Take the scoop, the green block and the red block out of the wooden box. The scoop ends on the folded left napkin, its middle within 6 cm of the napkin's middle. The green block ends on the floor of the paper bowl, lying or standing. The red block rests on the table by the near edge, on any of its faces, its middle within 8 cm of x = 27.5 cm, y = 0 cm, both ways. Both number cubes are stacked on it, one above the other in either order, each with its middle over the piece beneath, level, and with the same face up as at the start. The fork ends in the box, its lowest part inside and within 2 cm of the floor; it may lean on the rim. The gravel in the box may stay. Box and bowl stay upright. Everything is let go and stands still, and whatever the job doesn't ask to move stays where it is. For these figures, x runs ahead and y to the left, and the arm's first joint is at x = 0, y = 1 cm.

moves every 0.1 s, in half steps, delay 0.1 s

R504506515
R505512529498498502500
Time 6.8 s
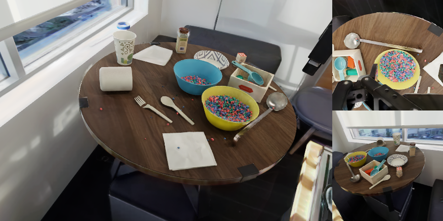C540 R579546352509597521435522427088e683491294

R512522559496496501491
R516530586495492503491
R522540619493490503486
R526550641491488503492
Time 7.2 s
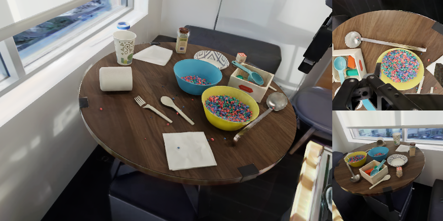C540 R581549361508598518436519426077e682490296

R531558660489486504485
R531564672489484504490
R532566676489484504483
R532568678489484502490
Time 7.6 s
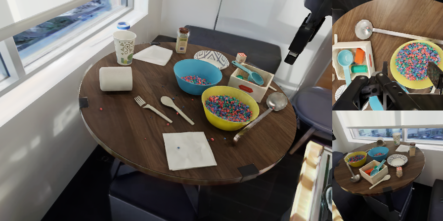C540 R586558385503599512440512421058e677485302

R532568678487482502483
R529564682488482500490
R527558683488484500493
R525554685490484498500
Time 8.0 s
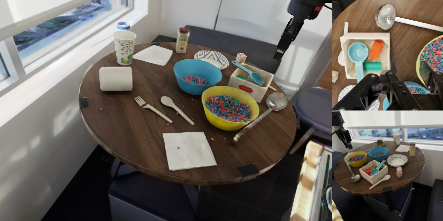C540 R591569409500600505446504416040e667479314

R521548670492486499500
R516544653492488499500
R507532621492490499500
R501524598494492501500
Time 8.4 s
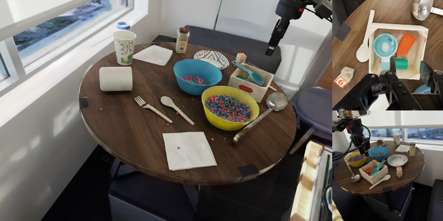C540 R596577430501600501450501413041e655475329

R497510566496494501500
R495500542
R494494523
R494490513
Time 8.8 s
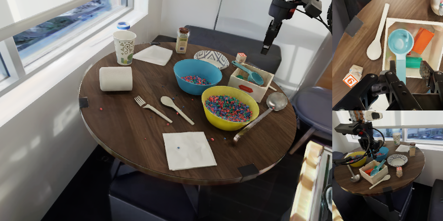C540 R596579437502600500452501412041e648475336

R496490510
R496490510
R499492508
R501496506
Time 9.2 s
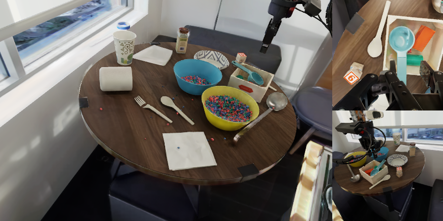C540 R595578438500600500453500412041e648475336

hold
hold
hold
hold
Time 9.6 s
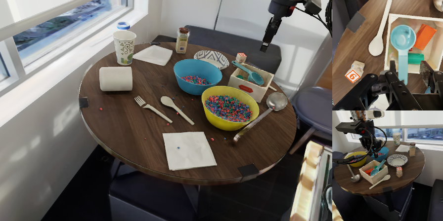C540 R595578439500600500453500412041e648475337

hold
hold
hold
R485512504
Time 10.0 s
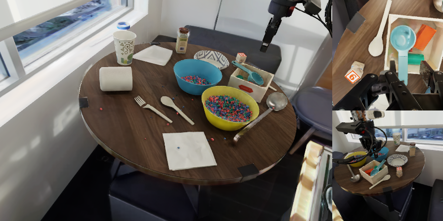C540 R596578439500600499453500412041e647475337

R470524509
R457538515
R443548523
R436552528504498501500
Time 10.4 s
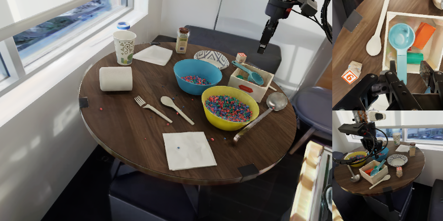C540 R592581439500600498453498412041e644476340

R436554530
R438554530
R440554530
R444554529504498501500
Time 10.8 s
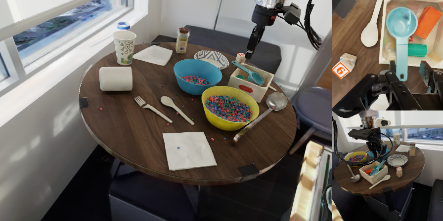C540 R584589442500600498453498412041e637478346

R447552525
R458546521
R467540517
R478530512
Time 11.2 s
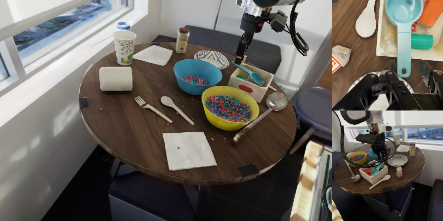C540 R579597445501600498454498411041e631480350

R484524509
R487514506
R489506504
R489502504
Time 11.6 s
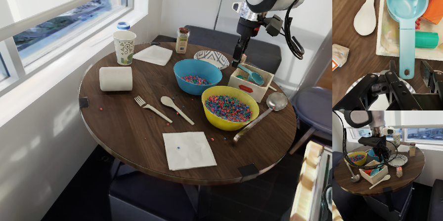C540 R578599445501600498454498411041e629481352

R489500504
R489502504
R489502502
R492502501
R494504499
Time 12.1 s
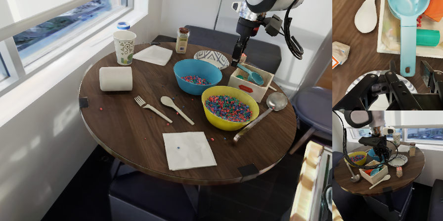C540 R577599446500600499454499411041e629481352

R496504497
R501504496
R501502496
R503500494
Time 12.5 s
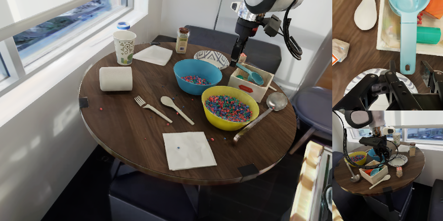C540 R577599446500600500454500411041e628481352

R503500496
R503500496
R501498496
R500498498
R500496498
R500496498
R500496498500500500460
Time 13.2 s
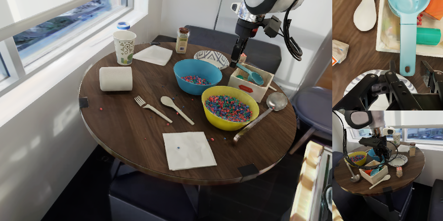C540 R577600446500600500454500411041e628481352

R500496498500500500460
R500496498500500500462
R500496498500500500471
R500496498500500500478
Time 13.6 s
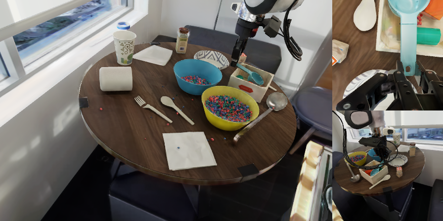C540 R577600446500600500454500411022e629481352

R502498498500500500478
R502500498500500500478
hold
hold
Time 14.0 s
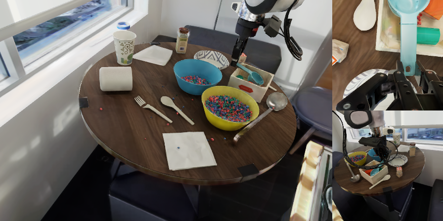C540 R577599446500600500454500411022e629480352

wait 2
R503480494
R508460487
R509434485
R511414482
R500406465497500493490
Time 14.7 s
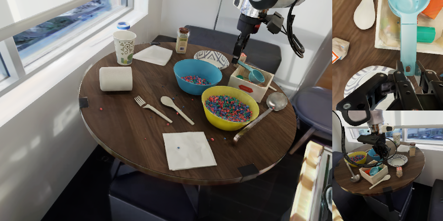C540 R577593445498600500454499411022e632479349

R486404453496500489490
R458422426495502485490
R439442408495502481490
R422464387494504477490
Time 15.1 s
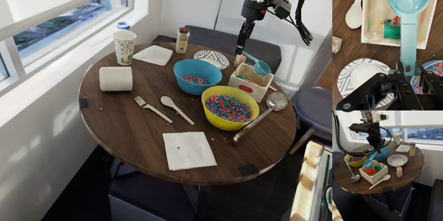C540 R571581434500600496455497411022e637477343

R414478376495504473490
R411488371493504472490
R411494371493504472490
R410500375495504473490
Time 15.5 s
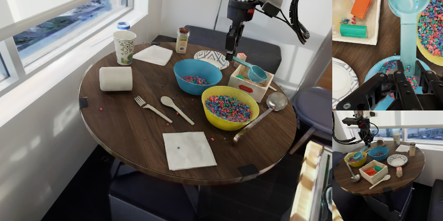C540 R557579411509599491455496411022e635476339

R407508378495504471490
R403518380493504470490
R397528381493506472490
R393538380491506472490
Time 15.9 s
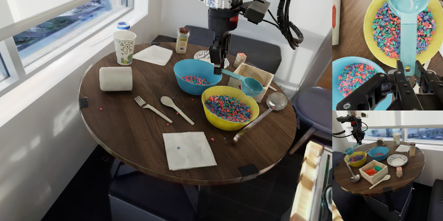C540 R544580388520597488455498411022e629478338

R389544377488506474490
R391550382488506474490
R392554386488508476490
R403562402490508478490
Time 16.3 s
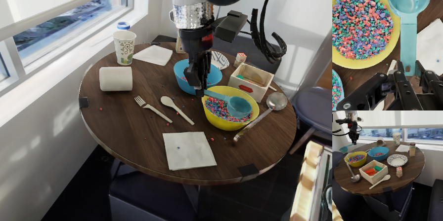C540 R530586367529594484455499411022e617482340

R415566418491508480490
R433578444493506483490
R448586461495506485490
R465586482496506489490
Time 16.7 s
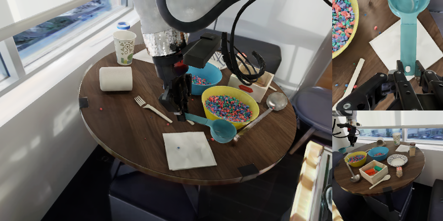C540 R521596355535592481455499411022e605488341

R472584495497506491490
R477570502499506496490
R479556504498506498490
R481542505500506498490
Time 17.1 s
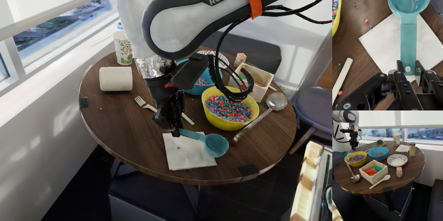C540 R519606354538590480454499411022e599492343

R483532503500506498490
R483524503500506498490
R485518504500506498490
R485514504500506498490
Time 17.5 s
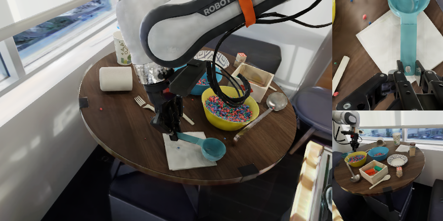C540 R519609354538590480454499411022e598493343

R485514504
R485514504
R485514504
R487512504
R489510502
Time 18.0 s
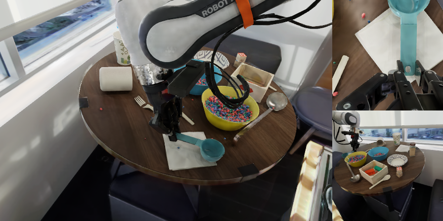C540 R518610355538590479453499412022e597494343

R494504501
hold
hold
R504494501
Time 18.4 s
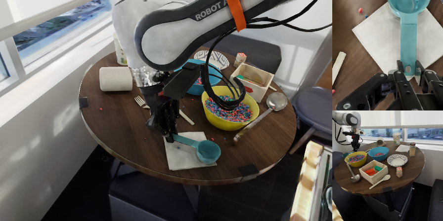C540 R516611355537590479452499412022e596495344

R506496499
R506496499
R506496499
R506496499
R506496499
R504496499
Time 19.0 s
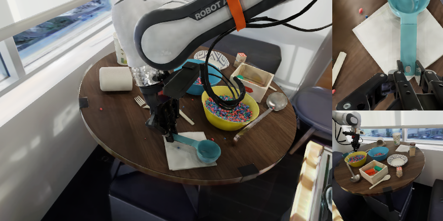C540 R517611355538590479452500412022e596495344

R502496498
hold
hold
R502496498500500500520
R502498498500500500520
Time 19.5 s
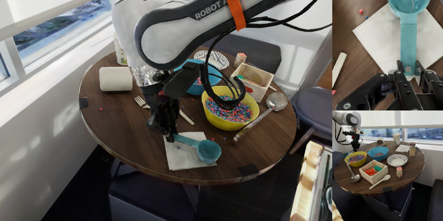C540 R517611355538590479452500412022e596495344

R502498500500500500520
R502500500500500500512
hold
hold
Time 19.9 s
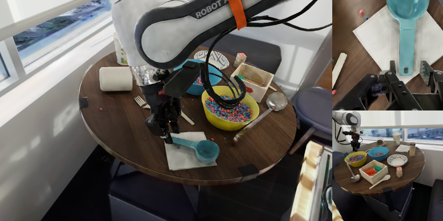C540 R517610355538590479452500412042e596495344

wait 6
R504478503
R505452505
R522426526503500505500
R535408547504500511500
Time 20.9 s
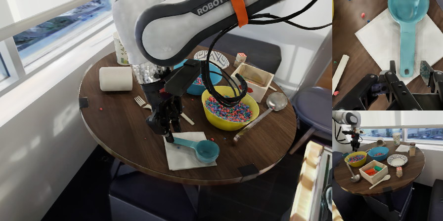C540 R518607355538590478451500413042e599493344

R562404578507500515510
R588408602509498518510
R612420625512496522514
R624430637516496525507
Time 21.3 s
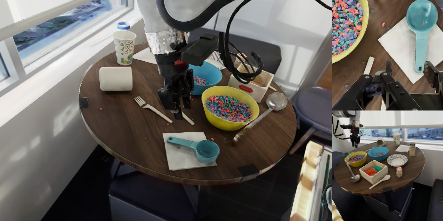C540 R526592368531593479449498414054e611486343

R631446644518494527513
R633458645520494528508
R633476647520494528513
R631488646522492528507
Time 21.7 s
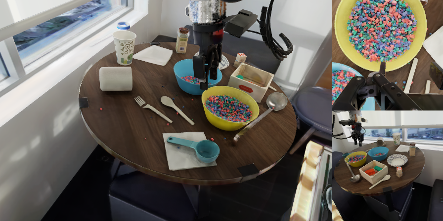C540 R545584390519597485447497415069e627478340

R629504648522492528511
R627516648522492528506
R621528643520492528505
R618534640520492526500
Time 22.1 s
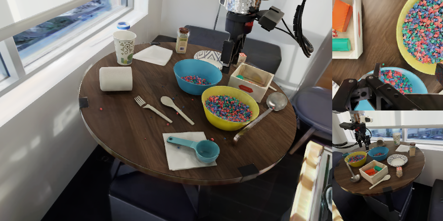C540 R564586413505600492447496415080e638476338

R600534625519492521500
R584530610517492521500
R558522585513492517500
R541516570512492514500
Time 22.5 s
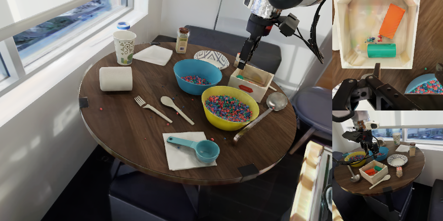C540 R580591429495600499448496415081e642476338

R518510548508494510500
R502506533507494507500
R494504523505494505500
R492504521506492503500
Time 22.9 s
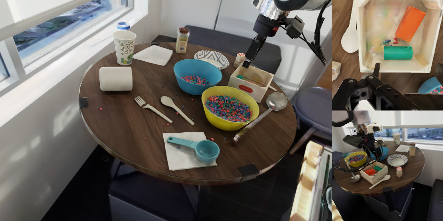C540 R584592433492600500448496415081e643476339

R493504519506494503500
R493504519506494503500
R495504515504494501500
R496504511
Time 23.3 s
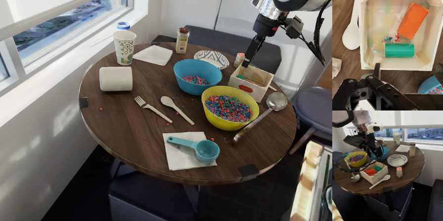C540 R583592435491600502449497414081e643476339

R497502508
R495498505
R495496503
R495496503
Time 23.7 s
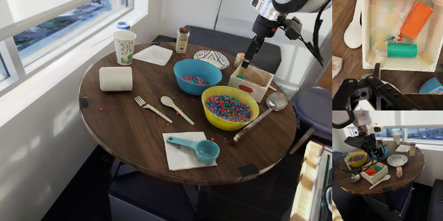C540 R583593435491600503451498413081e642476340

R497496504
hold
hold
hold
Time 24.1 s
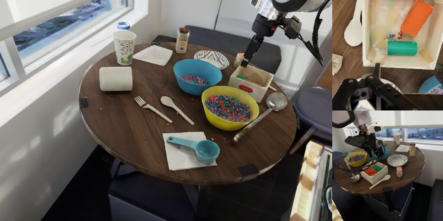C540 R582592436490600503451498413081e642476340

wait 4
R503518496498502500500
R503538496
R503560496498504498500
R502574498
R502578500500504498500
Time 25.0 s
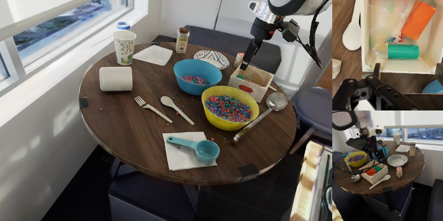C540 R583598436492600501450497414081e639477343

R502576498
R500562498
R500550498
R499536496
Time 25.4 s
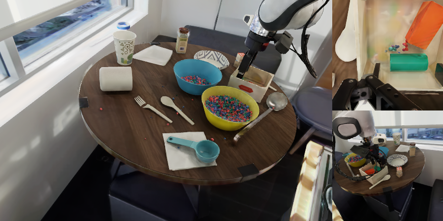C540 R583608436494600500448497414081e635478347

R499526496
R499516494
R499510494
R499506494
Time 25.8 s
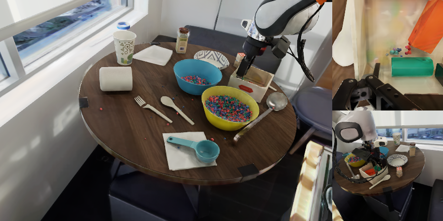C540 R583611436494600500448497415081e633479349

R499504494
R499504492
R499504492
R501504492
R501500492
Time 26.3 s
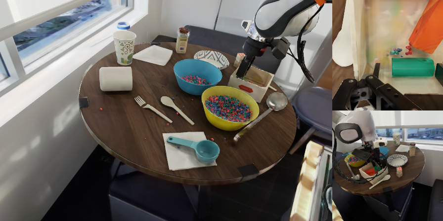C540 R583612436493600501448498414081e633479349

R499498494
R499494496
R499492496
R500492498
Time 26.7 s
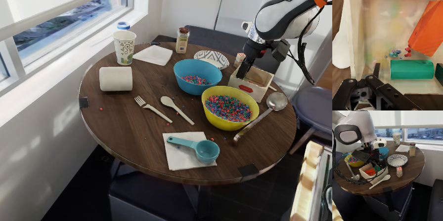C540 R583612436493600502449498414081e633479349

R502494498
hold
hold
hold
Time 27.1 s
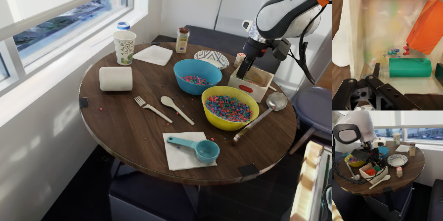C540 R583611435492600502449498414081e633479348

hold
hold
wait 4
R500502500500502500460
R500502500500502500460
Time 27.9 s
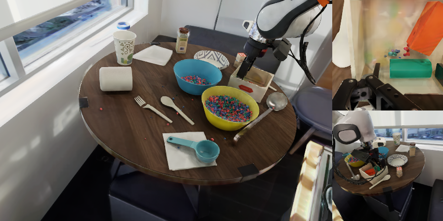C540 R583611436492600502448498414077e634479348

R500502500500502500460
R500502500500502500460
R500502500500502500460
R500502500500502500460
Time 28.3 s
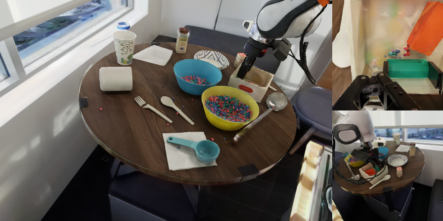C540 R583611436492600502448498414059e634479348

R500502500500502500460
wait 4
R503482496
R507462495
R509440493
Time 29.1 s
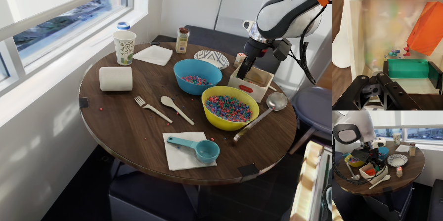C540 R583611435492600502448498415059e635478347

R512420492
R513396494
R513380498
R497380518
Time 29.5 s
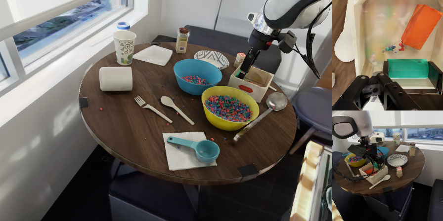C540 R584600434491600501447496415059e639477343

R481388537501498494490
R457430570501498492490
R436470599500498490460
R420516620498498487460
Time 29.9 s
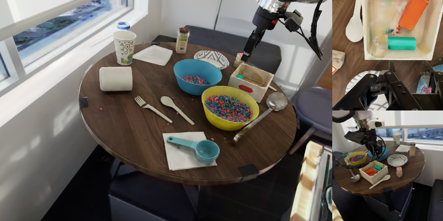C540 R580586439489599502448496415036e640477342

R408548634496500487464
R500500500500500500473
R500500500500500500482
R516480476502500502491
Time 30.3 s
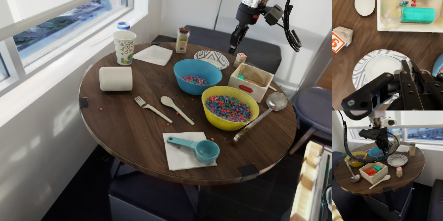C540 R572591449493600501447497415000e632480350

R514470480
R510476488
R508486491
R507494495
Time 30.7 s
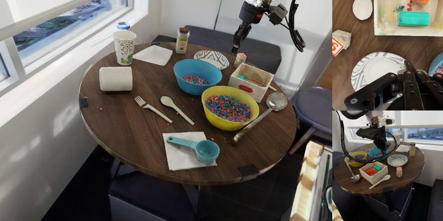C540 R573587447491600502447497415000e634479348

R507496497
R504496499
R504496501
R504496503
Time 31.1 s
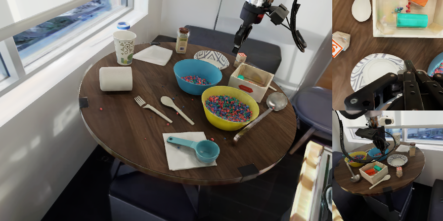C540 R574587446491600502447496415000e634478348

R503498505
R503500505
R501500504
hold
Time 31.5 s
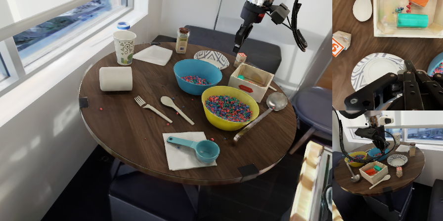C540 R574587447491600502448497415000e635478347

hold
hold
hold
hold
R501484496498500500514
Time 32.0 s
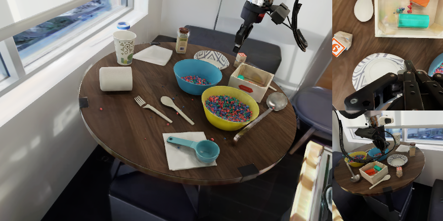C540 R574587447491600503447498415000e635478347

R503466492498500500507
R518480469494502499540
R532500445490506498538
R540526432488506500540
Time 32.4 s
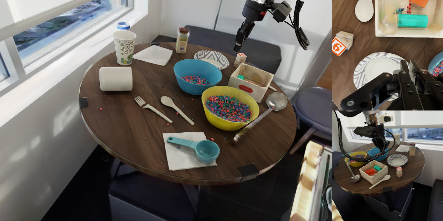C540 R576585445491600502446497416019e636477345

R543546426486506500540
R538546435488506500540
R527540450492506501532
R514522468495504503523
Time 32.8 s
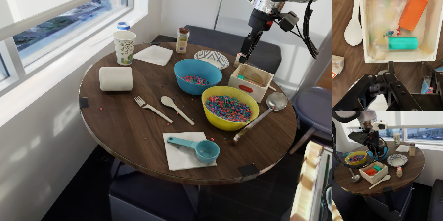C540 R582592436493600496444493418054e639477343

R505508483497502504514
R500498490499502504506
R497494495
R497494495
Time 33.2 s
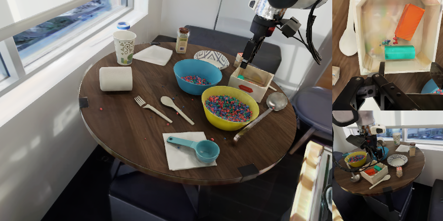C540 R583594434493600496443493418069e640476342

R496496497
R496496497
hold
hold
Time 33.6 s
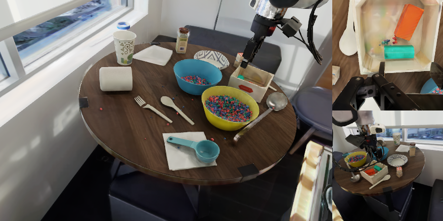C540 R583593434492600496443492418069e640476342

hold
hold
hold
hold
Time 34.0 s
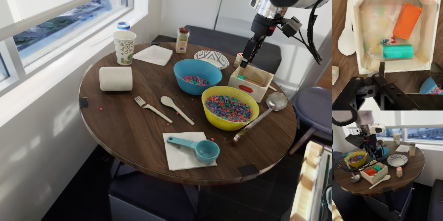C540 R582593434491600496443492419069e641476342

hold
R500522500
R500542500
R500562500
R499574504
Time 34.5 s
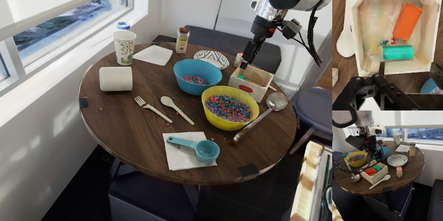C540 R583596433491599496442491419069e640476342

R497578506
R497576508
R494566509
R494554509
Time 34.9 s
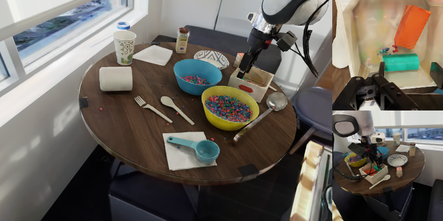C540 R583606433491599496441491420069e636478346

R494542509
R497532508
R497522508
R497516508
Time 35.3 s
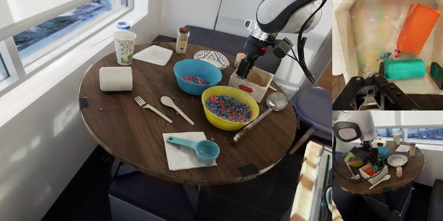C540 R583610433491600496441491420069e634478348

R497512508
R497510506
R497510506
R497510506
R497510506
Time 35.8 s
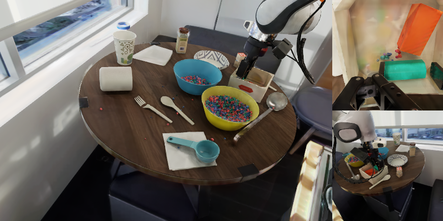C540 R583611433491600496442491419069e633479348

R497506506
R497502508
R497500508
R497498506
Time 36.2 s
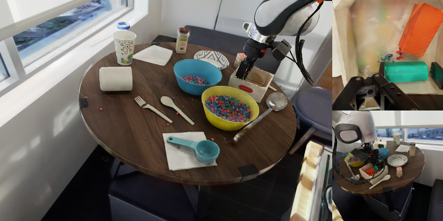C540 R583612433491600496443492418069e633479349

R497498504
hold
hold
hold
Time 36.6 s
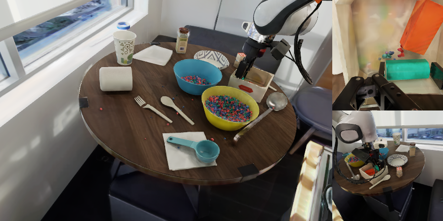C540 R582612434491600496443492418069e632479350

hold
hold
hold
hold
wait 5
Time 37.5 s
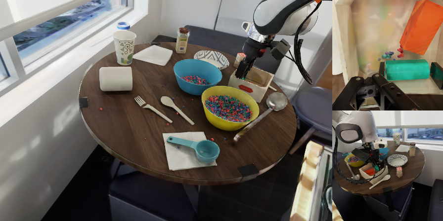C540 R582612434491600496443492418069e632479350

R500498500500500500460
R500498500500500500460
R500498500500500500460
R500500500500500500460
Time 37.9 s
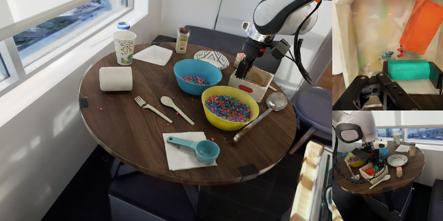C540 R582612434491600496443491418060e632479350

R500500500500500500460
R500500500500500500460
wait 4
R504480499
R509460497
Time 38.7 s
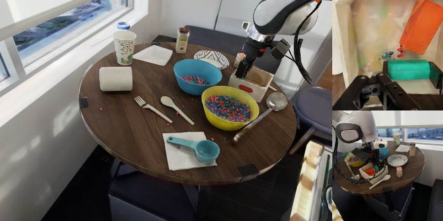C540 R582612434491600495443491418060e633479349

R511438498
R513420496
R513400496
R515388495
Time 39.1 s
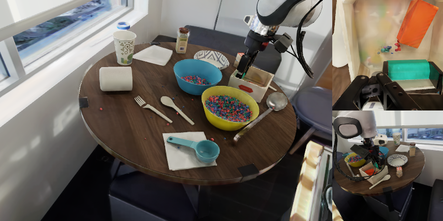C540 R582603434490599494444489418060e636478346

R502392514503502494490
R486400532503504492490
R462442567502504490490
R441484593500504488490
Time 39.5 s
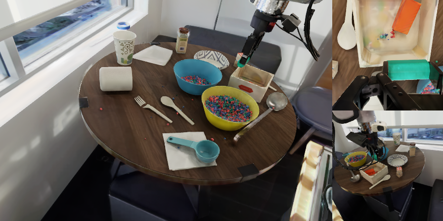C540 R580587437489599494444489418060e638477344

R425526615498502486490
R413558629496502485490
R411568625496504487490
R417568618496504489490
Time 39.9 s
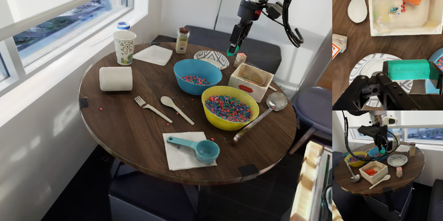C540 R569589451493600494444491418060e628482354

R435554596497504491490
R448538580497504493490
R466520553499504494490
R480508535
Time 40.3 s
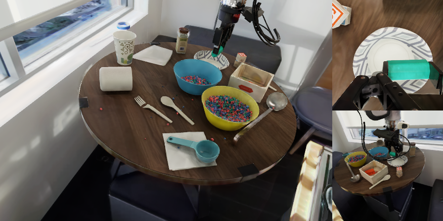C540 R561596462497600492444491418060e618491366

R488502520
R494500511
R497500508
R497502506
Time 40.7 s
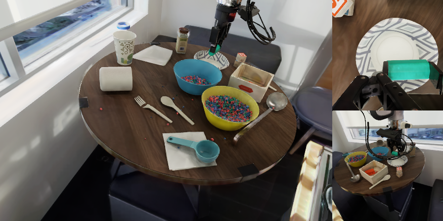C540 R560596464497600492444492418060e616493368

R497504504
R499506504
R500504502
hold
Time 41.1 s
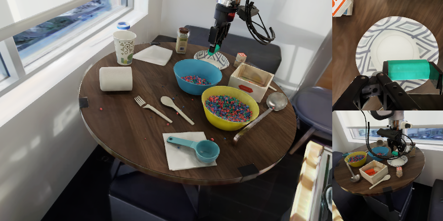C540 R560597465497600492442492419060e615493368

hold
hold
R504498501
R504498501
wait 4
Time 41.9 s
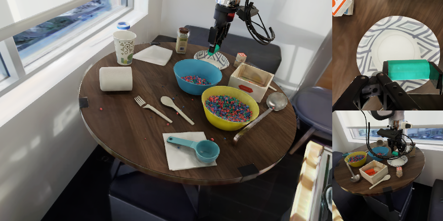C540 R560597465498600492442492419060e615494369

hold
R502522500
R502544502498500500490
R503564505
R503578509498502498490
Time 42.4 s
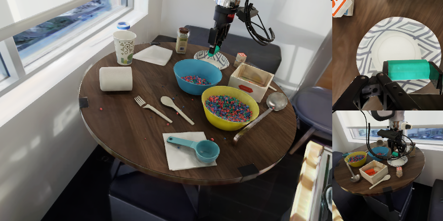C540 R560600465499600491442492419060e614495370

R498572510
R496560510
R494544509
R493530507
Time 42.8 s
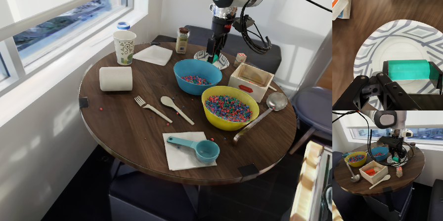C540 R561609465501599490442492419060e612498372

R493518507
R493512505
R493508505
R495508505
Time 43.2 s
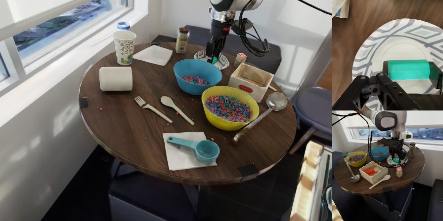C540 R561610465501599490442492419060e612499373

R495508505
R495508505
R495508503
R496506499
R497504495
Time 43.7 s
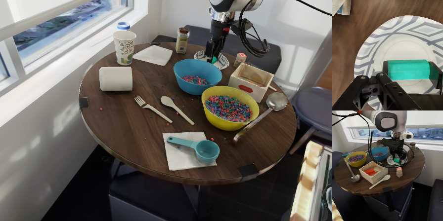C540 R561611466500600491442493419060e612499373

R497502495
R499500496
R501500496
R501500496
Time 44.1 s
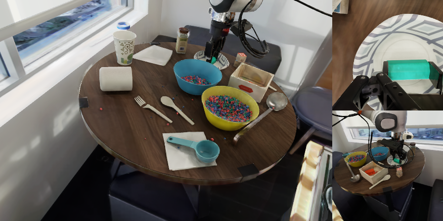C540 R560611466499600491441493420060e612499373

R501500496
R501500496
R501500496
R501500496
R501500496
R501500496
R501500496500498500514
R501500496500498500511
R501500496500498500511
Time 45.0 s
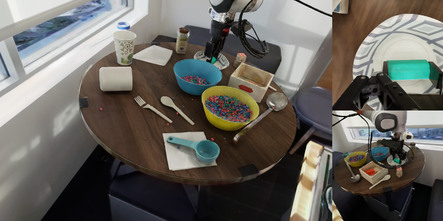C540 R560612466499600491442492419066e612499373

R500496498500500500505
R499492504
R499490504
R499492504
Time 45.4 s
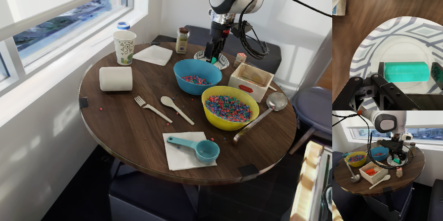C540 R560612465499600491442492419071e612499373

R499494504
hold
hold
hold
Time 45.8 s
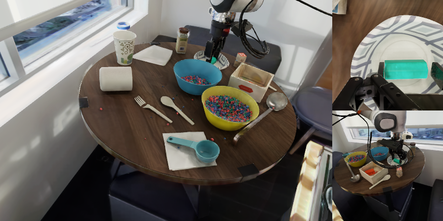C540 R560611466499600491442492419071e612498372

R504480501
R506460501
R517434485498506498500
R530416469496508497500
R554408436495516495489
R575410407495524493489
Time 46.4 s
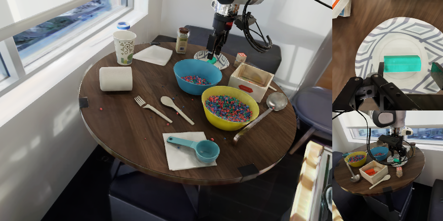C540 R562601464497600491440491420068e616493368

R594426378493530493484
R608440358493532491492
R613462353493534491488
R611478353493534491495
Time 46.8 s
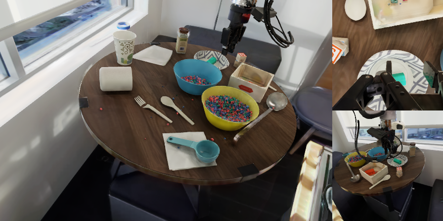C540 R573592449496599487429488430050e626484357

R598492369495530493500
R587502387499526494500
R568504414501520494500
R556504435503518494500
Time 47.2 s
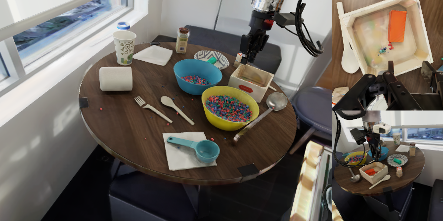C540 R585591431496598483421486441046e638477345

R537500462505512495500
R525498484507508495500
R518496499507506495500
R513496506505504493500
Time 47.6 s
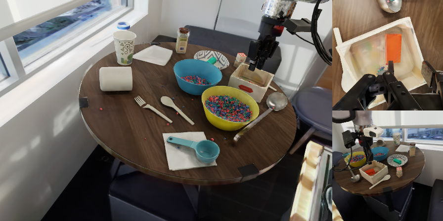C540 R589592425495598482419485444046e643476340

R512498510505504493500
R512498512505504493500
R508496510505504495500
R505496507
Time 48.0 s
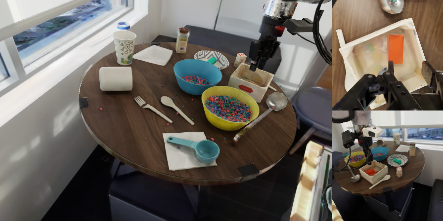C540 R590592426497599484418488445046e643476339

R502496502
R500498502
hold
hold
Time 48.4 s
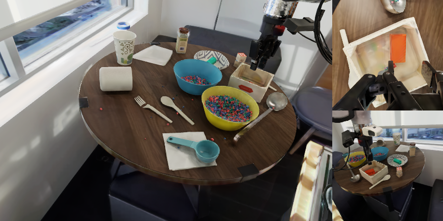C540 R590591426497599485417489445046e643476339

hold
R500522500
R500542500498498500500
R500562500
R498576502496498497500
R495580503
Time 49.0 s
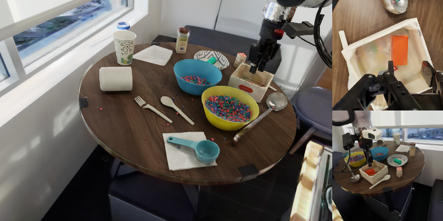C540 R591596426498599486417490445046e642476341

R493578505
R491568505
R491556505
R489542502495496503500
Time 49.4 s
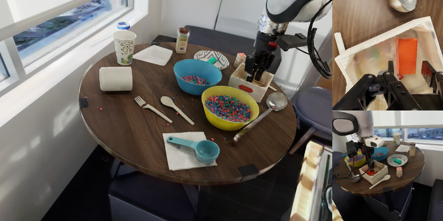C540 R592606426501599486416493446046e638477345

R489534502495496505500
R487524502495496505500
R488518500495498505500
R488514500495498505500
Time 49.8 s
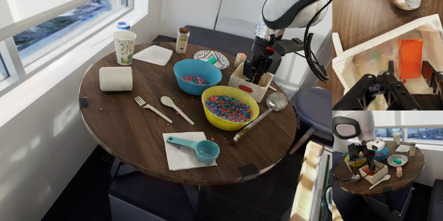C540 R592609426501599485417493445046e636478346

R488512500495498505500
R487510502497498506500
R487510502497498506500
R489510502497496506500
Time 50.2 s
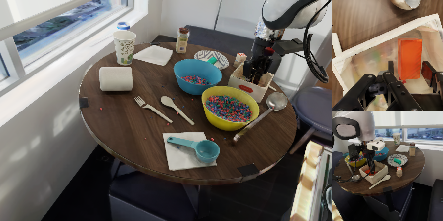C540 R591609426500599485417492445046e636478347

R493508503
R497504504
R499500506
R499496506
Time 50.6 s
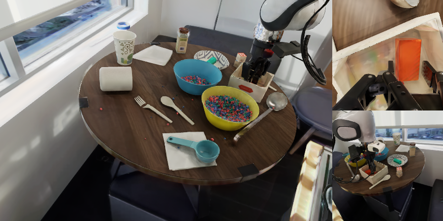C540 R590611426499599484418490444046e635478348

R499496504
hold
hold
hold
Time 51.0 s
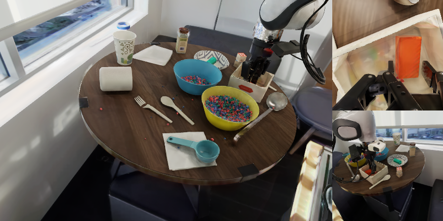C540 R590610426498599484418490444046e635478348

hold
R502500498498502500460
R502500498498502500460
R502500498498502500460
R502500498498500498467
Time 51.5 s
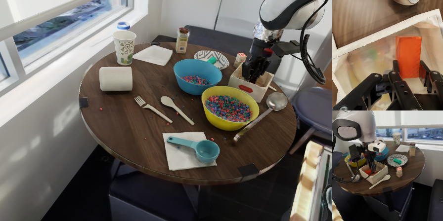C540 R590610427498599484417489444030e635478348

R502498498498500498470
R500500498498500498470
R500500498500500498470
R500500500
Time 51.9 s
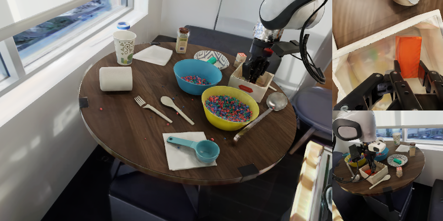C540 R590610426498599483417489445030e635478348

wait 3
R500478500
R502456500
R502422500
R504392499
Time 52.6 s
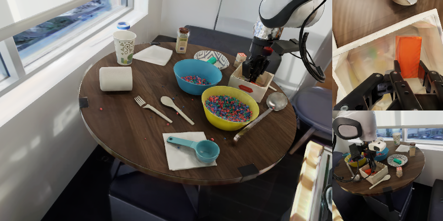C540 R589607427499598482418489444030e636478347

R506372491
R509362481
R511378447
R513398415
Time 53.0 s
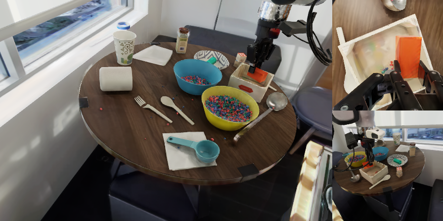C540 R589590426499598482418489444030e642476340

R514432371504500501490
R518460337
R522494313
R524514303508498501490
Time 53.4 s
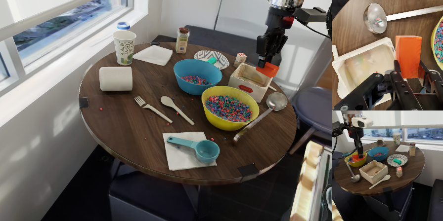C540 R588581408499598481418488444030e653475327

R525538309508498501490
R523554319510498504490
R519570353509500506490
R513582378508502510490
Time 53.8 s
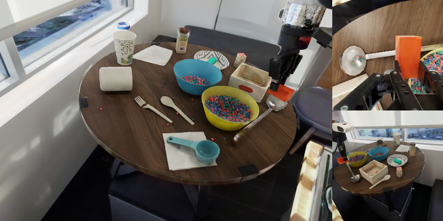C540 R591587382503598482420492441030e665478313

R505592414507504509490
R500598439505504509490
R496592463505504509490
R494584479503504509490
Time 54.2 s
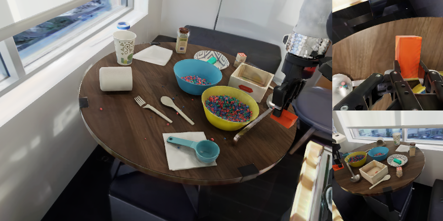C540 R593600372502599484420492440030e669480309

R492568486501504506490
R490556490501504506490
R490542490501502506490
R490534490501502506490
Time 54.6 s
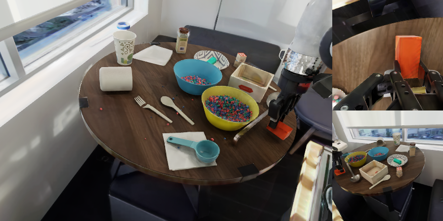C540 R593608372501599485419492441030e666478312

R490524490499502506490
R490516490499502506490
R490510490501502506490
R489508492501500506490
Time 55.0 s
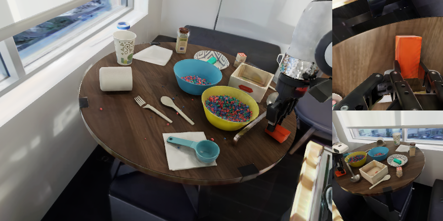C540 R593610372501599484419492442030e664478314

R489506492501500506490
R489506492501500506490
R493506491
R497506493
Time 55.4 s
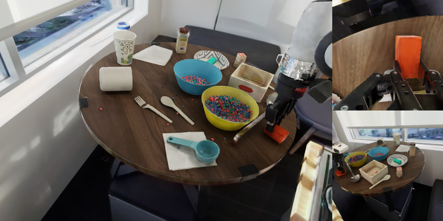C540 R592611371500599485419491442030e664478314

R501504496
hold
hold
hold
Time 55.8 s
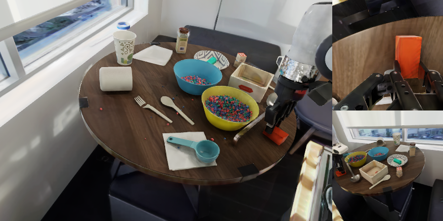C540 R592611370499599485419490442030e664478314

hold
hold
hold
R500498500500500500514
R500498500500500500512
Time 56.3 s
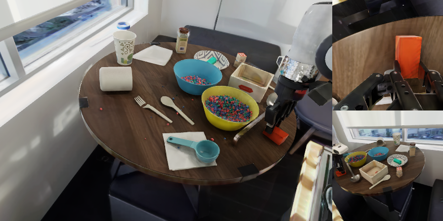C540 R592611370499599485419490442030e664478314

R500498500500500500512
R500498500500500500505
hold
hold
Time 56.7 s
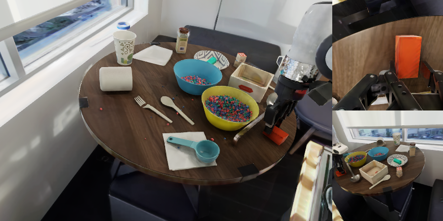C540 R592611371499599485419490442042e665478314

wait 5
R502476498
R502452498
R500414500
R497384504
R469380513504500501500
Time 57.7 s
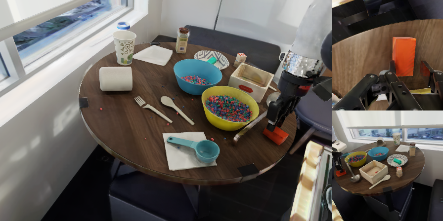C540 R591603369498599483420488441042e669480310

R444388521506498499500
R402422526509496495500
R365450527507494493500
R333482528506492491500
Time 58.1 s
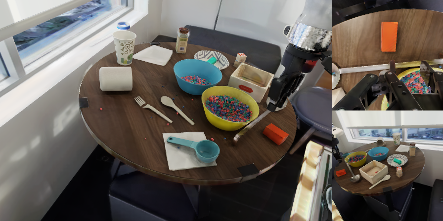C540 R581588372495599488423488437042e670481309

R309504536504490489500
R294522541504490489494
R285532544504490489494
R281534547506490491494
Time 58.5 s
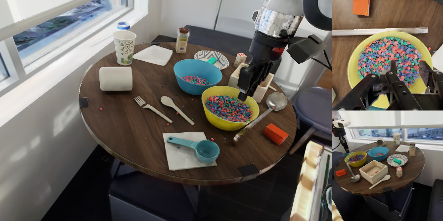C540 R556586375496600492428492431035e654476321

R280534549508488491500
R286534552510488492500
R292534551509490493500
R311534549509492493500
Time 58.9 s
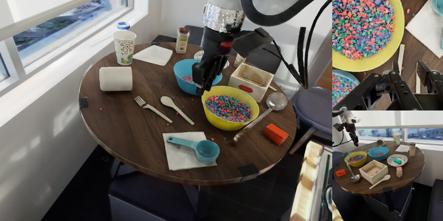C540 R528587379497600495434494425034e632477334

R332532544507494493500
R366530538507496493500
R391526530506498491500
R429524522504500490500
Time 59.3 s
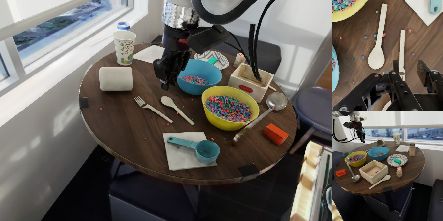C540 R508589383496600498438496422034e617482342

R456520517503502492500
R477518514503504492500
R488518512503504492500
R492518511503504492500
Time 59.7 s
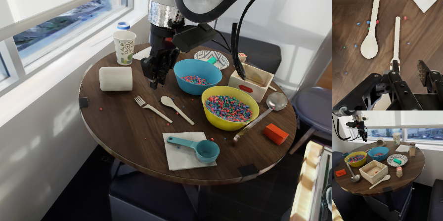C540 R503589384497600497439496421034e612485345

R492518511503504492500
R492518509503504494500
R493514505
R495508503
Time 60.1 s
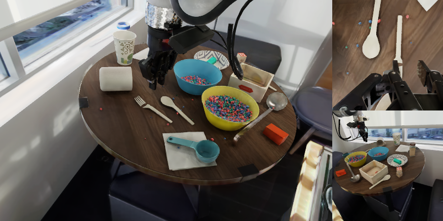C540 R502591385499600499437499422034e610486346

hold
R502496500
R504494501
R504496499
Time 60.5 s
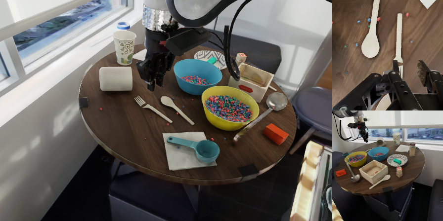C540 R502592386500600499437499422034e609487347

R504498499
R504498499
R504498499
R504498499
R504498499
R504498499
R504522501
R502546502
R499576504
R492600509
R488608510
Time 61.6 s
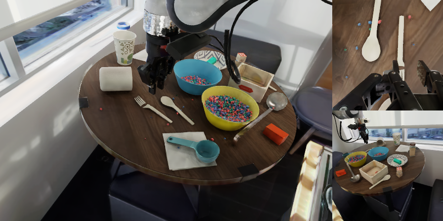C540 R503598386501600499437499422034e607488348

R486604510
R486584510
R486566508502500502500
R488548508
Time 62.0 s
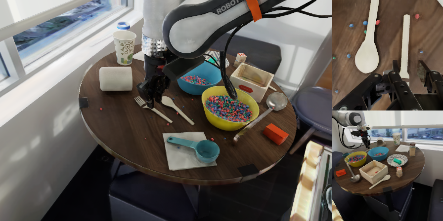C540 R502611386501600498437499422034e603492350

R490536508
R490526508
R490520508
R490516508
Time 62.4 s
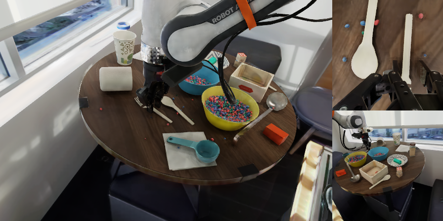C540 R502613386502600498438499422034e602493351

R491514507
R493514507
R495510503
R498506502
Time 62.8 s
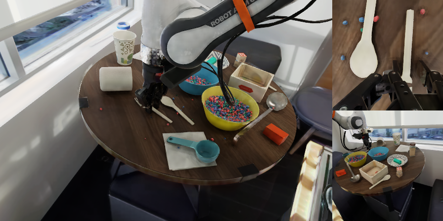C540 R501615387500600499437499422034e601494352

hold
hold
hold
hold
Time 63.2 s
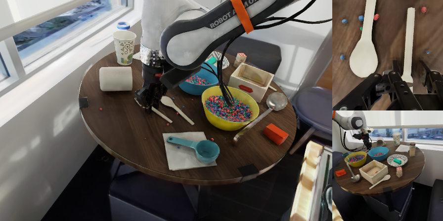C540 R501615387500600499437499422034e601494352

hold
hold
R500500498500500500466
R500500498500500500466
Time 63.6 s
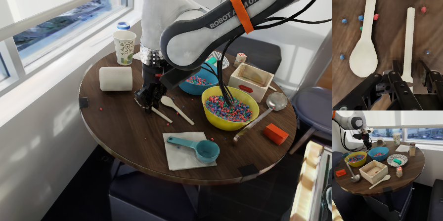C540 R501615387500600499437499422030e601494351

R502500498500500500470
R506502503500500500479
R507502505500500500487
R507502505500500500487
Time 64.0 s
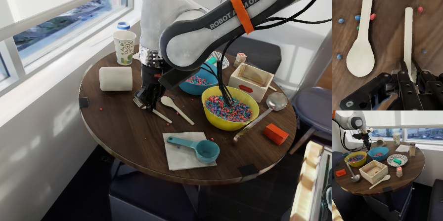C540 R500615387500600499437499422013e601494351

R506502503500500500487
R506502501
R506502499
R506502499
R506502499
R506480501
R506456501
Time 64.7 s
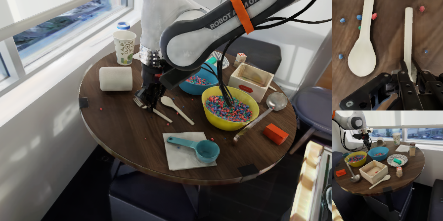C540 R501615387499600500437499422013e601493351

R517424505498498498490
R527394507497498495490
R552378517493496493490
R571374522490494490490
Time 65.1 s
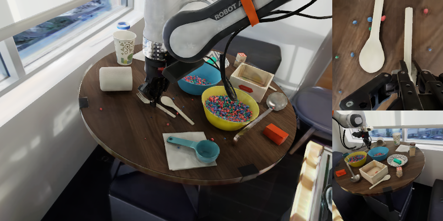C540 R505607390502600500436501423013e605491350

R600380533484494487490
R619390537478494484490
R635400542476494484490
R643408543476494484490
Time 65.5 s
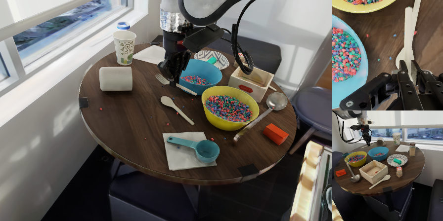C540 R522593399512599495437504423013e614485349

R645420541474492483490
R647428540474492483490
R645444539474492485490
R647454544474494485490
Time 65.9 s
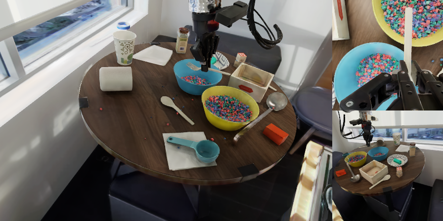C540 R547585410524596486438504422013e621482349

R646472546474492483490
R648484550477492482490
R643494553479490482490
R637502554479490482490
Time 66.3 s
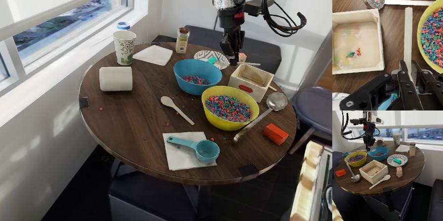C540 R572584419534591475438502421013e625482352

R615504548480492484490
R598504545482492485490
R571502537486492489490
R550496529489492492490
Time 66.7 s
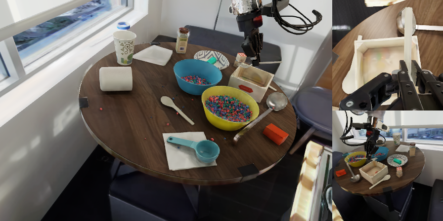C540 R592587426542585469439501421013e626483355

R521490520490492496490
R500484512494492499490
R488480508496494501490
R485478507496494501490
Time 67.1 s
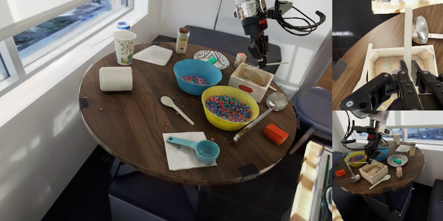C540 R597589428544584468440501420013e626483357

R485478505496494501490
R485478507496494501490
R485480507
R485488505
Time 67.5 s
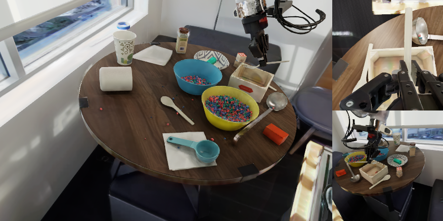C540 R596587428544584468441500419013e626484357

R487496502
R492502501
R496504499
hold
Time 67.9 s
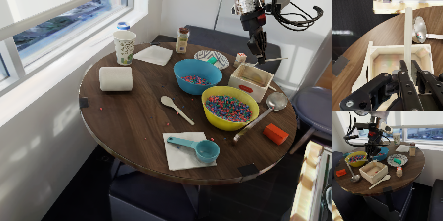C540 R594586429545583468442499418013e625484358

hold
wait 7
R500520498
R501540496500504500490
R501564496
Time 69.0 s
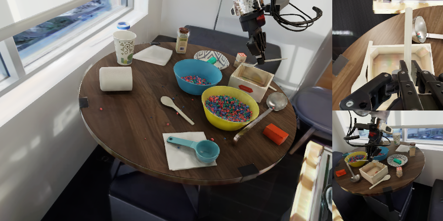C540 R595587429545583467442499418013e624485359

R498584498
R498594498502506502490
R498594498504508503490
R498580498504510503490
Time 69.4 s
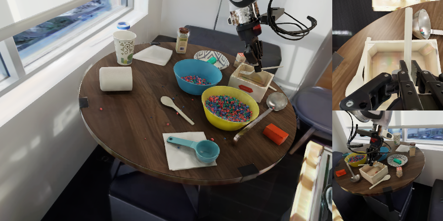C540 R595597428546582466443498418013e622487362

R498566498504510503490
R496550497504508503490
R496540499506508503490
R496530497506508503490
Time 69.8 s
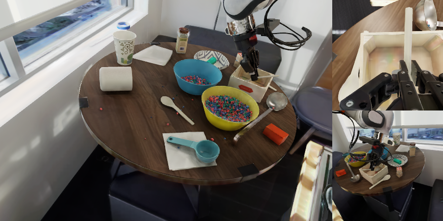C540 R595604429545582466442498419013e621488364

R496522497504508503490
R498518498504506503490
R498516498504506503490
R498516498504506503490
R498516498504506503490
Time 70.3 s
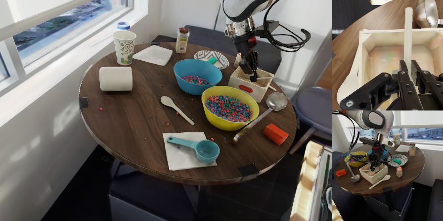C540 R594605429545583466441499419013e621489364

R498514498504506503490
R500510498
R500506498
hold
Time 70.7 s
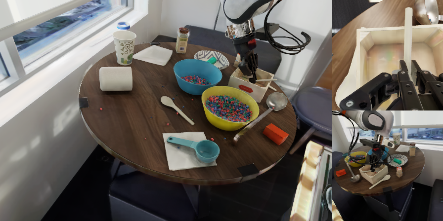C540 R594606428543583466439499421013e621489364

hold
hold
R500502498500500500516
R500502498500500500516
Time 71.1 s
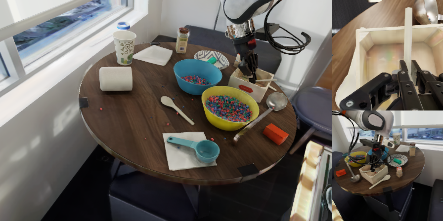C540 R594606428543583466439499421013e621489364

R500502498500500500516
R502496498500500500507
R500494500
R500492502
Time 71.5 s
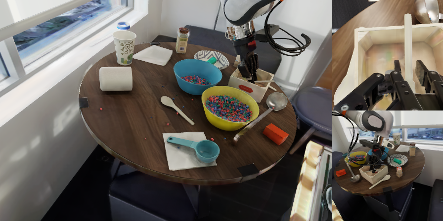C540 R594608428543584466439499421029e621489364

R500492502
R500492502
R500492500
R500494500
R500496500
R500478498
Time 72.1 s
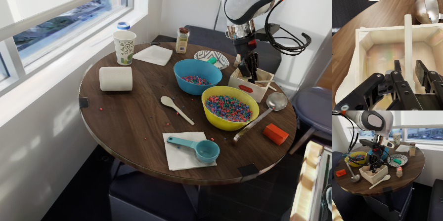C540 R594607428543584466439499421029e621488364

R500458498
R500430512500504500500
R500408526502510502500
R496412560507524509509
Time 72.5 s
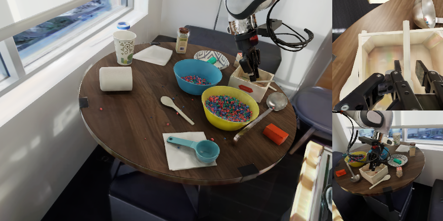C540 R594600429542584466438500422029e623487363

R495424588512538514509
R495448623517552517516
R493464647521562518510
R489482660524564516514
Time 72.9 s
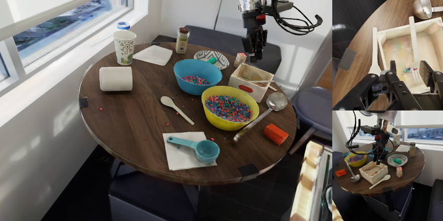C540 R594587444525591467421499438048e626487364

R483498668524564514507
R479510655523558510500
R478516640521552508500
R478516614518540503500
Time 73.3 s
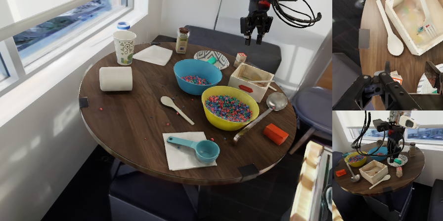C540 R594584465508596474406498466055e626491371

R480514594514532502500
R483514564508520499500
R487516542504510499500
R489516527
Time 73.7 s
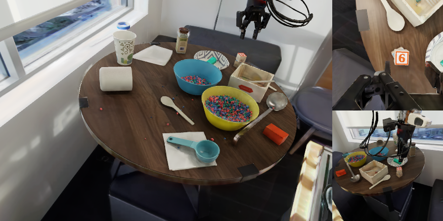C540 R593584474503598479402499478055e626494376

R491518519
R493518517
R493518515
R494516513
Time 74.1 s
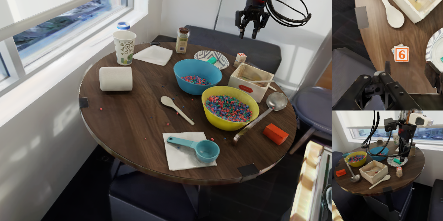C540 R592585475504598479402499479055e625495377

R494512511
R497506508
hold
R500496500
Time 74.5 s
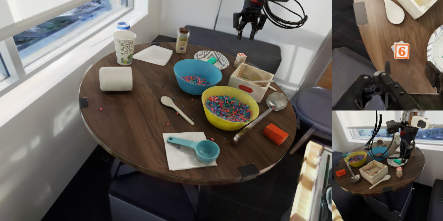C540 R591587477504598479402500479055e624497378

R501494496
R503496494
R503498494
R503498494
R501498494
R501498494
R501498492
R501498492
R502518488
R503536484
R505560481
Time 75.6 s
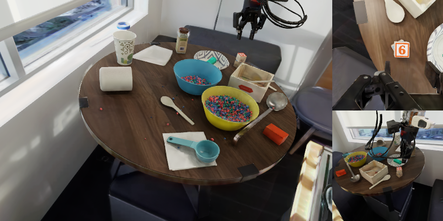C540 R592588477504598479402500479055e624497379

R503578480502502500500
R501578482
R501570484
R498556487
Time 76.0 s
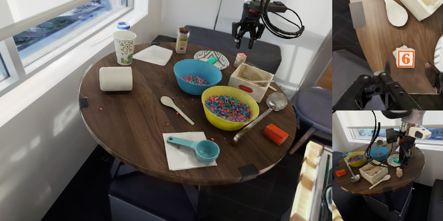C540 R593598474504597478402500480055e624497379

R497544491
R497534495
R494528497
R494520499
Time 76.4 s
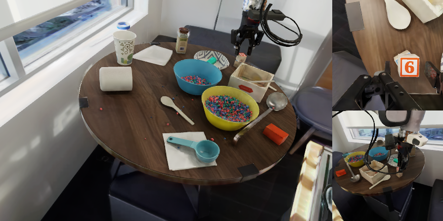C540 R593603473504597478402500480055e624497378

R494516501
R494512501
R493510503
R493510503
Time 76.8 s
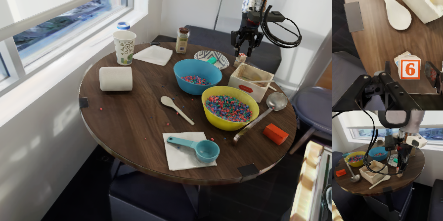C540 R593603472504597478402500480055e623497378

R493510503
R494510501
R496506499
R498504500
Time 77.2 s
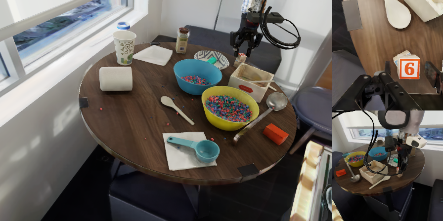C540 R593605473504598479402500480055e623497378

hold
hold
hold
hold
R502498500500500500460
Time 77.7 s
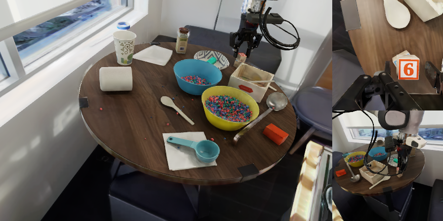C540 R592605473504598479402500480055e623497378

R502498500500500500460
R502498500500500500460
R502498500500500500460
R502498500500500500468
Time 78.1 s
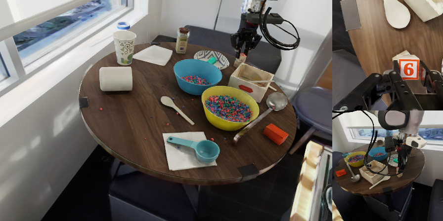C540 R592605473504598479402500480029e623497378

R502498500500500500471
R502498500500500500471
R502498500500500500471
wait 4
R501474496
R499450494
R498426463500496500490
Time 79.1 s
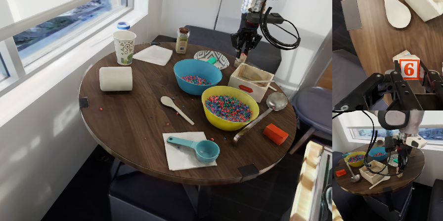C540 R592603473503598480402499480029e624496377

R499410433498492500490
R503410387496486497490
R507416351497482495490
R511430317499478496490
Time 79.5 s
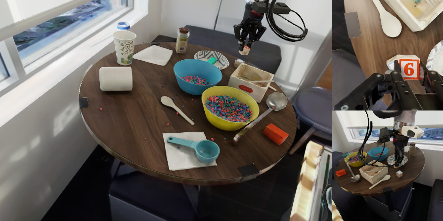C540 R591591464503598480403498477029e628489368

R515440298499476496490
R519456286501476496490
R521468282503476496490
R521486284505476497490
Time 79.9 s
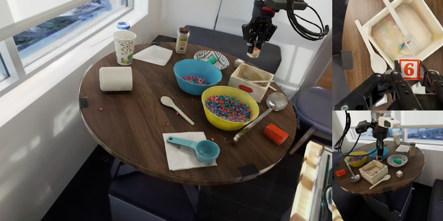C540 R590583436506597478406498466029e636479349

R520502288504476499490
R519520296506476499490
R520534303506476499490
R518544312508478499490
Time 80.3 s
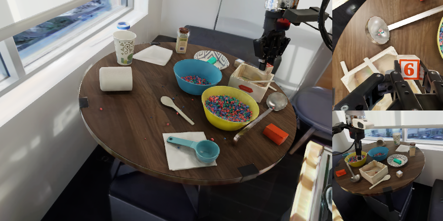C540 R591585405509597478411498455029e647475328

R515548318508478501490
R511544340508482503490
R506538357505484505490
R503528387505488507490
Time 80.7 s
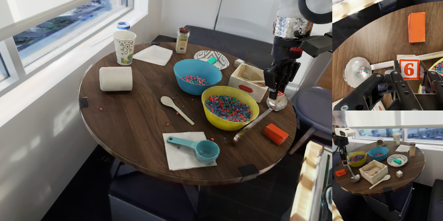C540 R593592380514597481416501445029e657477314

R499520411503492507490
R495508444503496507490
R491500470501498506490
R488494486501498506490
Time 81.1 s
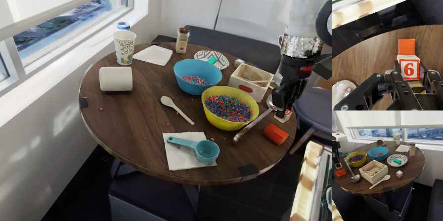C540 R594596370514597483418502442029e664479308

R487494492499500506490
R485494491
R485494491
R489494494
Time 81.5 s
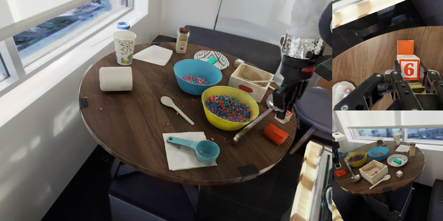C540 R594595370513598483418501442029e665479307

R492496497
R496496499
hold
hold
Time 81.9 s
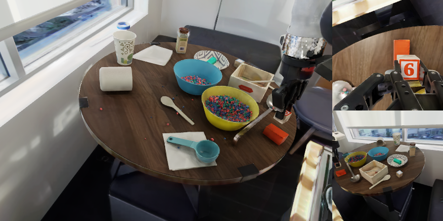C540 R593595369512598483418500442029e665479307

hold
hold
hold
hold
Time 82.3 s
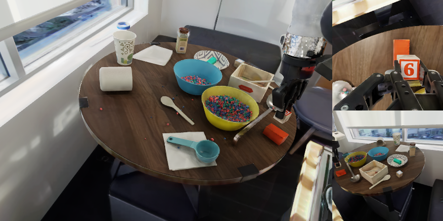C540 R593595369512598482418499442029e666479307

hold
R503510494
R508520489
R511530486
R511536484
R508538487
R506538491
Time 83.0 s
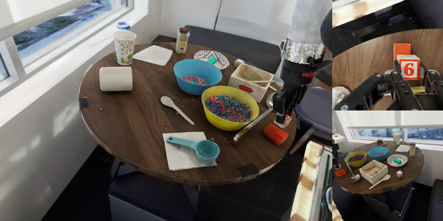C540 R594599367512598482418499442029e666479307

R503532494
R500528498
R498520500
R498514500
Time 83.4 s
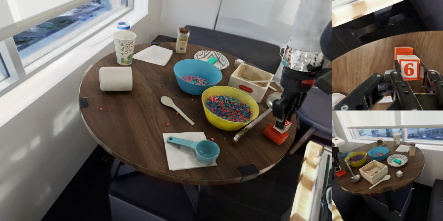C540 R595602367511598483418499442029e666479307

R496510499
R496508499
R496508499
R498508500
R498508500
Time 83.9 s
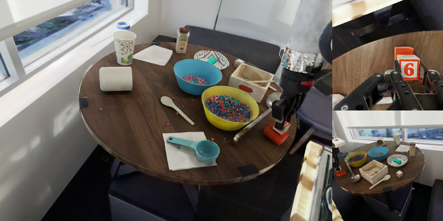C540 R595603367511598482418499442029e665479308

R498506500
hold
hold
hold
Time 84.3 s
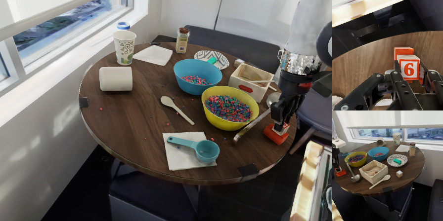C540 R594604366512598482418499442029e664479309

R500496502
R500496502
R500496502
R500496502
R500496502
R499496504
R502496502502500500518
R502498502502500500518
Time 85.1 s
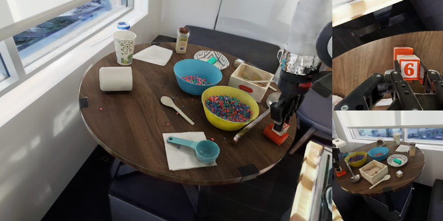C540 R594604366512598482419499442029e664479309

R502498502500500500518
R502498502500500500511
hold
hold
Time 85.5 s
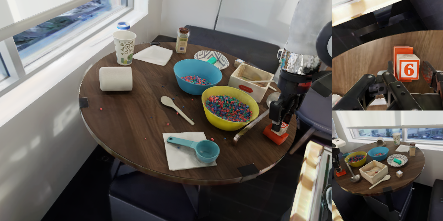C540 R594604367512598482418499442047e664479308

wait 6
R502478498
R502454498
R503428517
R502410537
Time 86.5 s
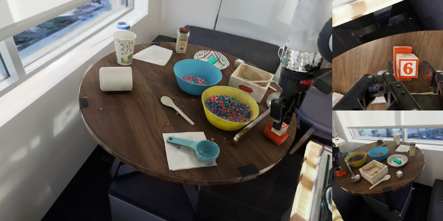C540 R594600367512598482418499442047e665479307

R503422578502498500500
R505442612500494498500
R505472647498492498500
R503494669495492495500
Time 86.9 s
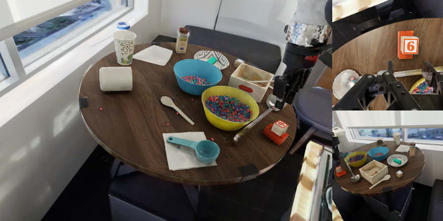C540 R593588379508599485418498442047e663479308

R498514686493492493500
R494526698495492491500
R489534705495490491505
R489536707495490491505
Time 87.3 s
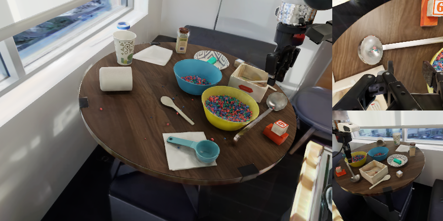C540 R593586404509598484420497441048e652476323

R489536707497490491505
R490536709497490491500
R492536710499490492500
R494534708497490491500
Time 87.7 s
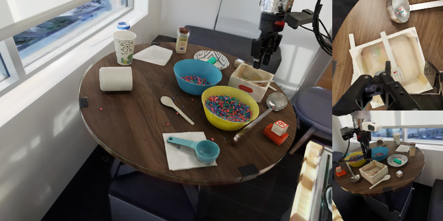C540 R591588431509598485421497439054e639477343

R496534700497490491500
R495534692495490491500
R493532671495490493500
R490532651495492495500
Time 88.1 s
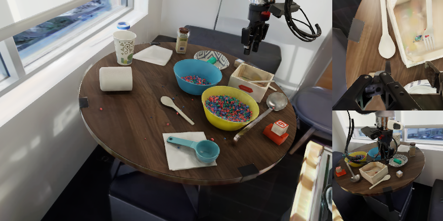C540 R591590458511598486423500436054e629485361

R489530620495494495500
R491528598494494497500
R493524564494496497500
R493522539494496497500
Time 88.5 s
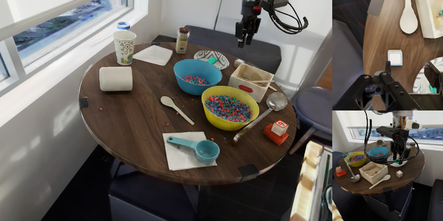C540 R590591472512598486424500435054e624492372

R496520522
R498520512
R499520508
R501520506
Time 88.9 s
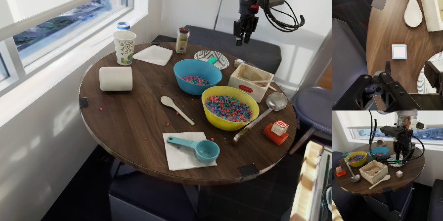C540 R590591474513598485425500434054e623495376

R501520506
R501514506
R499508504
hold
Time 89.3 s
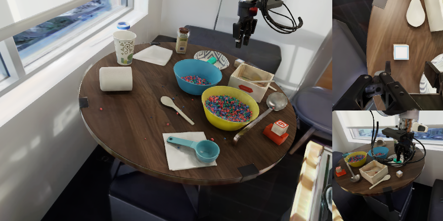C540 R590594475513598483425499434054e622497377

R498496498
R499494496
R501496496
R503498496
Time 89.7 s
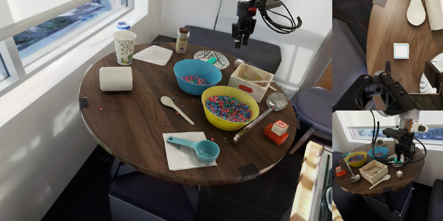C540 R590594476514598484426499433054e621497377

R503498496
R501498496
R501498496
R501498496
R501498496
R503518492
R506538491
R508562487
R510580488
R510582492
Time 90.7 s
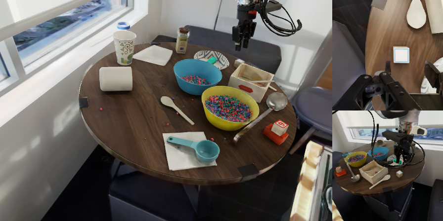C540 R591599474514597482425499434054e621497378

R507578493
R504564499
R502550500
R500538502
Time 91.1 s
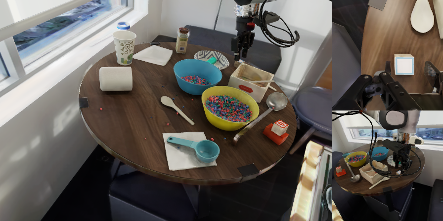C540 R593608472515597482425499434054e621498378

R499532504
R497524506
R497520506
R497518508
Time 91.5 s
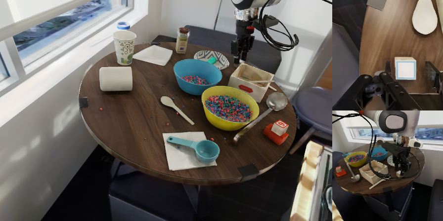C540 R593610471515597482425499434054e621498379

R497516508
R497516508
R497516508
R497514506
R497510504
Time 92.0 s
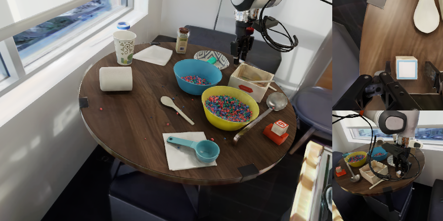C540 R593611472514598483425499433054e621499379

R498506502
hold
hold
hold
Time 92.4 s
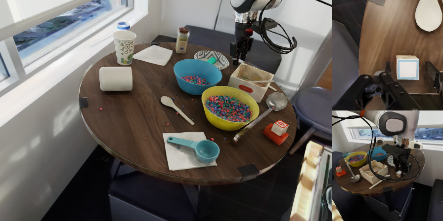C540 R592612472514598484425499433054e621499379

hold
hold
hold
R500496500500500500460
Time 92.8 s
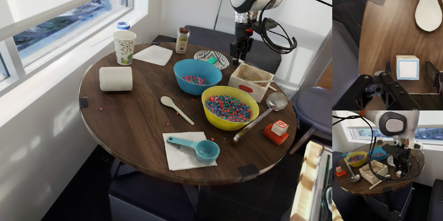C540 R593612472514598484425499433054e621499379

R500496500500500500460
R500496500500500500460
R500496500500500500460
R500496500500500500468
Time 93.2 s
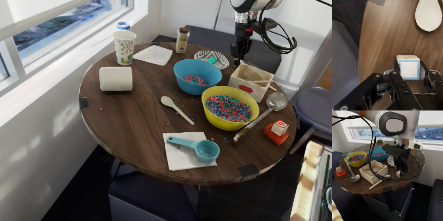C540 R593612472514598484425499433030e621499379

R500498500500500500469
R500498500500500500469
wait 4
R500474500
R500450500
R501416492
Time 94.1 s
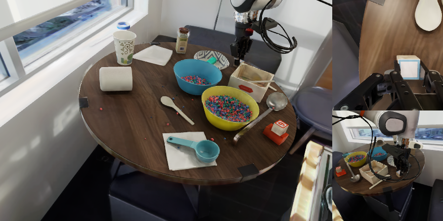C540 R592610473513598484425499433030e621498378

R503392482
R505388450
R505394424
R506410381499502496490
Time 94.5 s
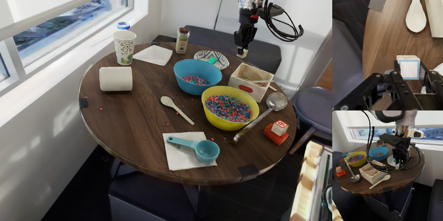C540 R591595470511598484425498433030e625492372

R510422347499504494490
R516434316499506494490
R520440301499508492490
R524452289501508492490
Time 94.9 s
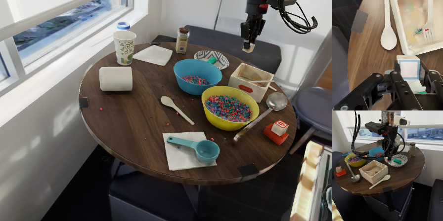C540 R589583450510598482425496434030e631483357

R527462287503508492490
R529480286503508492490
R529494288505508493490
R530512292505508493490
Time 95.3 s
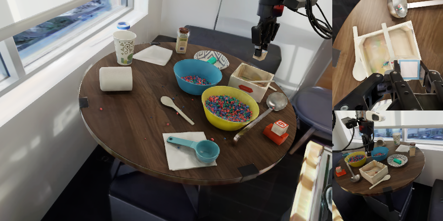C540 R589578420510598481423496437030e642476336

R527524298505508495490
R523536307507510497490
R516542314506510499490
R512540336506510501490
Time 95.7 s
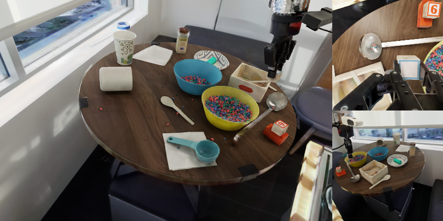C540 R591582391514597480421499438030e654476318

R509536355508510503490
R507528390508508503490
R505522414505508505490
R503512448505506505490
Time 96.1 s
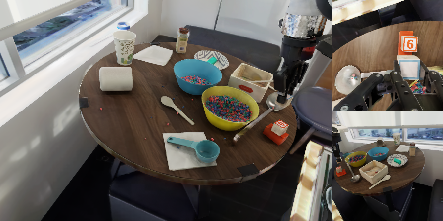C540 R593587373514597481420500440030e663479307

R499506471503506505490
R496502487504506503490
R493502491502506502490
R493502493
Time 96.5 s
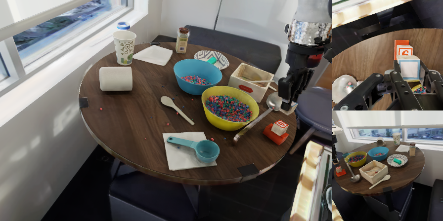C540 R593587370513598482420500440030e667481303

R493502493
R493500495
R495500495
hold
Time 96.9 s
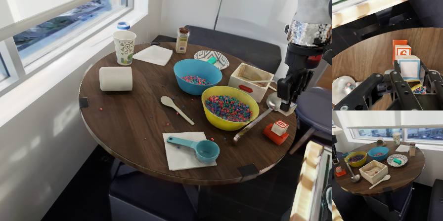C540 R592588369512598482419500442030e667481303

hold
hold
hold
hold
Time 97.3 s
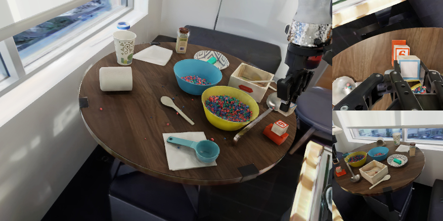C540 R592588369512598483418499442030e668481303

hold
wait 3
R505508495
R510518490
R512528488
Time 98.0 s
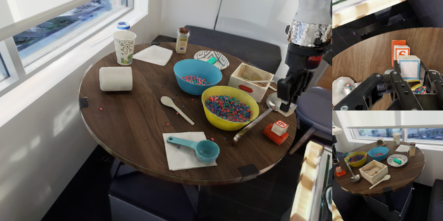C540 R593588368512598482418499442030e668481303

R512532488
R508534489
R505532493
R503528494
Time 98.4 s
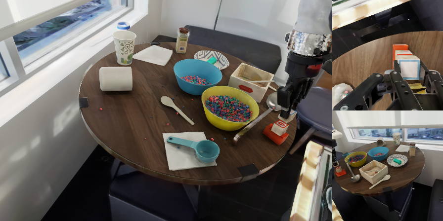C540 R594593367512598482418499442030e668481303

R500524498
R500514498
R498508500
R498504500
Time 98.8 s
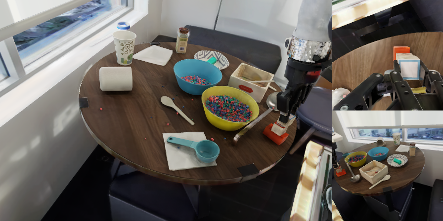C540 R595596366511598483418499442030e668481304

R496504501
R496502501
R498502502
R498502500
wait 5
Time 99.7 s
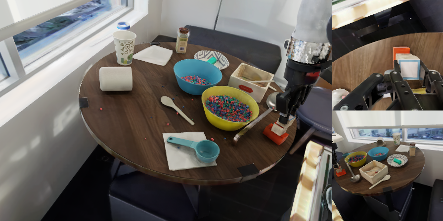C540 R595596366512598482418499442030e668481304

R497498504
R497498504
R499498504
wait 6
R502498500500498500517
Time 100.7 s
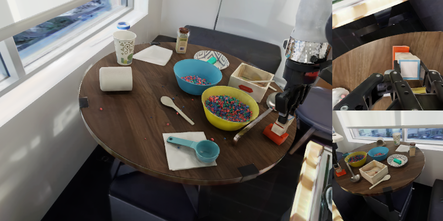C540 R594596366512598482418499442030e667481304

R502498500500498500517
R502498500500500500517
R502500500500500500510
hold
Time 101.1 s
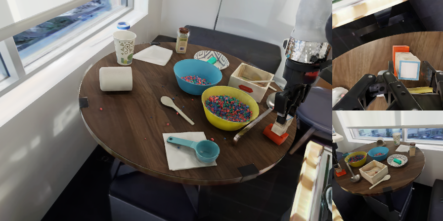C540 R594596367511598482419499442047e667481304

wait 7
R500476498
R500454500
R495418503500500500521
R490390508502500500521
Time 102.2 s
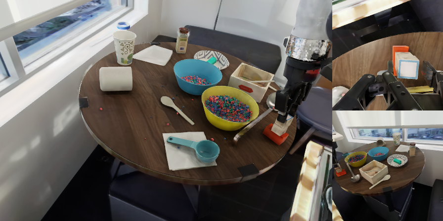C540 R594592367512598482419499442050e668481303

R487376514502500500537
R485376516502500500528
R489396516502502498520
R493416517502502498511
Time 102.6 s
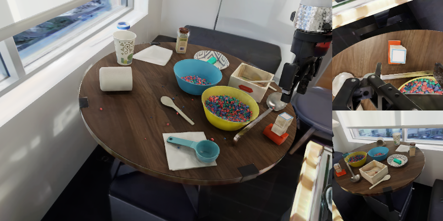C540 R590575368511598482419498441086e670482301

R500448514
R504472511
R509488508
R511496508
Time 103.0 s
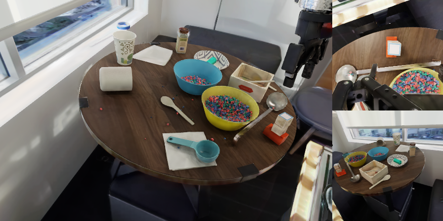C540 R589569369510598482420498441088e670483301

R509498508
R507498507
R503498505
hold
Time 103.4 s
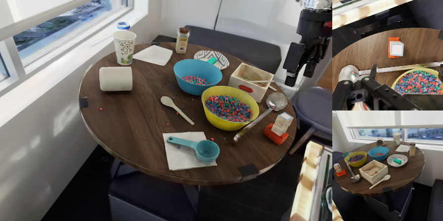C540 R591569370511598483419499441088e670483301

hold
hold
hold
hold
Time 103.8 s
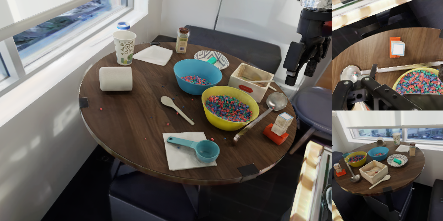C540 R590569370512598483419499442088e670482301

hold
hold
hold
hold
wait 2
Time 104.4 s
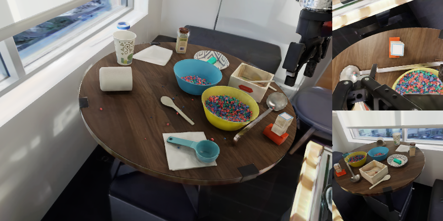C540 R590569369512598483419499442088e670482301

hold
hold
hold
hold
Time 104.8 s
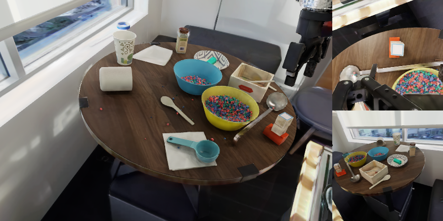C540 R590569369512598483419499442088e670482301

hold
hold
hold
hold
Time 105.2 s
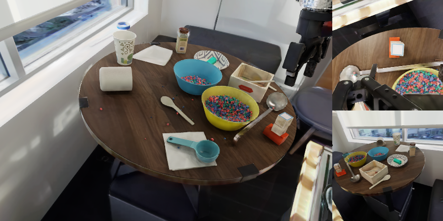C540 R590569369512598483419499442088e670482301

hold
hold
hold
hold
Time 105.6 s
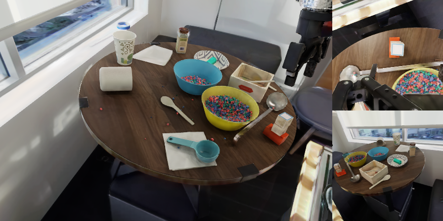C540 R590569369512598483419499442088e670482301

done
